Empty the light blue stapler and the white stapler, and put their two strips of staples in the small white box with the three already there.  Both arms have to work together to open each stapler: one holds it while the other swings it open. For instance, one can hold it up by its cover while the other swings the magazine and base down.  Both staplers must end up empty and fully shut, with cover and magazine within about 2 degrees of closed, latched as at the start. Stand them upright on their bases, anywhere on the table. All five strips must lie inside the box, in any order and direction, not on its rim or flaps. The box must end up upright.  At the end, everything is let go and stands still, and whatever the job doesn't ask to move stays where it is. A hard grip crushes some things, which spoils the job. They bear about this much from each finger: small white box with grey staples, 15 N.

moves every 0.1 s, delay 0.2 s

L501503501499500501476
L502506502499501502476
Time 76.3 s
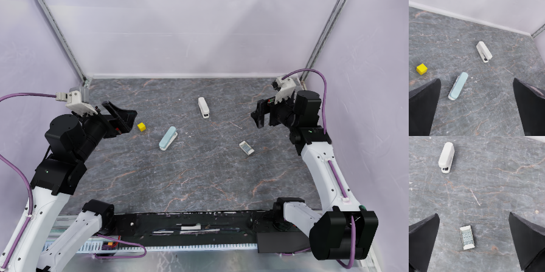C557 R552659386457535583589503546087 L442643362518514597588454491086

L509522509496504508482
L515537515493507513500
L523558524489511520500
L527568530488514525500
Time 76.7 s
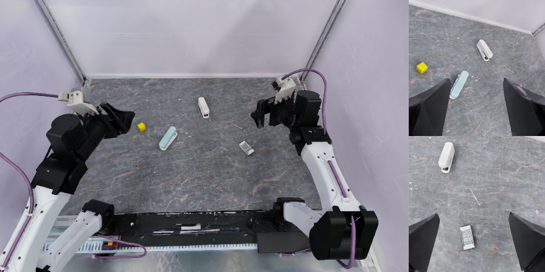C557 R552659386457535583589503546087 L443646362519517597589456490063

L529571532489517527500
L530569533491520527500
L531566533493522525500
L532563534494524524500
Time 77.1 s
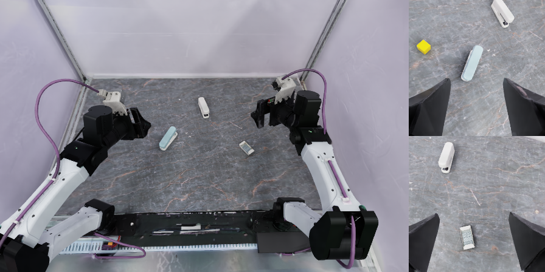C557 R552659386457535583589503546087 L450671370524543587596474486063

L532556532495525521500
L531547533496524518500
L527522531502520511500
L523504529506515505500
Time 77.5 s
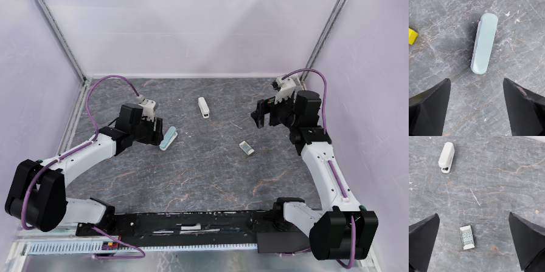C557 R552659386457535583589503546087 L456700376526567569595494470063

L517491520508511501500
L514484516508507499500
L512483514507505498500
L511484512506504498500
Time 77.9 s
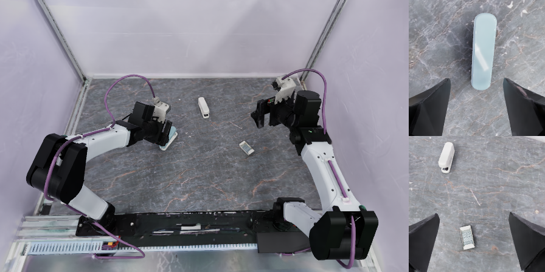C557 R552659386457535583589503546087 L459708380528572563591501459063

L510485512506504498500
L510486511505504498500
L509488509505503498500
L506492506503502499500
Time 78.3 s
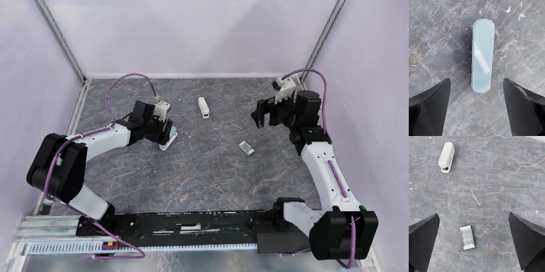C557 R552659386457535583589503545087 L460706382529570565590502457063

L502498502
hold
hold
hold
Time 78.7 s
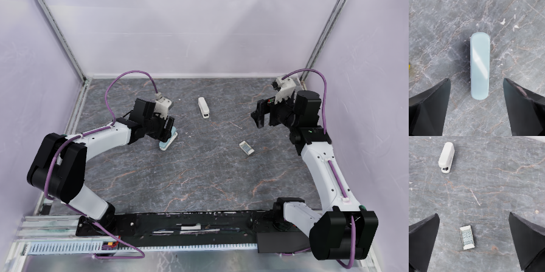C557 R552659386457535583589503545087 L461704384532568566589502455063

L500502501
L501504502
L505512506500500499500
L508518510
L512524513
L513527514501501499500
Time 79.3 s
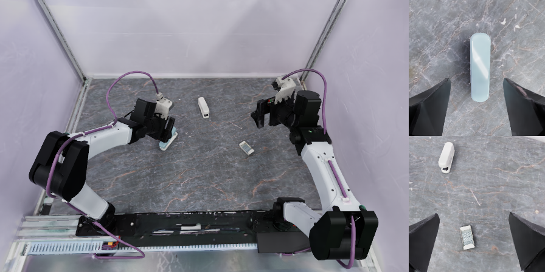C557 R552659386457535583589503545087 L462706385532568566589502454063

L513522513
L511516512
L508506510502500498500
L506499508502500498500
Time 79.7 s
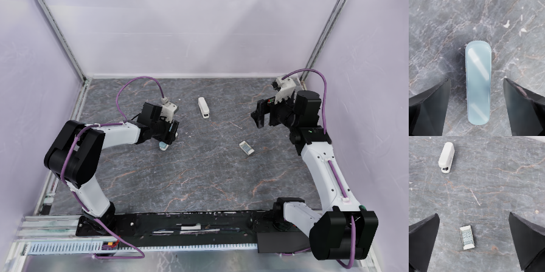C557 R552659386457535583589503545087 L465716388532570564588502453063

L504496505
L502496502
hold
hold
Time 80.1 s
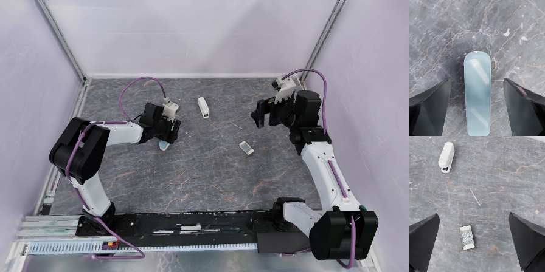C557 R552659386457535583589503545087 L466717390533568565588502453063

hold
R500500500500500500473 L500500500500499500460
R500500500500500500473 L500500500500500500460
R500500500500500500480 L500500500500500500460
L500500500500500500472
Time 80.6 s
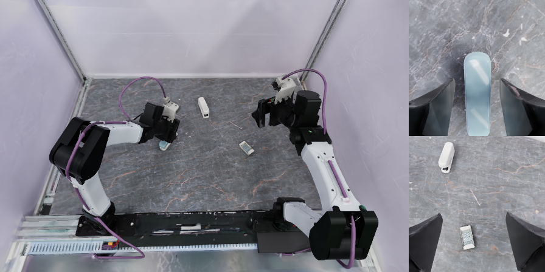C557 R552659386457535583589503545071 L466717390533568565588502453041

L500500500500499500472
L500500500500499500472
hold
L499495499
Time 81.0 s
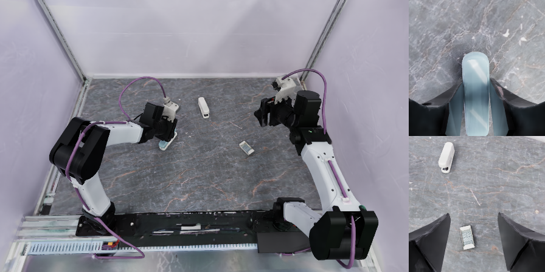C557 R552659386457535583589503545060 L466716390533568565588502453029

L499491498
L499475498
L499459498499499500490
L502454499495495496490
L505455500492492493490
R499500500 L509474496483485488490
R499500501501499500500 L510493490474481485490
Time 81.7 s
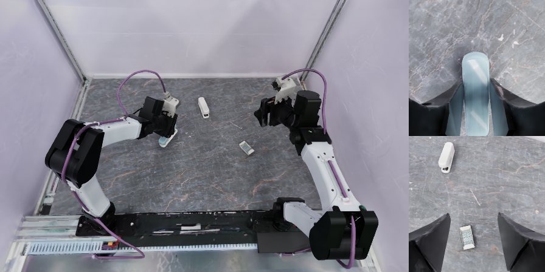C557 R552659386457535583589503545060 L468708391534568565589500454029

R493505502503496502500 L512504487467476483490
R487510504504492504500 L515511487463473482490
R475521505507485507500 L515514487461470483490
R466524508510479509500 L514511487460468483490
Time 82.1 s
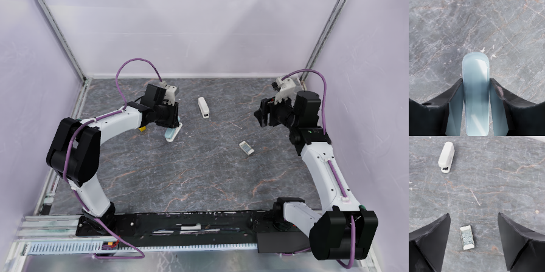C557 R552661385456535583589503546060 L474701392535573559593480470029

R459528510512475511500 L514508488461466484490
R454525510514472512500 L514506489461465485490
R451520510517471513500 L514506489460464487490
R450516509518470513500 L514507489459464488490
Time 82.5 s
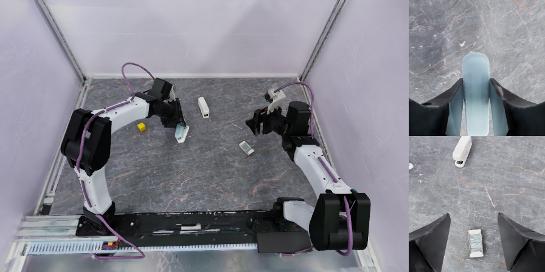C557 R545675386442531575580509559060 L481703392534584543591460506029

R451515508519469512500 L514507488459463490490
R452513507519469512500 L513506487458462492490
R452514505519468511500 L513505487458461494490
R453516502518468510500 L514504487458461495490
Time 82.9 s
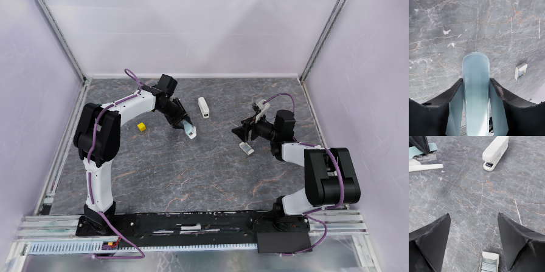C557 R532690389422520559562514577060 L488703393534590526577457548029

R455514503518469509500 L515505486458461497490
R457509508519470509500 L514505485458460498490
R465502508517475507500 L514505484461464500490
R472500504514480506500 L513504483464468501490
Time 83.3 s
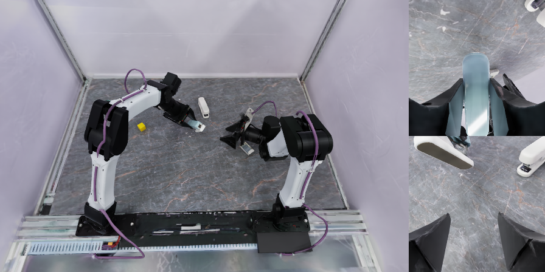C557 R520704389407509537538514591060 L493703395534593509550474582029

R482494500510486504500 L508503484471477502490
R488492500507491503500 L504503485478484502490
R493493499504494502500 L499503485484490502490
R494494500503495501500 L497502485488494501490
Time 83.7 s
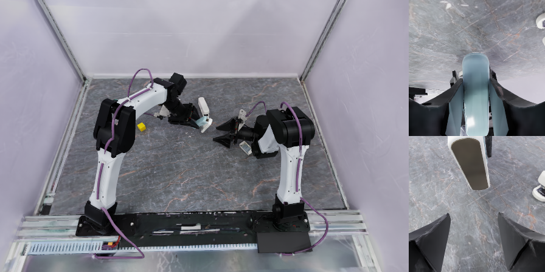C557 R513707390402501521522506597060 L498704396536593496525495597029

R495496501502496501500 L497501486490497501490
R495497501501497501500 L497501486491499501490
R496498501 L497502486491500501490
R497500500 L497502488493500501490
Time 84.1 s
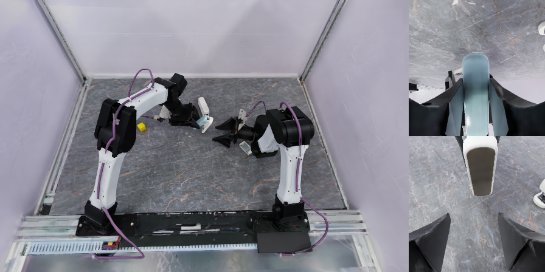C557 R512705390402500519519503598060 L498704396536593493518501598029

L498501492495500500490
L499501495497500500490
L499501497
hold
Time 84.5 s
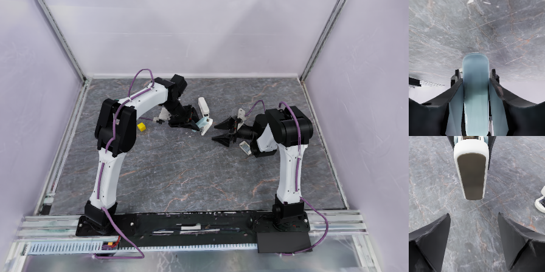C557 R511705390401499517517503599060 L498704393535593487518507598029

hold
hold
L499502501
L499502501
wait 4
R498501501
R495501501
R483503503
R473504504
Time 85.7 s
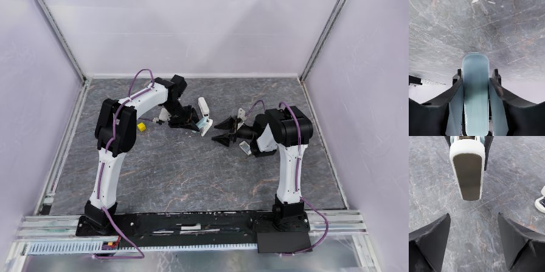C557 R511705390401499517517503599060 L498704392536592486518508598029

R467505506
R467506507
R479504508500503500500
R488502508499504500500
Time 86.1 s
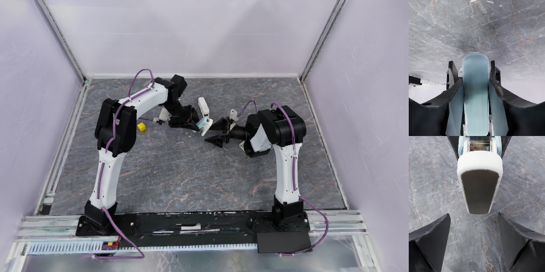C557 R502706389401499513513503599060 L498704393536592487518507598029

R497501507499504500500
R500500506499503500500
R500500504
R500500503
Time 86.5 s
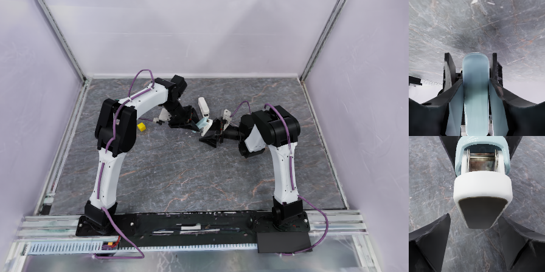C557 R498707390401499515515502599060 L498705392536592486518508598029

R501500502
R501501502
R501500502
R500500502
hold
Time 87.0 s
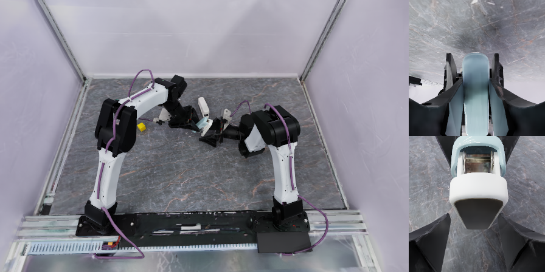C557 R498707391401499515515502599060 L498705392536592486518508598029

hold
hold
hold
R500500500500500500460
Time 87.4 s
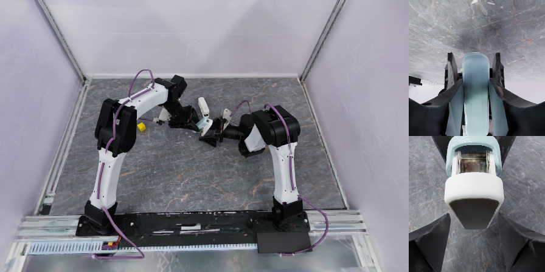C557 R498707391401499516516503599060 L498705392536592486518508598029

R500500500500500500460
R500499500500500500460
R500499498500499500472
R500499498500499500472
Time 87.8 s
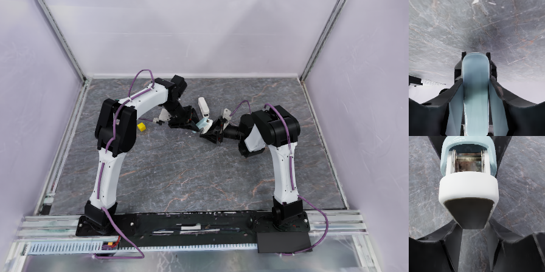C557 R498707391401500517517503598029 L498705392536592486518508598029

R500499499500500500472
R501501499500500499490
R501502499499500497490
R505505497498500492490
R508507496496500486490 L501500501
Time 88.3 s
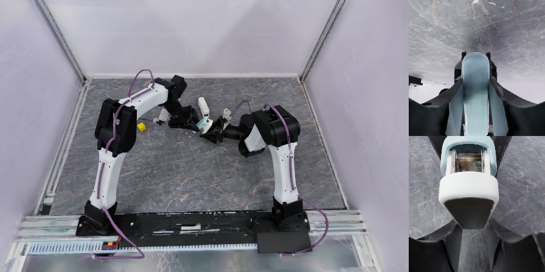C557 R498708391401500517517503598029 L498705392536592486518508598029

R514506495495500479490 L502499501
R519507493494500474490 L502500501
R522508492494500470490 L501502502
R523509491493500468490 L501505502
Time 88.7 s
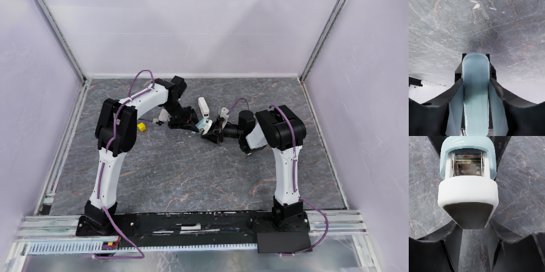C557 R499709391402512517517505598029 L498706392535592485518509598029

R524510491493500466490 L501508502501501500490
R525509491493500465490 L501509502
R525508490492500464490 L501511501
R525508488492500464490 L502512500
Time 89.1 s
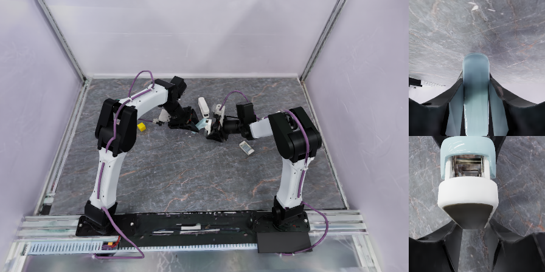C557 R504710391409540515518504598029 L497707393535593486518508598029

R525506487492500465490 L503513498
R524503488493500466490 L505512498
R521500490494500470490 L506509498
R517498492495499475490 L506508499
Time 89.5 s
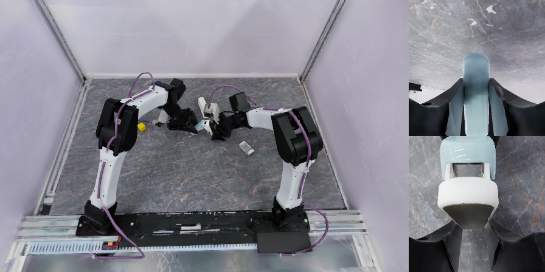C557 R508712390427567511519505598029 L496710393534593486518508598029

R512499493497499482490 L506507498
R507501494497498489490 L504507498
R504503494498498494490 L503506498
R501503495499497497490 L503505498
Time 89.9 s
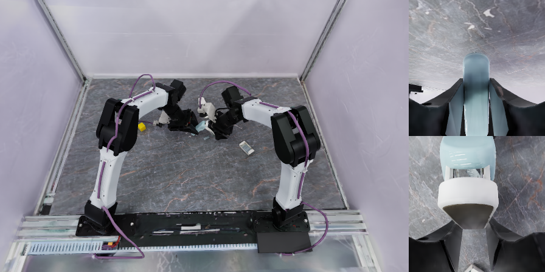C557 R513711389444583510521503598029 L497711393535593487520507598029

R500503496499497498490 L502504498
R499502497499497499490 L502504498
R496501498500497503490 L502501498
R493499500502497507490 L501498499
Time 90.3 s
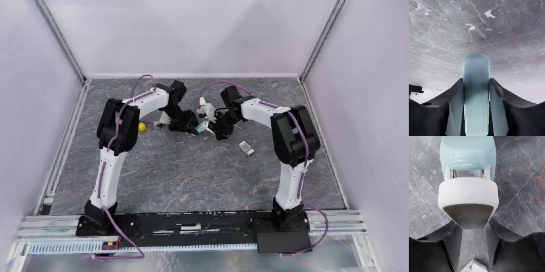C557 R513712388447585509522503598029 L497712393535593487520507598029

R488495502505497517490 L501491500
R483493503507497526490 L501486500
R478490505509497535490 L502482500
R475484506512497539490 L503476501
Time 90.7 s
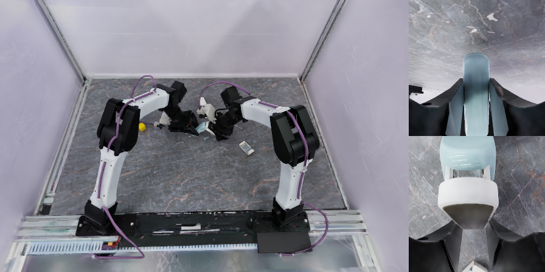C557 R513713388444583509521504598029 L497713392534593486519508598029

R473479507513497542490 L504473502
R471474509515497544490 L504471504
R471472510516497545490 L504472505502499498490
R470470511516496546490 L503473505502499498490
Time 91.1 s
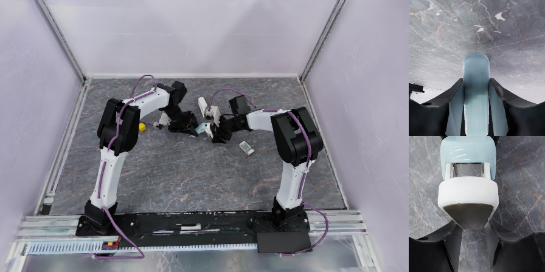C557 R508715388422561512520507598029 L497712391533593484519510598029

R471472510515496544490 L501477505503498499490
R474473509514497542490 L501479504503498499490
R478473506512498536490 L504480503503499498490
R482472504511498531490 L507480501503499497490
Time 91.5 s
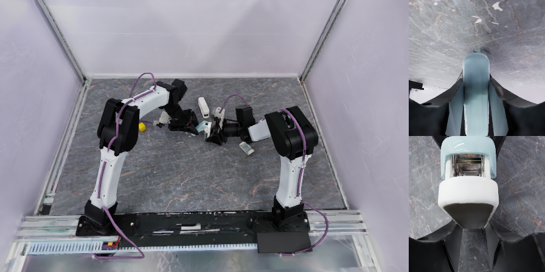C557 R502714390407532516519506598029 L497710392533593484518510598029

R486471502509499524490 L509481500503500497490
R490471501508500518490 L510482500503501497490
R494472499506500511490 L509482499503501497490
R496474499506500508490 L508483499503501498490
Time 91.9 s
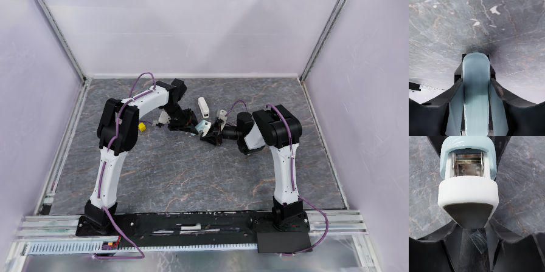C557 R497713392402509516517507598029 L497710393534593484517511598029

R497476499506500506490 L506484500504501499490
R498477499506500506490 L506485500504501500490
R499479499506500505490 L503484501504501500490
R501480499506500505490 L502484501504501500490
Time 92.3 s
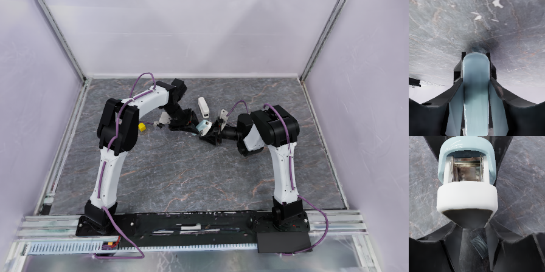C557 R497712392402506517517508598029 L498709392536592483517511598029

R501483499506500504490 L501486501504501500490
R502486498505500504490 L500487502503501500490
R502487498505500503490 L500488501503501500490
R502487498504500503490 L500489501503501500490
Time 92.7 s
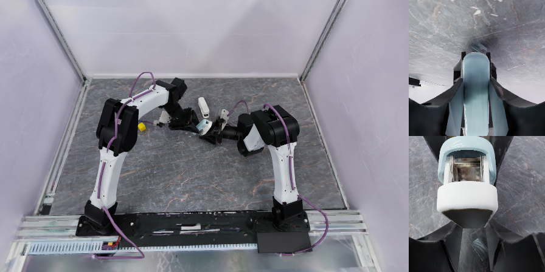C557 R497711392401504517517507598029 L498708392536592484517510598029

R502488499505500503490 L500489502503501500490
R502488499505500503490 L500489502503501500490
R502488499505500503490 L500489502503501500490
R502488499505500503490 L500490502503501500490
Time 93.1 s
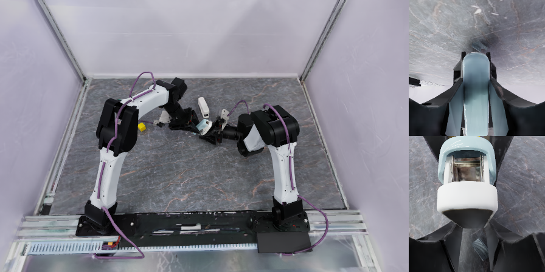C557 R497710391401503517517507598029 L498708392535592484517510598029

R501490500504500502490 L499492503
R501492500503499501490 L499494503
R501495500 L499496503
R501497500 L499497503
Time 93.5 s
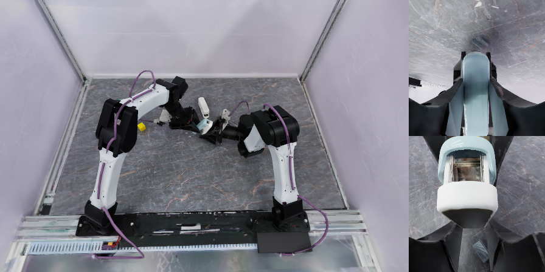C557 R497709391402501517517505598029 L498706392534593485517509598029

R501497500 L499498503
R500497499 L499498503
R500497499 L500498502
R500498499
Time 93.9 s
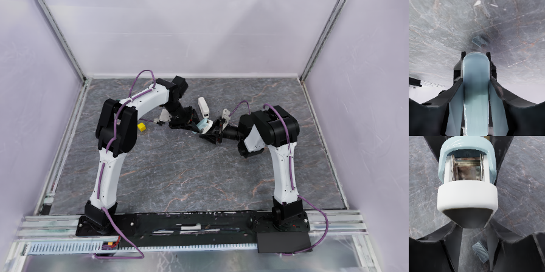C557 R497708391402500518518505598029 L498705392534593486517509598029

R500498499
R499499498
R499500498
R499500498
hold
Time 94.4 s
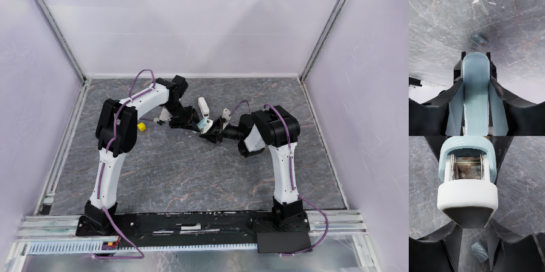C557 R497708392402500518518504598029 L498705392534593486518508598029

hold
hold
hold
R500500499500500500518
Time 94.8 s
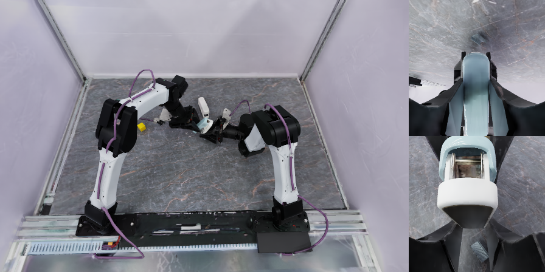C557 R497707391401500517517504598029 L498705392535593486518508598029

R500500499500500500518
R500500499500500500517
R502502503499503500500
R514501502498504500500 L500499498
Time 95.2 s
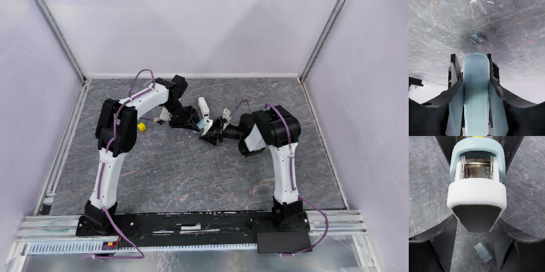C557 R497706390401499513513503599045 L498705392535593487519507598029

R525498499498504500500 L499496498
R535496497495505499500 L495488497500500503490
R540494496491506499500 L490481498503501506490
R528499500481510498500 L475481497510505515490
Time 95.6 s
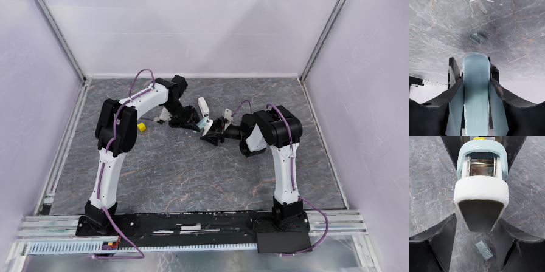C557 R500705389401499514514502599046 L499704392536592486520507598029

R515508501470513497500 L461484496517508522490
R505518502458518495500 L446492492522512531490
R502525504450522493500 L436504488524515537490
R500529503446525490500 L431515487523517542490
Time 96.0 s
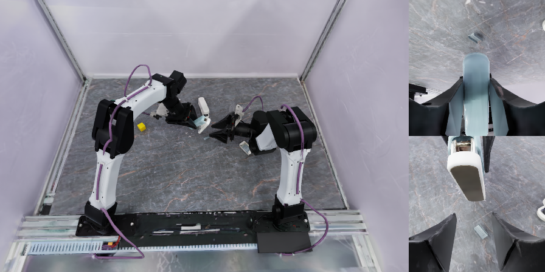C557 R508700390402501519519510598046 L493700393526596495524498597029

R500531503445527488500 L430521489524518545490
R501531506447529485500 L432520493524518546490
R503528509450530482500 L431516496524517547490
R505528508452530479500 L432511500524516547490
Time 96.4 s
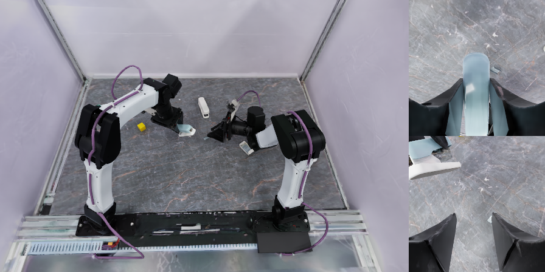C557 R507702390407519532537544582046 L476702387494599514540490591029

R507528505454530476500 L433508502524514547490
R509529501456530473500 L442506502520511541490
R510528498458530471500 L451503503517508535490
R512528496461529468500 L467500507513505525490
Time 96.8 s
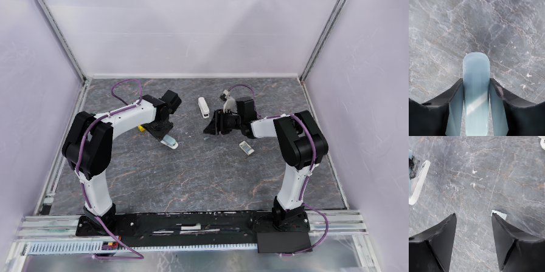C557 R504705394421547538561561551046 L458708382461586534558494581029

R514532494462529466500 L477500507510503518490
R517539492464528462500 L486504506508501513490
R520543488465528459500 L489510503506500510490
R522541486469526457500 L490516500504500509490
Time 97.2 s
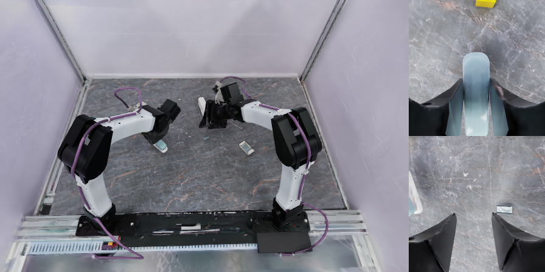C557 R502703397442572537581555521046 L450710382449574544564499577029

R523535486473524457500 L490520499503500509490
R524530487478520461500 L490519498502499509490
R525527487482516464500 L490517498501499509490
R527524486486512472500 L490514497500499510490
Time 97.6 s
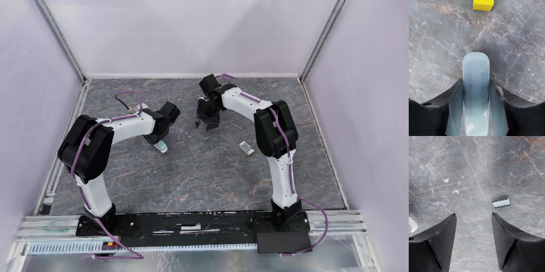C557 R499708399473592527595530495046 L450712383449572546564496576029

R527521486490509478500 L489514496500499510490
R525518487492507483500 L488513495499499510490
R521516491495505486500 L488512495500499510490
R517515494496504488500 L488512495499499510490
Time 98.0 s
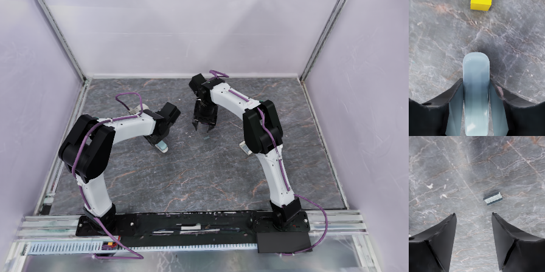C557 R501711397491598520598512485046 L450713384450572547564495576029

R515515496497503489500 L488512494499499510490
R512514496497503490500 L489511495499499509490
R509511497498502493500 L491506497500499507490
R505505498499501496500 L494500499501499504490
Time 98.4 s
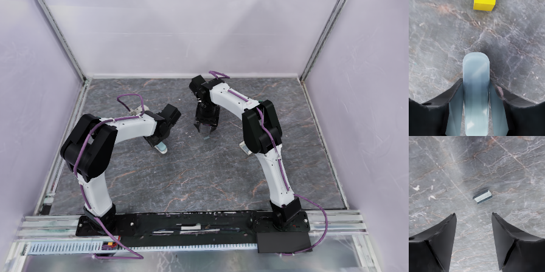C557 R504712396498598518598505482046 L449716383447571546565498576029

L496500500
R500498501 L498501499
R499498502
R498498501
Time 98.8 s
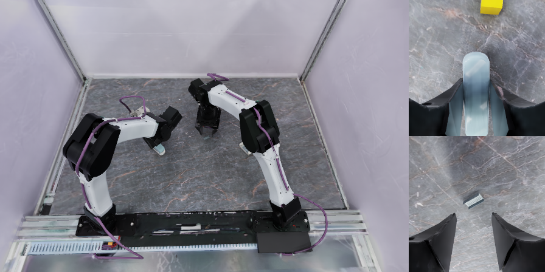C557 R507715395504599516598499481046 L447716383443568547564501577029

R498498501
R498498501
R498498501
R498498501
R499498501
R499499501
hold
R499499501500496501500 L500500499500500500534
R498500501500492501500 L500501499500500500534
R497502501500479501500 L500500499500500500532
R497505502499467501500
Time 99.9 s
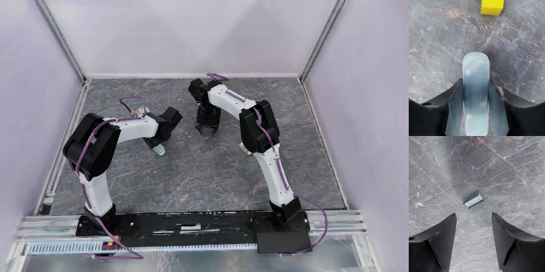C557 R507715395504599516598499482046 L447716383443568547564501577044

R496507502500458502500 L503494494
R496510501500452501500 L507488489499500501500
R496512501500459501500 L514478483
R498515498499466500500 L521468481
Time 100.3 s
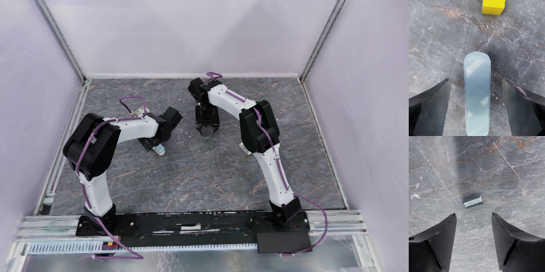C557 R505715396499599517600500507046 L447717382443568546564502577062

R500521495498478500500 L520466489503500498500
R502526493498486499500 L514468497505499497500
R502529492497492499500 L505475501505498497500
R502528493497494500500 L502479504505498498500
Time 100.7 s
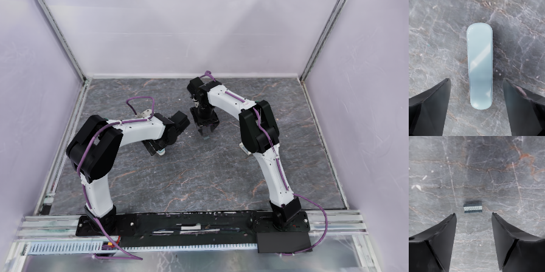C557 R504716397492598517593501535046 L453714376442569545565506575062

R500522495498496500500 L504480507505499497500
R501520494497497500500 L505480509506499497500
R501517494497497499500 L505480510506500497500
R502517493497498499500 L506480510506500497500
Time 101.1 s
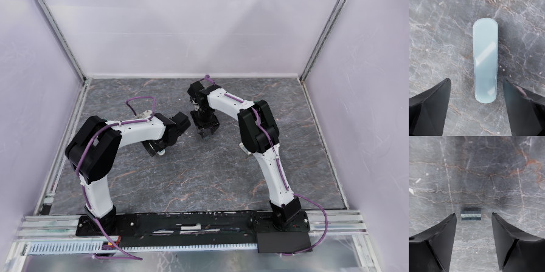C557 R504719397492598517592501539046 L452713374441569543564507576062

R502517493496498499500 L504482509505500497500
R502517492496498499500 L502487506504500498500
R502515492496498499500 L500495502
R502510494497498499500
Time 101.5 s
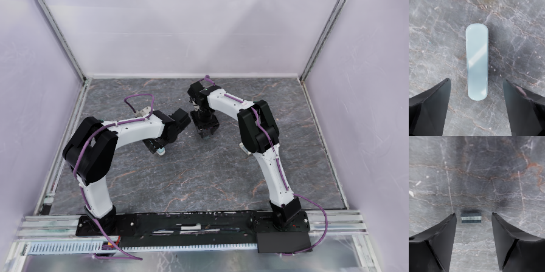C557 R504721397491598517592501540046 L454708376443568546564501577062

R502507495 L499503499
R502507495 L499503499
R502507495 L499503499
R502507495 L500503499
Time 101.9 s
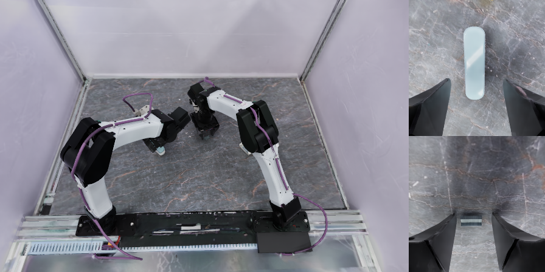C557 R504722397491598516591501541046 L454707377444568547564500577062

R502507495 L500503499
R502507495 L500503499
R502507495 L500503499
R502507495 L499503499
R502507495 L499503499
R502507495 L499503499
R502504495498501499494 L500503499
R502501495498501499494 L499503499
R502501495498501499488 L499503499
R502501495498501499488 L499503499
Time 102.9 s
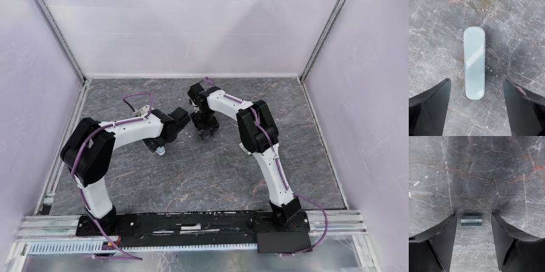C557 R504722397491598516591502542043 L454707377444568547564500577062

R502492496498501499488 L499503498
R502482496498501499488 L499503498
R502482496498501499488 L499502498
R501483498499501500488 L499502499
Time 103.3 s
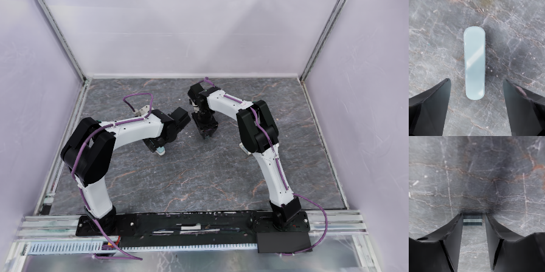C557 R504722396491598515591501542028 L454707377444568547564500577062

R498483503501501501488 L499502499
R497483505502501501494 L499501499
R498477505502501501494
R498470504502501501494
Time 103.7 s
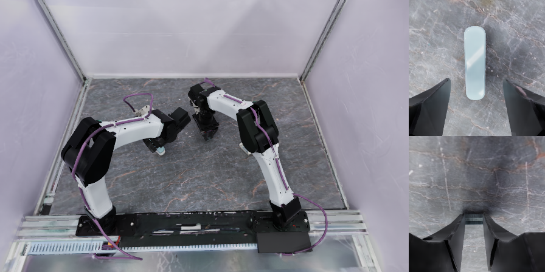C557 R505722394493599512591501542024 L454707377443568547564501577062

R506464503503499501504
R515462499503497501500
R535468492503494501500
R553471487503491502500
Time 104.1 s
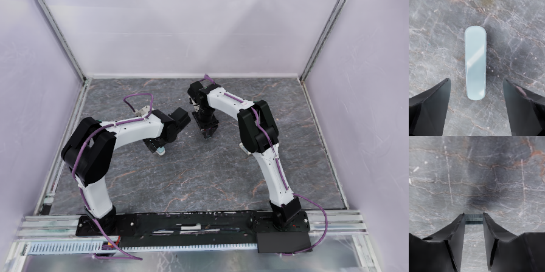C557 R505719394493599511591501542024 L454708377443568547564501577062

R570476484504489503500
R575481490506488504500
R570486493508487504500
R562489493508486504500
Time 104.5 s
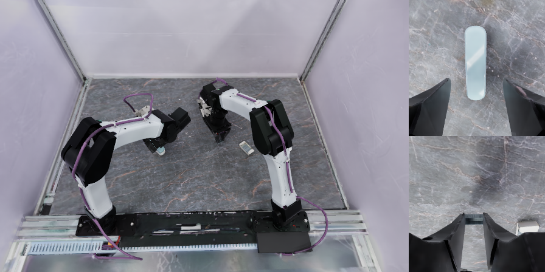C557 R521716387494600506587502549024 L454708377443568547564501577062

R544490497508488504500
R530489501507490504500
R515489506507493503500
R506489507506495503500
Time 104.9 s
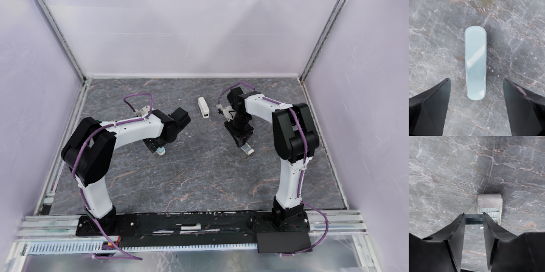C557 R540716382491599506582504557024 L454708377443568547564501577062

R502489506505498503500
R502488505505499502500
R503488505505500502500
R503488504505501502500
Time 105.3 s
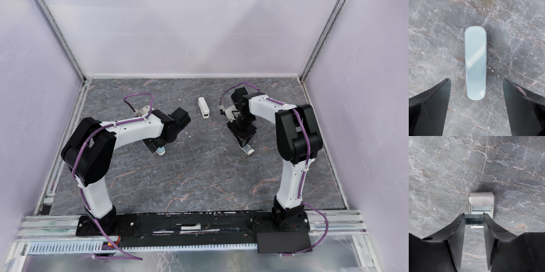C557 R542716383490599507579504561024 L454708377443568547564501577062

R503489504504501502500
R502492503503501501500
R501497502
hold
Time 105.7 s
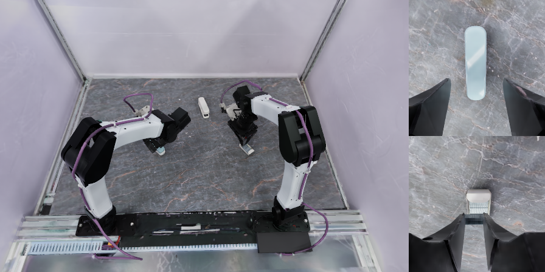C557 R542713383488599511579503561024 L454708377443568547564501577062

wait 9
R500502500
R500503500
R500507501
R501511502
R501515503
R502518502499499500500
R503516500
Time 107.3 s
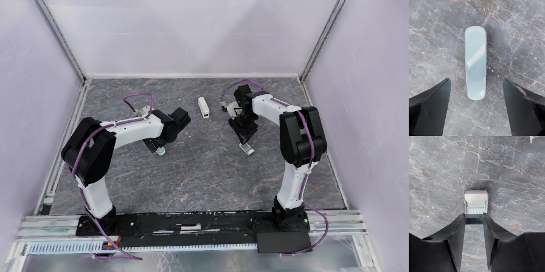C557 R542713385487598513579502561024 L454708377443568547564501577062

R503513499
R503508500
R502506500
R502506499
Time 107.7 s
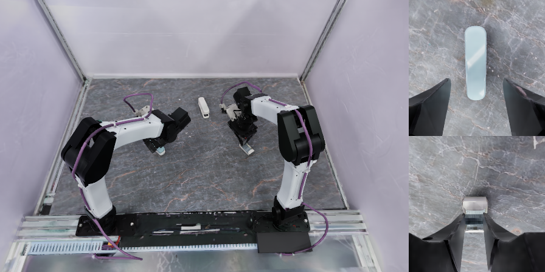C557 R542716385488598512578502562024 L454708377443568547564501577062

R502506498
R502506498
R502505497
R502504498
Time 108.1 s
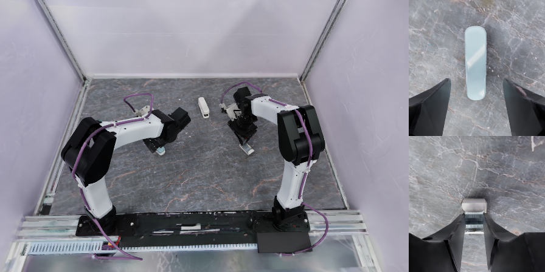C557 R542716385487598513578502562024 L454708377443568547564501577062

R501502499
R500500500
hold
hold
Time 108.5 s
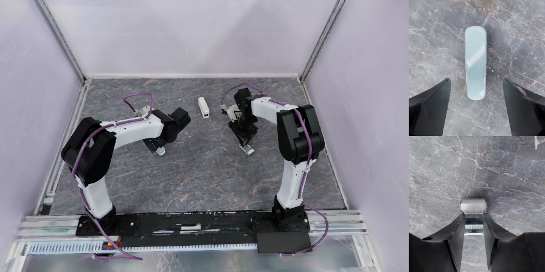C557 R543718385488599511578503562024 L454708377443568547564501577062

R500500500500500500539
R500499500500500500539
R500499500500500500530
R500500500
R500497499
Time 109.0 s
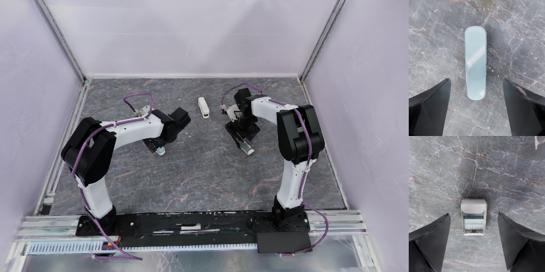C557 R543718385487599511578503562061 L454708377443568547564501577062

R500494498499500499500
R500478499
R500462499
R492456510503502500500
R484456521507505501500
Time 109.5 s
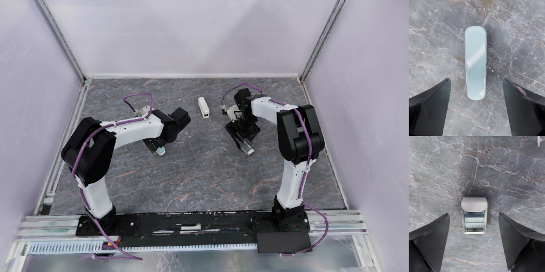C557 R543717384488599509578504562062 L454708377443568547564501577062

R468466536512509501500
R456476546515514502500
R442486558517517503500
R437494564518519505500
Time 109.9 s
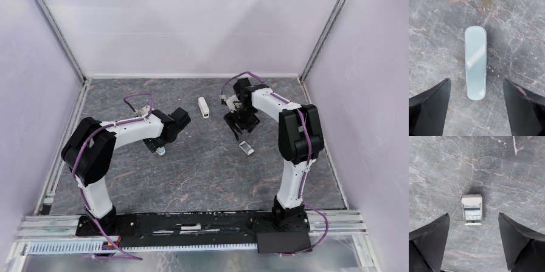C557 R539707391487598516581502559062 L454708377443568547564501577062

R436494571520522507500
R436490575523523510500
R440486571523522511500
R443484566522521512500
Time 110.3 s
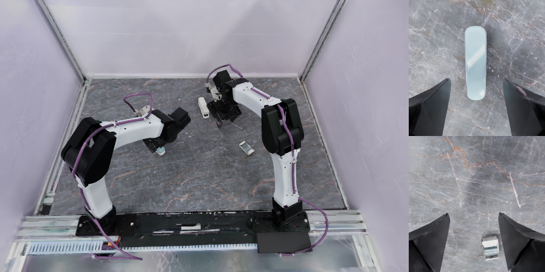C557 R521709407486594530588498548062 L454708377443568547564501577062

R457484550517517510500
R469484538514513508500
R482484523510509505500
R489483516508507504500
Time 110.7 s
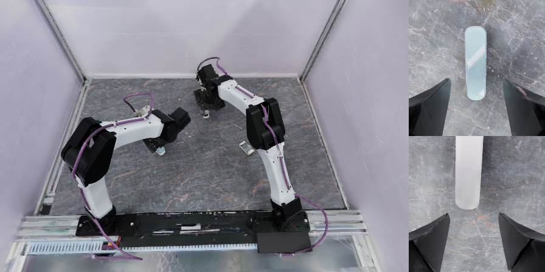C557 R506709423483587546594500534062 L454708377443568547564501577062

R491483513507505503500
R491484512507504502500
R491484512507503502500
R492485512507503502500
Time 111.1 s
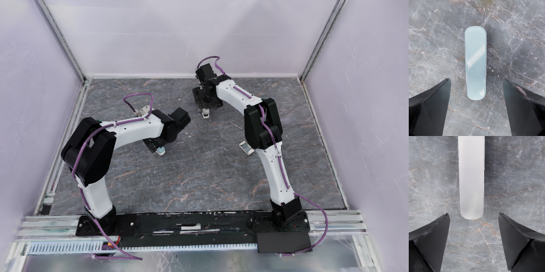C557 R504709425484586548595501530062 L454708377443568547564501577062

R492487509506502502500
R494492506504501501500
R496495503
R499497502
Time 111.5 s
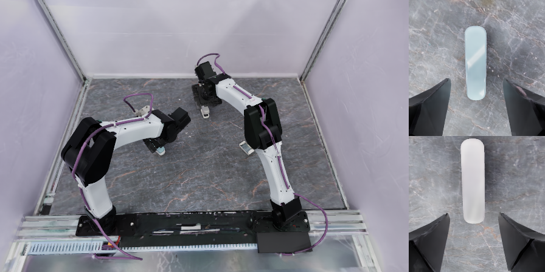C557 R503706427483584552596501528062 L454708377443568547564501577062

hold
R502502499
R502503498
R502503499
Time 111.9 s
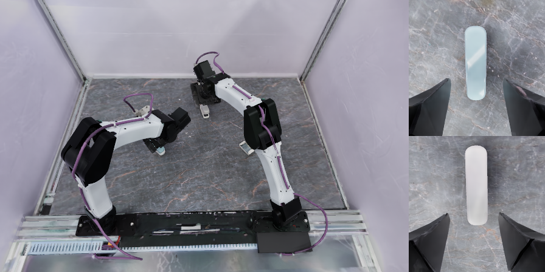C557 R502704428483582554596502528062 L454708377443568547564501577062

R501503498
R501503498
R502502498
R501502498
R502502499
R501505500
R501507501
R500515506
R500523510499498499500
R499528513
R497526514
R497512514502497501500
R497497514504498502500
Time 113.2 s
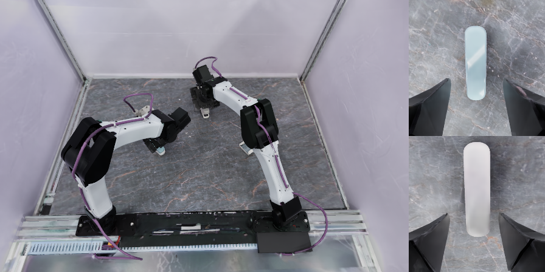C557 R501713428485585551596500528062 L454708377443568547564501577062

R497488513505498503500
R498486512504498503500
R499487510503498503500
R499488509503498502500
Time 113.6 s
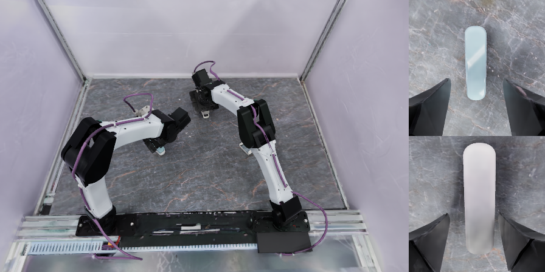C557 R501718429485585551596500529062 L454708377443568547564501577062

R500489509503499502500
R500491507502499502500
R499494505
R499497502
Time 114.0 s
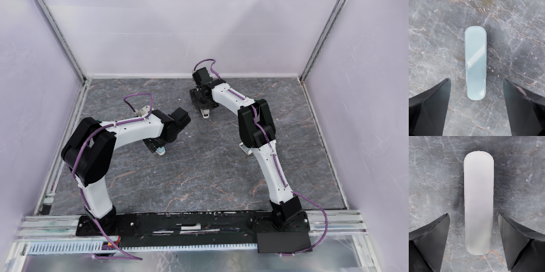C557 R501716431483584552595501530062 L454708377443568547564501577062

hold
R500502498
R500503497
R500503498
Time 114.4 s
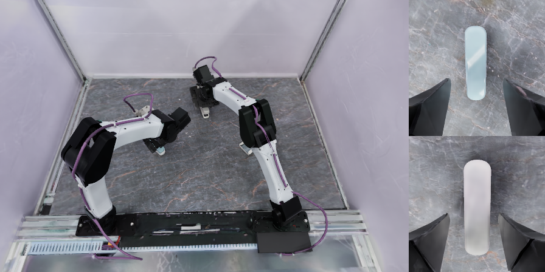C557 R500714432481583553595502531062 L454708377443568547564501577062

R500503498
R501503498
R501503498
R500503498
R501503498
R501503498499500499460
R500503498499500499460
R500502498500500499460
R500502498499500499472
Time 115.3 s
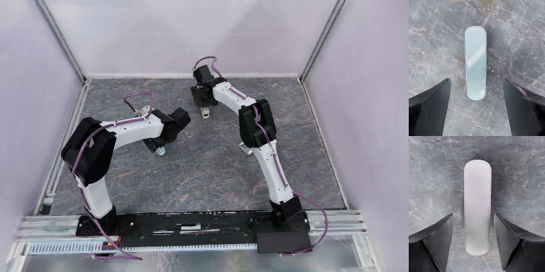C557 R500714432481583553595502531040 L454708377443568547564501577062

R501502498499500499472
R502502499500500499472
R502498498 L501501500499501499500
R502493497499500499490 L503501499499501498500
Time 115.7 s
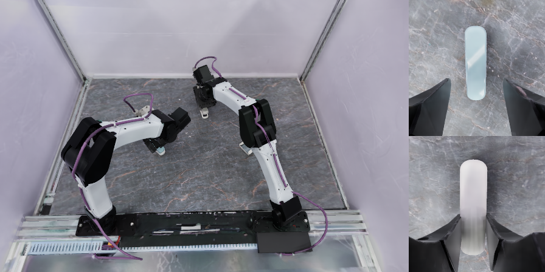C557 R500714432481583553595502531029 L454708377443568547564501577062

R502477497 L508500499496505493500
R502461498 L512498499494507489500
R498455500502498504490 L519496500492513482500
R495455504505496508490 L524493502492516477500
R495470497506491514490 L528494502493521474500
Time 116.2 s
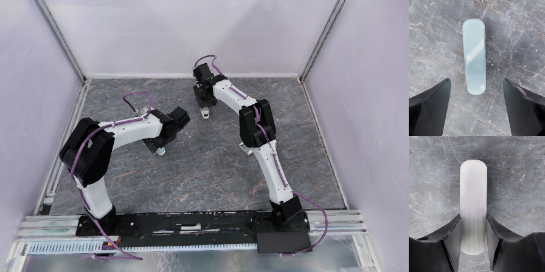C557 R501710431483584551595501531029 L456708375449573546567501574062

R495473492508487518490 L532494503494524473500
R496468491512484522490 L535495503497528472500
R492455499519483527490 L537494504500530472500
R489453499522481528490 L538493505503532472500
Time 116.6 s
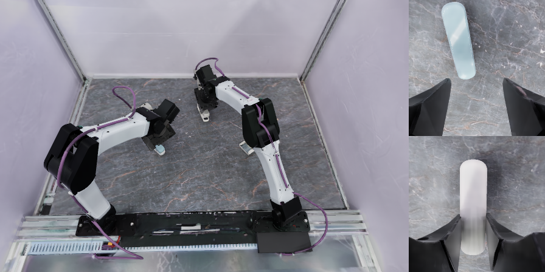C557 R502713426474586545593509537029 L461705374474585546577490563062

R487453497524479529490 L540490507507533472500
R487452492526478528490 L541487508511535471500
R489454487526477527490 L541486508514536472500
R492454481527477525490 L540483509518537472500
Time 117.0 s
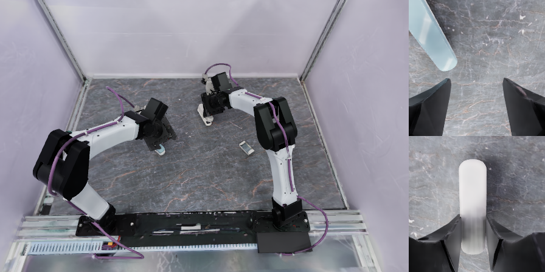C557 R504712420452575546584524549029 L467705373506588547586472542062

R493454477528476524490 L541481510521538472500
R496456471528475522490 L540479510525538472500
R497456466529475521490 L540479509527538473500
R499456461530474520490 L539481508530539474500
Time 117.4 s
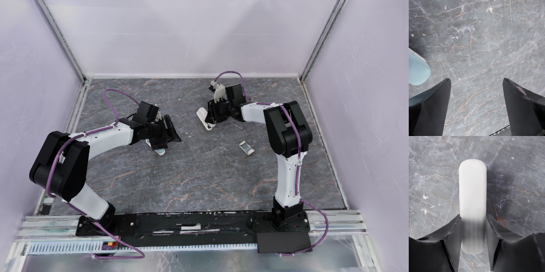C557 R505710411431557544568532565029 L474705372539579548586450513062

R501456456532474519490 L538485507532539475500
R502455452533474518490 L536487505534539476500
R504455448534473518490 L534486504536538476500
R504456448534474516490 L533484503539538477500
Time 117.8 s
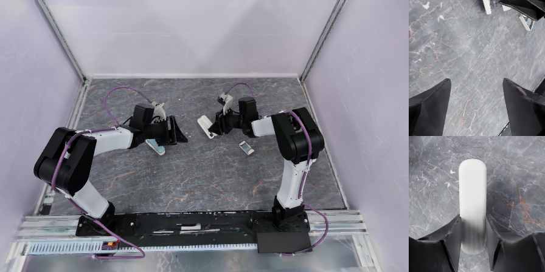C557 R508708397415539537549531581029 L482704373568558545572435475062

R504457448534475515490 L531483501542537477500
R502460458530479512490 L529485499544536478500
R501463467526483510490 L528485498545536478500
R499467481521488507490 L527485497546536478500
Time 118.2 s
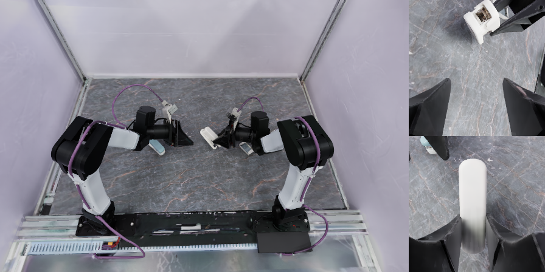C557 R512704381406521525530522593029 L489705374588534533547437439062

R499472489517491505490 L528483498548536478500
R499476494513494504490 L527482500548533479500
R500479496511495504490 L525484497547531481500
R500481496509496503490 L519487494538525485500
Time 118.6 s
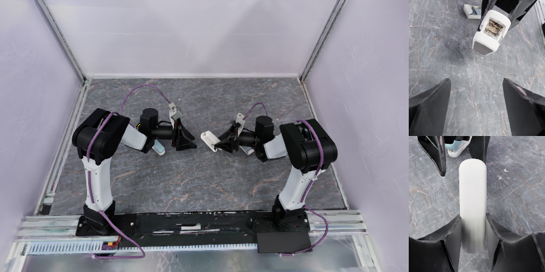C557 R512700375403514519520512597029 L495707375598511514518457412062

R500483496508496503490 L514490494530520488500
R500486496507497502490 L508493495520514491500
R500490497505498502490 L505495497514509494500
R500496498 L504498496509507496500
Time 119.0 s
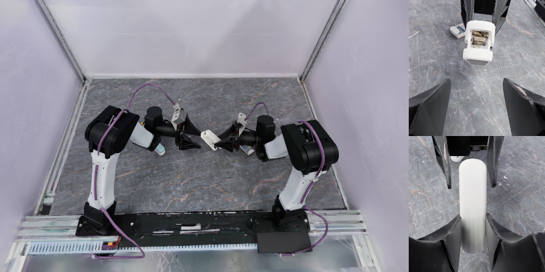C557 R512697375402510517518507598029 L500705376600499495495485401062

L503498497507505497500
L503498498506505497500
R500502501 L503499498505504498500
R500503501 L503500498504504498500
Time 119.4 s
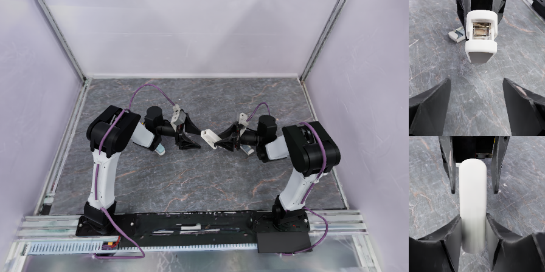C557 R512695374401508515516502599029 L500705375600497492492491401062

R500503501 L502501499502502499500
R500503501 L501501499
R500502501
R500502501
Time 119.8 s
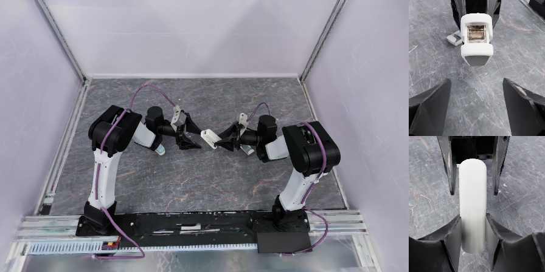C557 R512695374401508515516502599029 L501705375599495488488496401062

R500502501
R500502501
R500502501
R500502501
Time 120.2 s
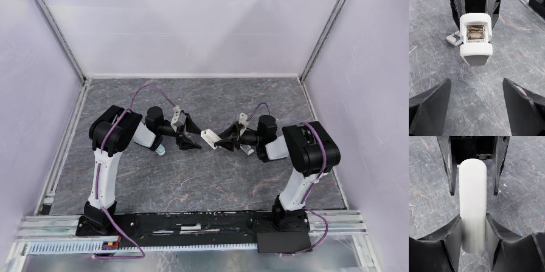C557 R512695374401508515516503599029 L501705375599495488488496401062

R500502501
hold
hold
hold
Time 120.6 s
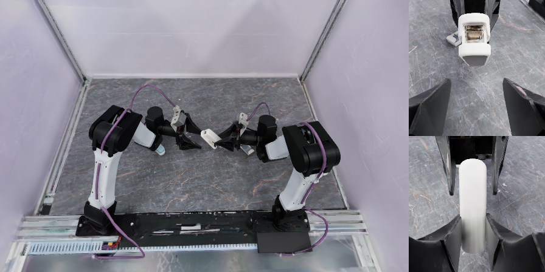C557 R512695374402508516516503599029 L501705375599495488488496401062

L503500500
L506501500
L517503498
L527506496
L534508495
L536511495
L527509499
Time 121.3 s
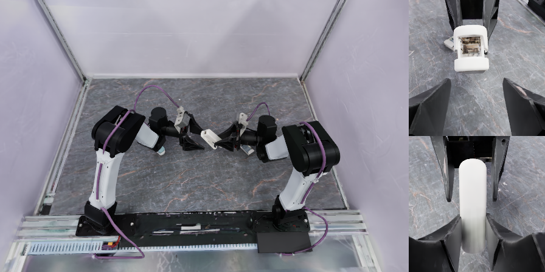C557 R512695374402508516517504599029 L506705373599495486486497401062

L518506503499497500500
L508503506500497500500
L503502506
L501501506
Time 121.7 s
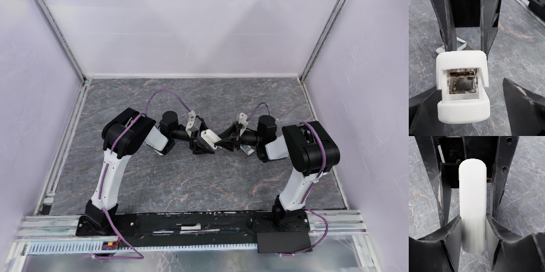C557 R512695374402508516517504599029 L515707371599495485485496401062

L500501505
L500501505
L500501505
L500501504
L500501503
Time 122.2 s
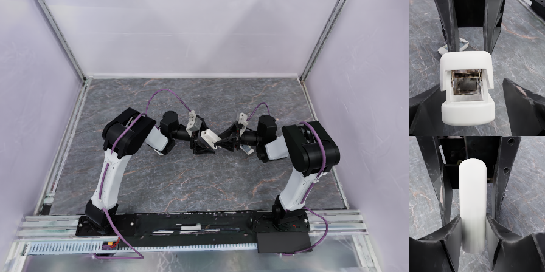C557 R512695374402508516517504599029 L515707371599495486486496401062

hold
hold
hold
hold
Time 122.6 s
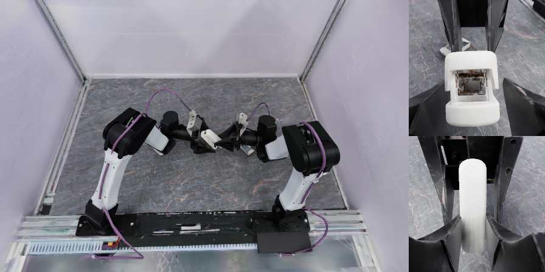C557 R512695374402508516517504599029 L515708372599495487487496401062

L500500500499500500460
L500500500500500500460
L500500500500500500460
L500500500500500500472
L500500500500500500472
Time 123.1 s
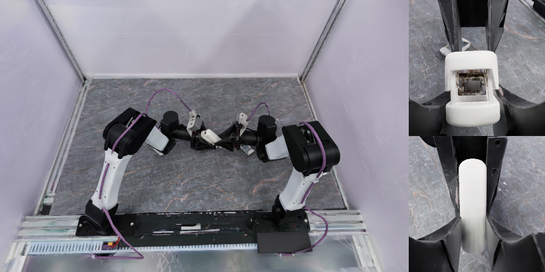C557 R512695374402508516517504599029 L515708372599495487487496401029

L500500500500500500472
L500501500500500502490
L499503501
R500500500 L496506501501500509490
R500498500501500499490 L492508501502500514490
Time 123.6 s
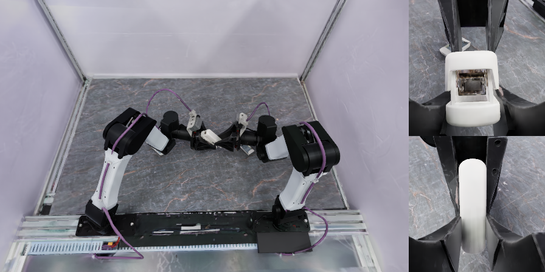C557 R512696374402509516517504598029 L515708372599496487486496401029

R500497500 L487509502504500521490
R500497500502499498490 L482509502506500526490
R501498500502499498490 L478509503508500531490
R501500499 L474510502508500534490
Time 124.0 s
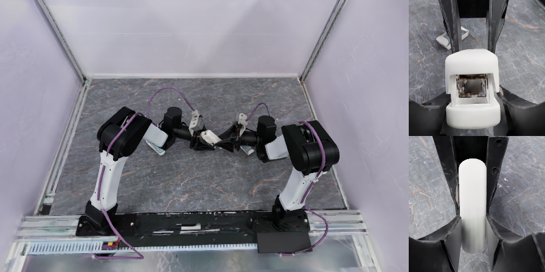C557 R512697375402510517517506598029 L514710372599507486486494401029

R501503497501500498490 L471510500509500536490
R501504496500500497490 L469510500509500538490
R501505496 L467508499509501538490
R501506495499500497490 L467507500509501538490
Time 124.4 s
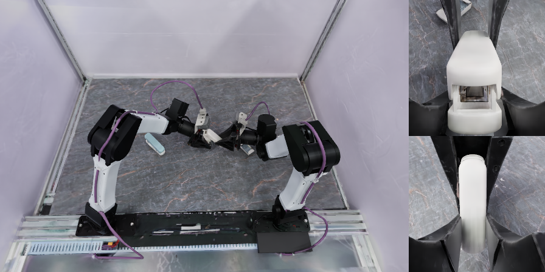C557 R513697376402511517518503598029 L509712374593535487487496401029

R501506496 L467503500509501537490
R501507496499500497490 L467501501509501536490
R501509496499500497490 L468500501508501536490
R501511496498501496490 L469500500507501535490
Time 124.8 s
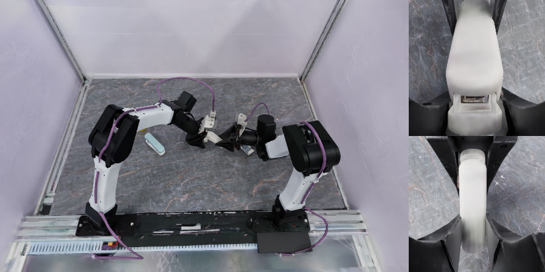C557 R513698375402512517517502598029 L502714376575565490487500401029

R501514496497501496490 L471501499506501535490
R501516495496501496490 L472501499505500534490
R501516495496501496490 L475500499504500530490
R501516495496501496490 L478499498504500526490
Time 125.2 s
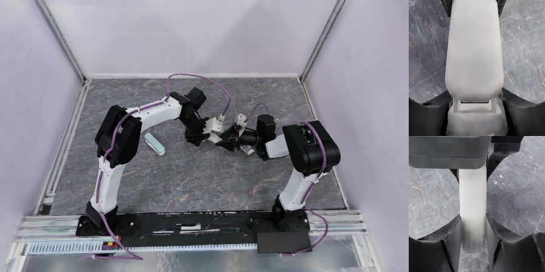C557 R513698376402513517517500598029 L496712378551586496486503401029

R500514494496500497490 L482500497502499519490
R500513494496500498490 L485500496501499513490
R500512494496500498490 L488500495499499509490
R500511495496500498490 L490501495498499506490
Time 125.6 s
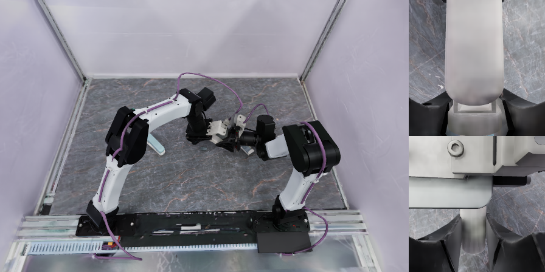C557 R513700376403515518518499598029 L492711379531595500484505401029

R500511495496500498490 L493501495498499504490
R500511495496500498490 L494501495498499503490
R500509495496500499490 L497501495497500499490
R501507496496501499490 L500500496497500494490
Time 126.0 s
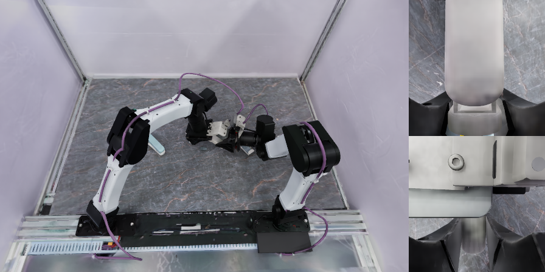C557 R513700375403516517518500598029 L492711378528596500484505401029

R501502496497501500490 L506499496496500485490
R501498497497501500490 L511498495494500477490
R501491499499501502490 L516493495493500468490
R501485501501501503490 L520487498494500463490
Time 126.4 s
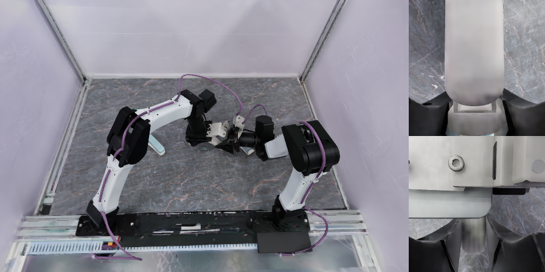C557 R513702374403517516517503599029 L492713377531595497485502401029

R500481501502500504490 L525482500495500459490
R501479502503500504490 L527479501495500457490
R501478503504501504490 L529475502496500455490
R501477503504501505490 L530473502496500455490
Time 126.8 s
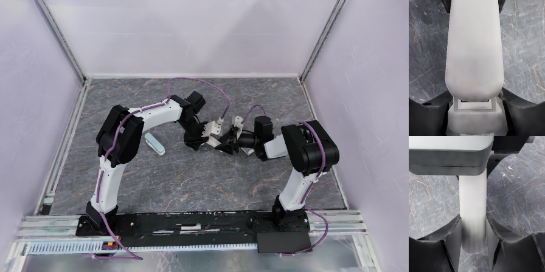C557 R512702373403517515516506598029 L496716374556582490487497401029

R501478503504500505490 L530471502496500454490
R501478503504500505490 L531469502497500454490
R501479503505500505490 L531467502497500454490
R501479503505500506490 L530464503498500454490
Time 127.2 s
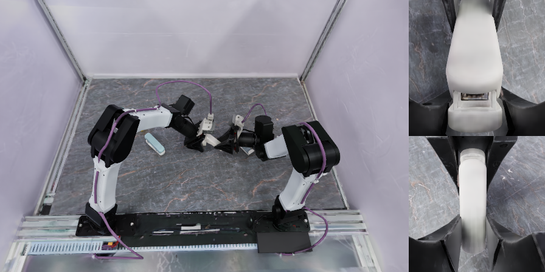C557 R512701373402516515516507598029 L503717373582556487488495401029

R501480504506501506490 L528463504499500456490
R501483504505501506490 L526466503499500458490
R500488502504501505490 L522472500499501464490
R499492500503500504490 L517476497499501470490
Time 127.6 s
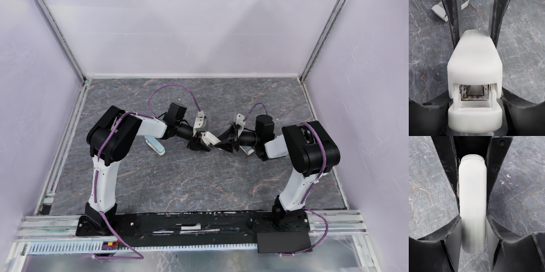C557 R512698374402513515516506599029 L510713372596525488489493401029

R498494500503499503490 L512477496501500476490
R496496499503499502490 L508478495502500482490
R496496498503498502490 L504481495503500488490
R497497497502499502490 L502483496504500493490
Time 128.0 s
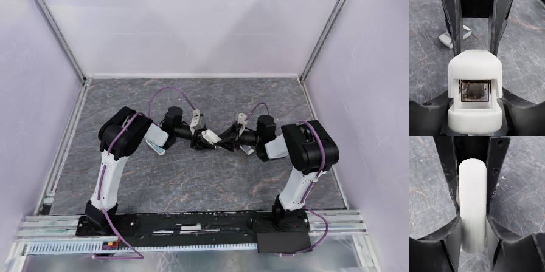C557 R512698375402511518518505598029 L515711373599503487488492401029

R497498497 L501486496504500495490
R497501497 L500489496503501496490
R499500497 L499492496503501496490
R500499496 L498494496504501496490
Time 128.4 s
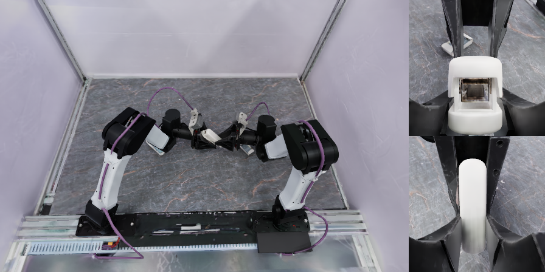C557 R512696376402509517518504598029 L516709373599498488488492401029

R500498496 L498495496504501497490
R501498496 L498497496503501497490
R501498496 L498497496503501497490
R501498497 L498497496503501497490
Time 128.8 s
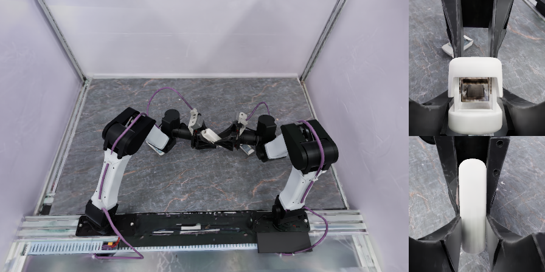C557 R512696376402508517517504598029 L516708373599498488488493401029

R501499497 L498497496503501498490
R501499497 L498497496504501498490
R501499497 L498497497504501498490
R501498498 L499496499504501498490
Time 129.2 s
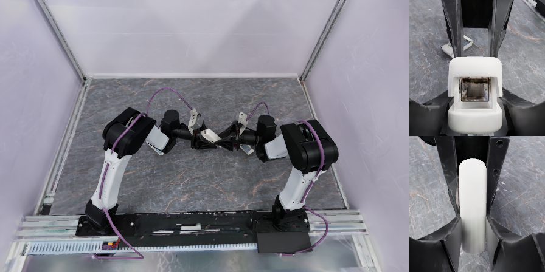C557 R512696375402508517517504598029 L516708373599497489489492401029

R501497500 L500495500503501498490
R501498500 L500496499503501499490
L500498499
hold
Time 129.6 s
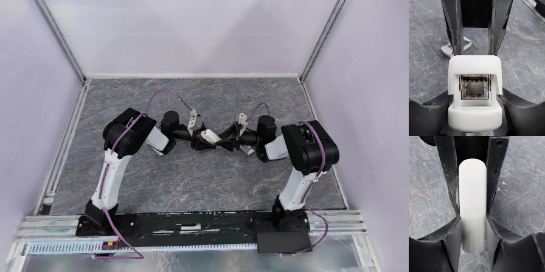C557 R512696375402508517517503599029 L516708372599496489489494401029

hold
hold
hold
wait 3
L500498500
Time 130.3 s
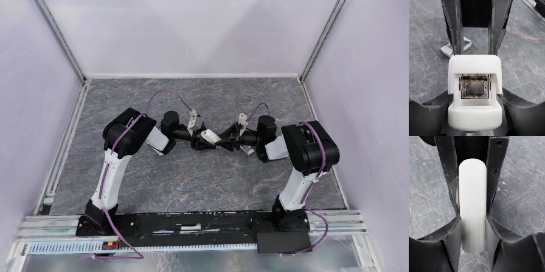C557 R512696375402509517517503599029 L516708372599496489488494401029

L500498500
L500497500
L500497500
L500497500501501499519
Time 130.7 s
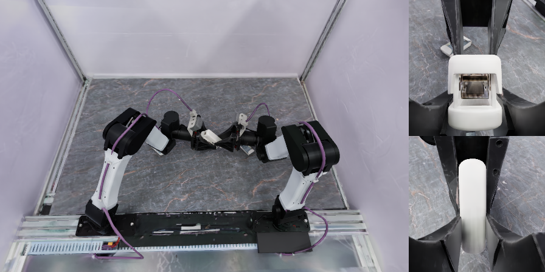C557 R512696374402509517517503598029 L515708372599497488488494401029

L500497500501501499519
L500497500501500499518
R500498501 L500498501
R500498502504499500490 L500499502496498501500
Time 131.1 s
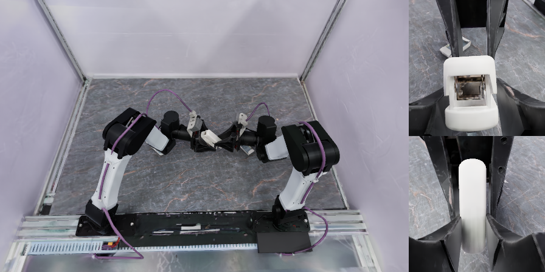C557 R512696374402509517517506598029 L515708372599496486486498401046

R500498502504499500490 L500500502495498501500
R500498502504499500490 L500500502495498501500
R499498502504499500490 L500500502496499501500
R499498502503499499490 L499500502497499501500
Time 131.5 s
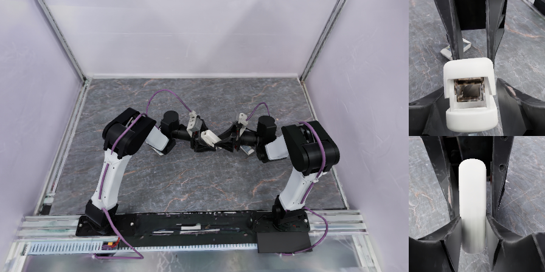C557 R512696374402509516517507598029 L515707372599496486486499401047

R499496502 L487497504
R500494502 L476494506
R500486506499502499490 L463490506499498501500
R499480509497504498490 L456488504499497501500
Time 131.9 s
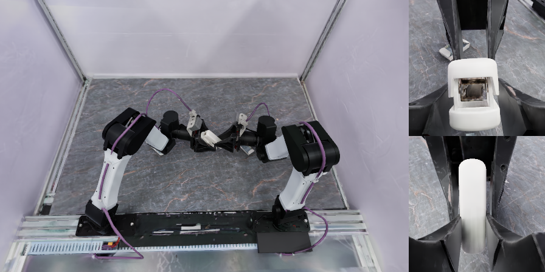C557 R512696374402509516516505599029 L514707372599496487487496401047

R498485520492510494490 L458490490497494504500
R498494530487515490490 L462494478496491506500
R497511537481520484490 L463497466495487509500
R497525540477523480490 L463498464495483512500
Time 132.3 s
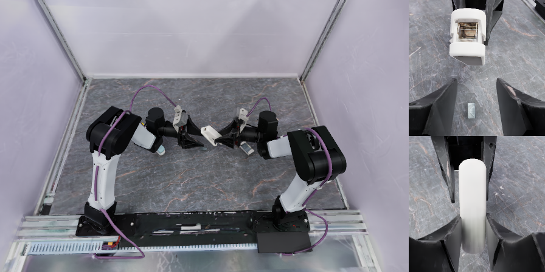C557 R512690377402510519519504598029 L501702373600497495495494400047

R499532541476525475490 L463501467495482514500
R501537542476525472490 L463503472495481515500
R504543542476524468490 L471509482496485514500
R506546540476524465490 L478516487495489512500
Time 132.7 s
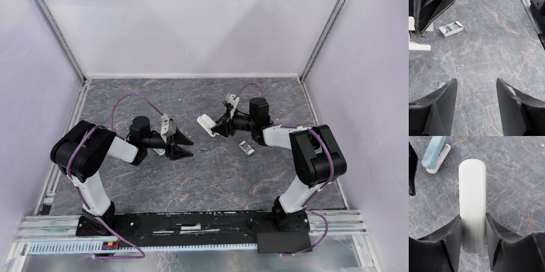C557 R508689389410528532537512592029 L491696359599504509509491401047

R508546537478522462490 L487521494494494510500
R509543534480520461490 L491524497493496508500
R510538529484516463490 L494521498494498506500
R512535523486513466490 L495516499497499504500
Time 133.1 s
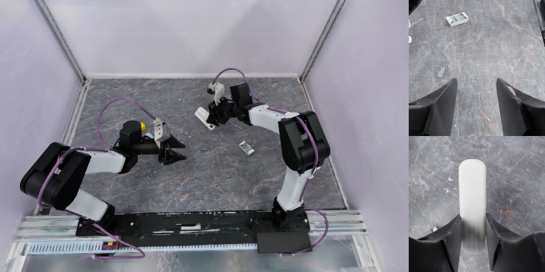C557 R504697404429558540557513581029 L485694355597511520521492403047

R514529512489509473490 L496513499498500503500
R514524504492507480490 L497512499498500503500
R513524498494505487490 L498510499
R510524498496503491490 L499509499
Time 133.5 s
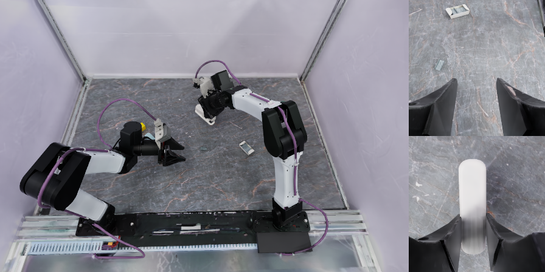C557 R503703413451577540566503575029 L484696355597514521522490403047

R506526500498502494490 L500507499
R504530500498502495490 L500505499
R503529500499502496490
R503529499498502496490
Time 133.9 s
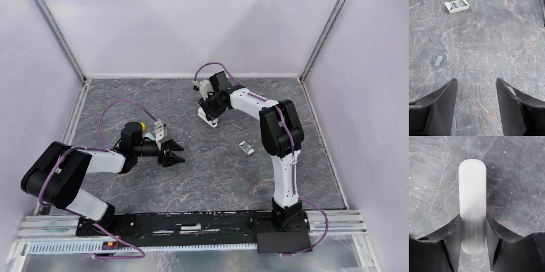C557 R505706412456581539568501574029 L484698355596517520523489403047

R503526499498502496490
R503522499498501496490
R503519499499501496490
R503517499499501496490
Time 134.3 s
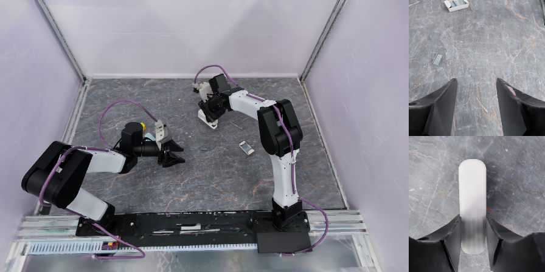C557 R506710412457582539568501574029 L484699354596517520523488403047

R503517498499502497490
R503518498498502496490
R503517497498502497490
R501512498498501498490
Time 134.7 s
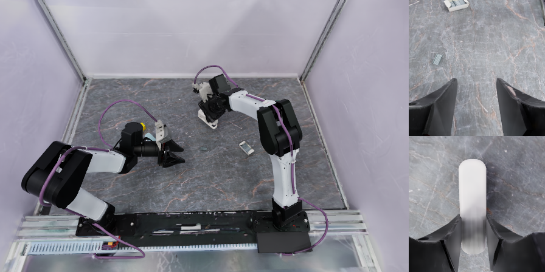C557 R506710413458582539568500573029 L484699354596517520523488403047

R500505499
hold
hold
R500500499500500500518
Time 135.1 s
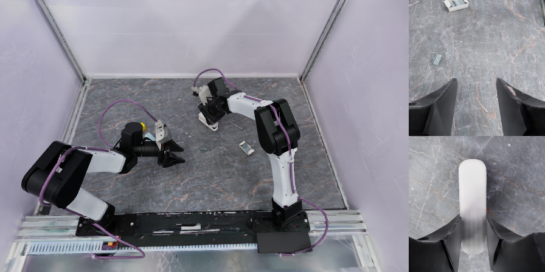C557 R506714412460583539568499573029 L484699354596517520523488403047

R500500499500500500518
R500500499500500500517
hold
R504494494
R507487490
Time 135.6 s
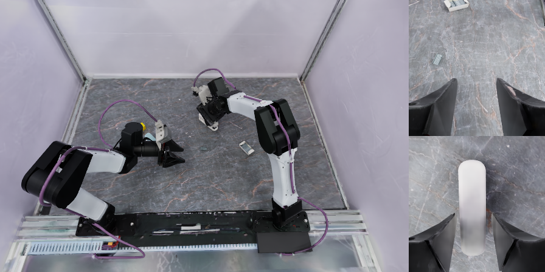C557 R506714412460583539568499573045 L484699354596517520523488403047

R513472484
R518454481
R516447482500503501500
R512449484498506502500
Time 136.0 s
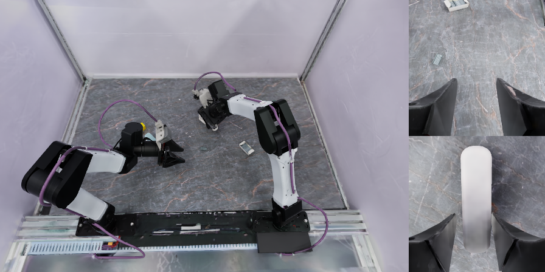C557 R508716409461585536568500573045 L484699354596517520523488403047

R505466480490515502500
R501482475483524501500
R496486472479533500500
R491489469477538499500
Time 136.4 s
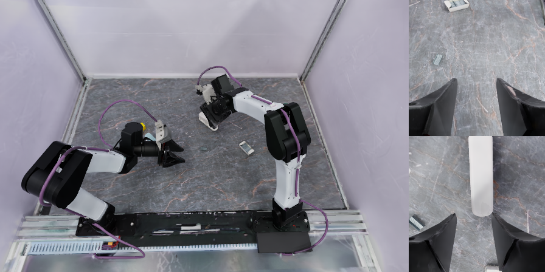C557 R510706404463586536573503569045 L484698354596517520523488403047

R489498465476542496500
R492508462476545494500
R495516461478546491500
R496518461481547489500
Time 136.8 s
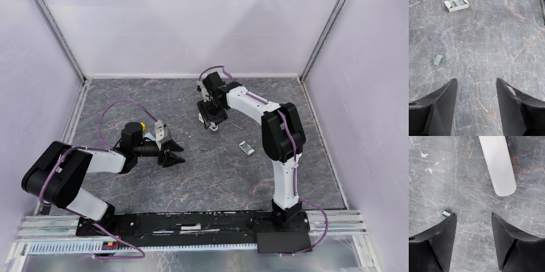C557 R507703397474592530590513541045 L484698355596517520523488403047

R497516468486542489500
R498513474490538489500
R501506484494528492500
R504500492497520493500
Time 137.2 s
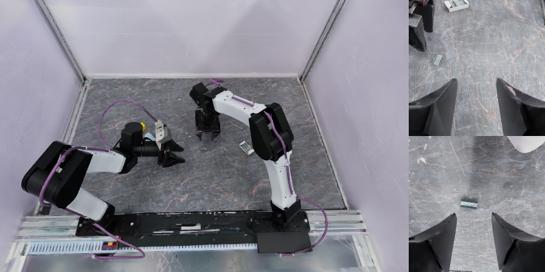C557 R504711385493598519600507503045 L484698355596517520523488403047

R505495498499512495500
R506493501500508496500
R505493501500504497500
R505494500500503497500
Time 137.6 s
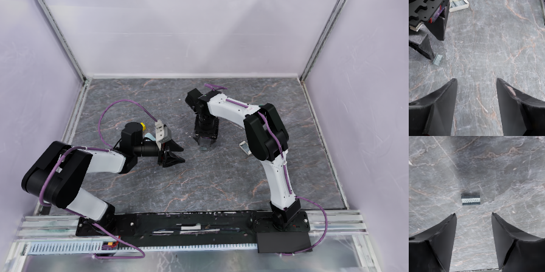C557 R504714382500599517599502485045 L484698355596517520523488403047

R505494499499502497500
R505494499499502497500
R504495500
R503497500
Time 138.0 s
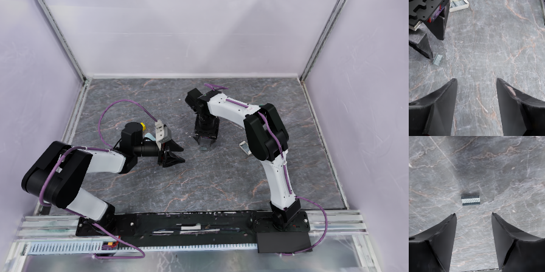C557 R504713382501599517598502482045 L484698355596517520523488403047

R503500499
R502501499
hold
hold
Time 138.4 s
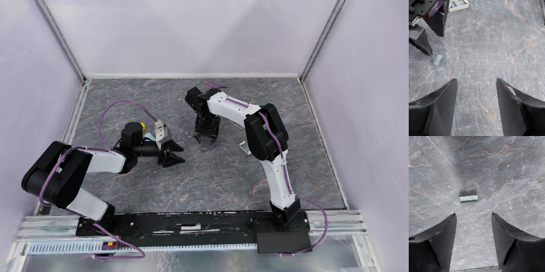C557 R505712382504599516598500481045 L484698355596517520523488403047

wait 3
R497503502501497501500
R495507502501494501500
R492515503501490501500
R490522503501487501500
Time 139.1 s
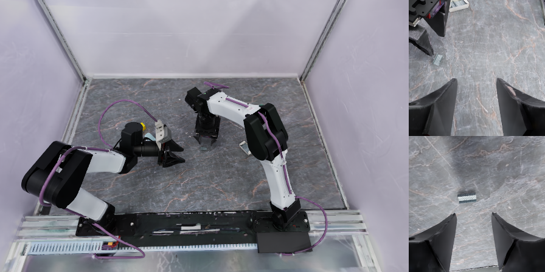C557 R505712382504599516598499481045 L484698355596517520523488403047

R491525501501488501500
R493525499501491501500
R497523496500494501500
R500523495499496500500
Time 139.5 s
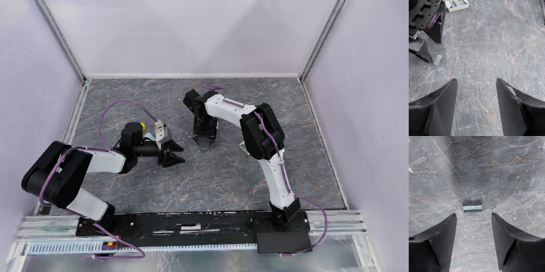C557 R503716383502598517599500488045 L484698355596517520523488403047

R501520495499496500500
R501516495499497500500
R501512494499497500500
R501509495499497500500
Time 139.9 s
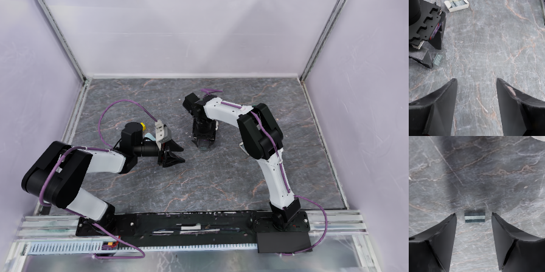C557 R502721383502598518600500490045 L484698355596517520523488403047

R501508494499497500500
R502508493498497500500
R502508493498497499500
R502506494498497500500
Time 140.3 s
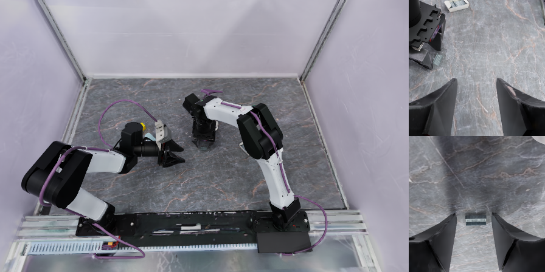C557 R502721384501598519600501491045 L484698355596517520523488403047

R501505494
R501505494
R501505494
R501505494
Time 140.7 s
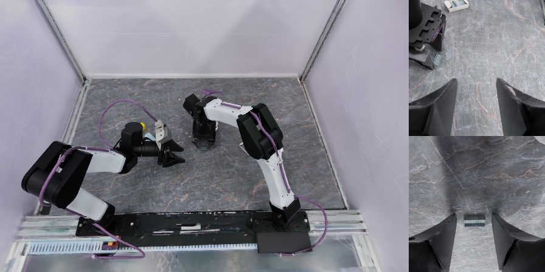C557 R502722383501598519600501493045 L484698355596517520523488403047

R501505494
R501505494
R501505494
R501505494
R501505494
R501505494
R501504494498500500494
R501502494498500500494
R502502494498500499488
R503502494498500498488
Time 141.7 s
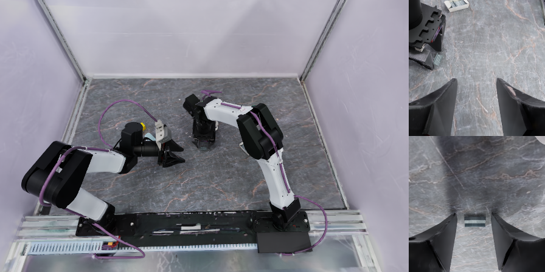C557 R502722383500598519600501493042 L484698354596517520523488403047

R503493494498500499488
R503484495498500499488
R503484495498500499488
R502484496499501499488
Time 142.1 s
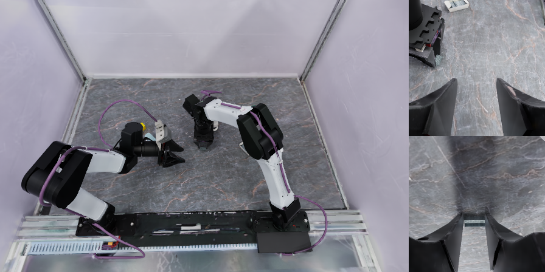C557 R502722383500598518600501493027 L484698354596517520523488403047

R500484499500501500488
R498484501501501501494
R498478503501500501494
R499471503501500501494
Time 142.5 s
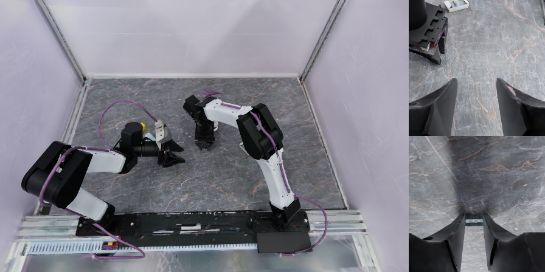C557 R503722381502599515600499494024 L484698354596517520523488403047

R505463504502495502504
R512459504502491503500
R533465502501482503500
R549471501501474504500
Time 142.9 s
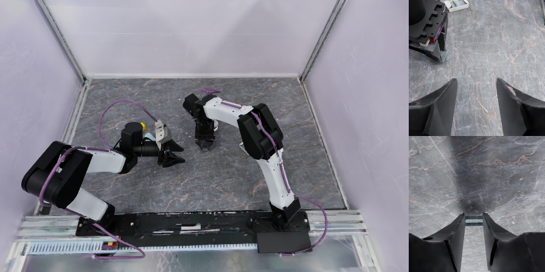C557 R504719380504599514600497496024 L484698354596517520523488403047

R569482500501468503500
R576490501501463503500
R572494503503460504500
R567495504505458506500
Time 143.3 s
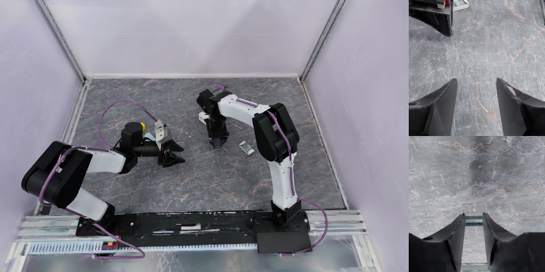C557 R519714379500599511599498517024 L484698354596517520523488403047

R555494506506462506500
R546493507507467506500
R526492509507476505500
R513493508507484505500
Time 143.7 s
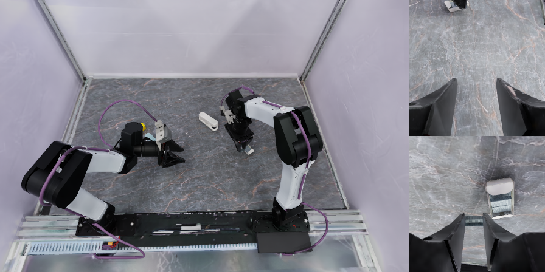C557 R541715377495600507588501547024 L484698354596517520523488403047

R503493507505491504500
R500493507505495504500
R499492506504498504500
R499492506504499504500
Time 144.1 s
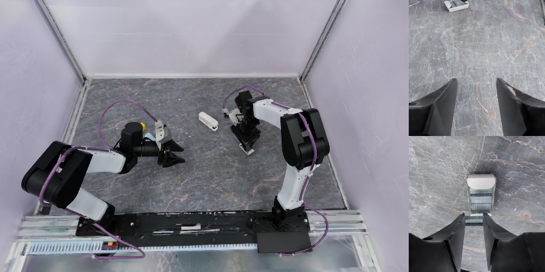C557 R545715378491599508579502561024 L484698354596517520523488403047

R499492505504500504500
R499492505504500504500
R500492504503501503500
R500494503502501502500
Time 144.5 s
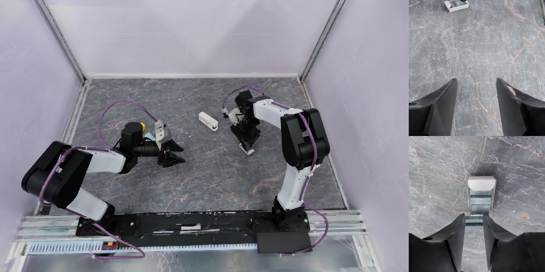C557 R545715378490599509578502562024 L484698354596517520523488403047

R500498502
hold
hold
hold
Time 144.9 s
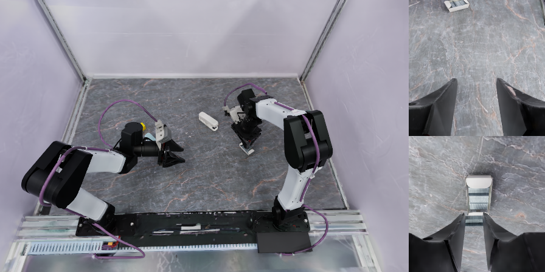C557 R545713379488599511578503562024 L484698354596517520523488403047

hold
R500502501
R500502502
R501506504
R501510505
R502513506
R502517505
R501517503
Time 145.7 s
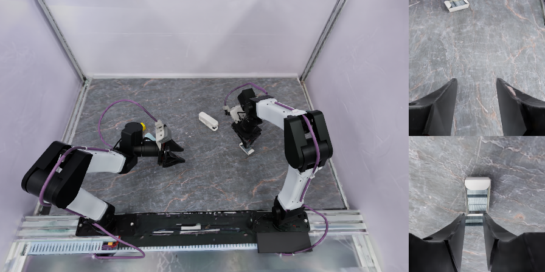C557 R545713380487598512579503562024 L484698354596517520523488403047

R501515501
R501512499
R501510497
R501510497
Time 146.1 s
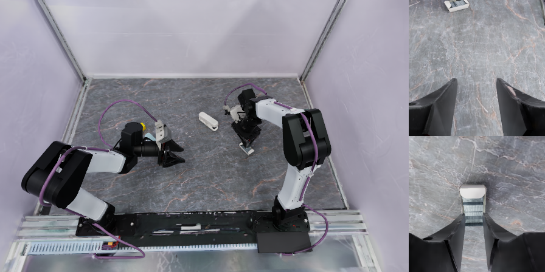C557 R545715382487598513579502562024 L484698354596517520523488403047

R501510496497499499500
R501509496497499499500
R501507496
R501503497
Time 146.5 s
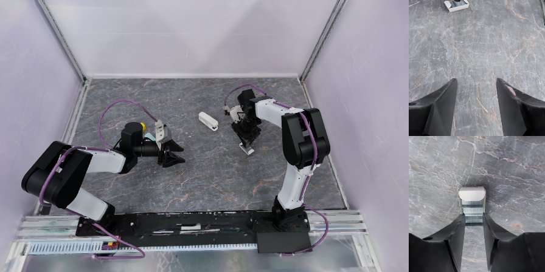C557 R545716382487598512579502562024 L484698354596517520523488403047

R500501498
hold
hold
R500500500500500500517
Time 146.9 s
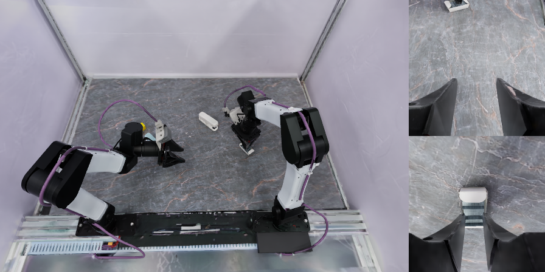C557 R546717381488599511578503562024 L484698354596517520523488403047

R500500500500500500517
R500500500500500500514
hold
R500497499
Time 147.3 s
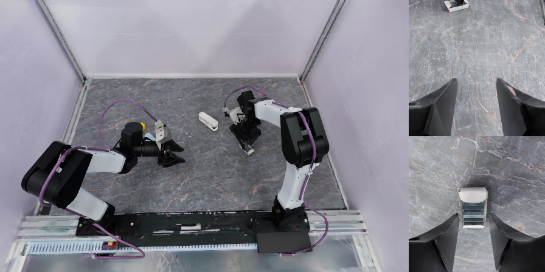C557 R546718381488599511578503562039 L484698354596517520523488403047

R500494498
R500478498
R500462498
R500457500
R498453506503500501500
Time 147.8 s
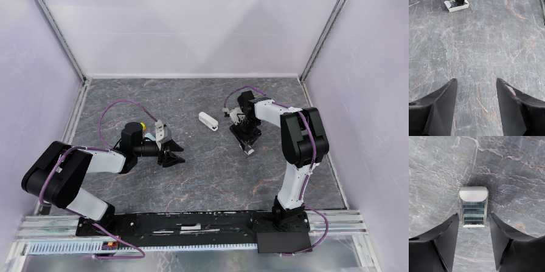C557 R546717380488599509578504562040 L484698354596517520523488403047

R498462506504500501500
R499473502503500501500
R499480500
R499482502
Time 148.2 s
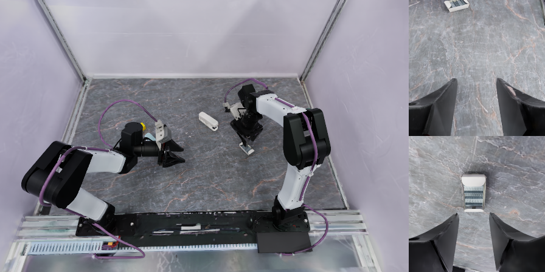C557 R546710381488599509578504562040 L484698354596517520523488403047

R499482503504501501500
R498482504504501501500
R498483505504500501500
R498487505503500501500
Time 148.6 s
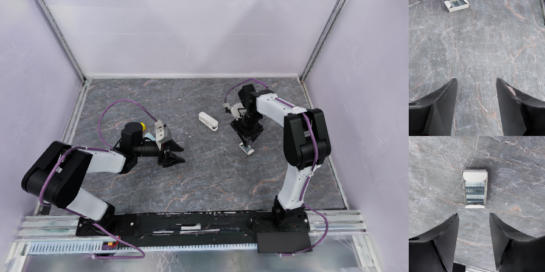C557 R546709380489599508578504562040 L484698354596517520523488403047

R499494503
hold
R500503498
R500503499
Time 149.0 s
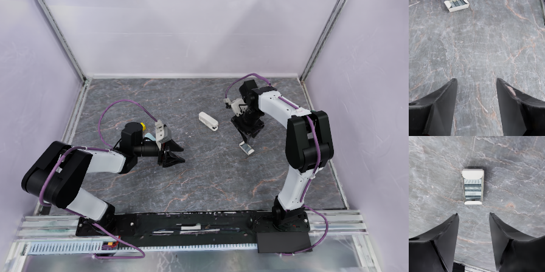C557 R546704382488599512578503562040 L484698354596517520523488403047

R500503500
R500503500
R500503500
R500503500
R500503500
R500502500
R500502500
R500502500
R500502500
R500502500
R500502500
R500502500
R500502500
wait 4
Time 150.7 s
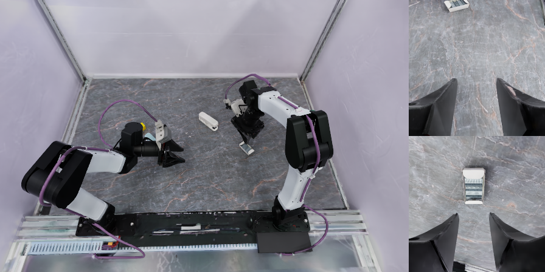C557 R546705381488599510578503562040 L484698354596517520523488403047

done
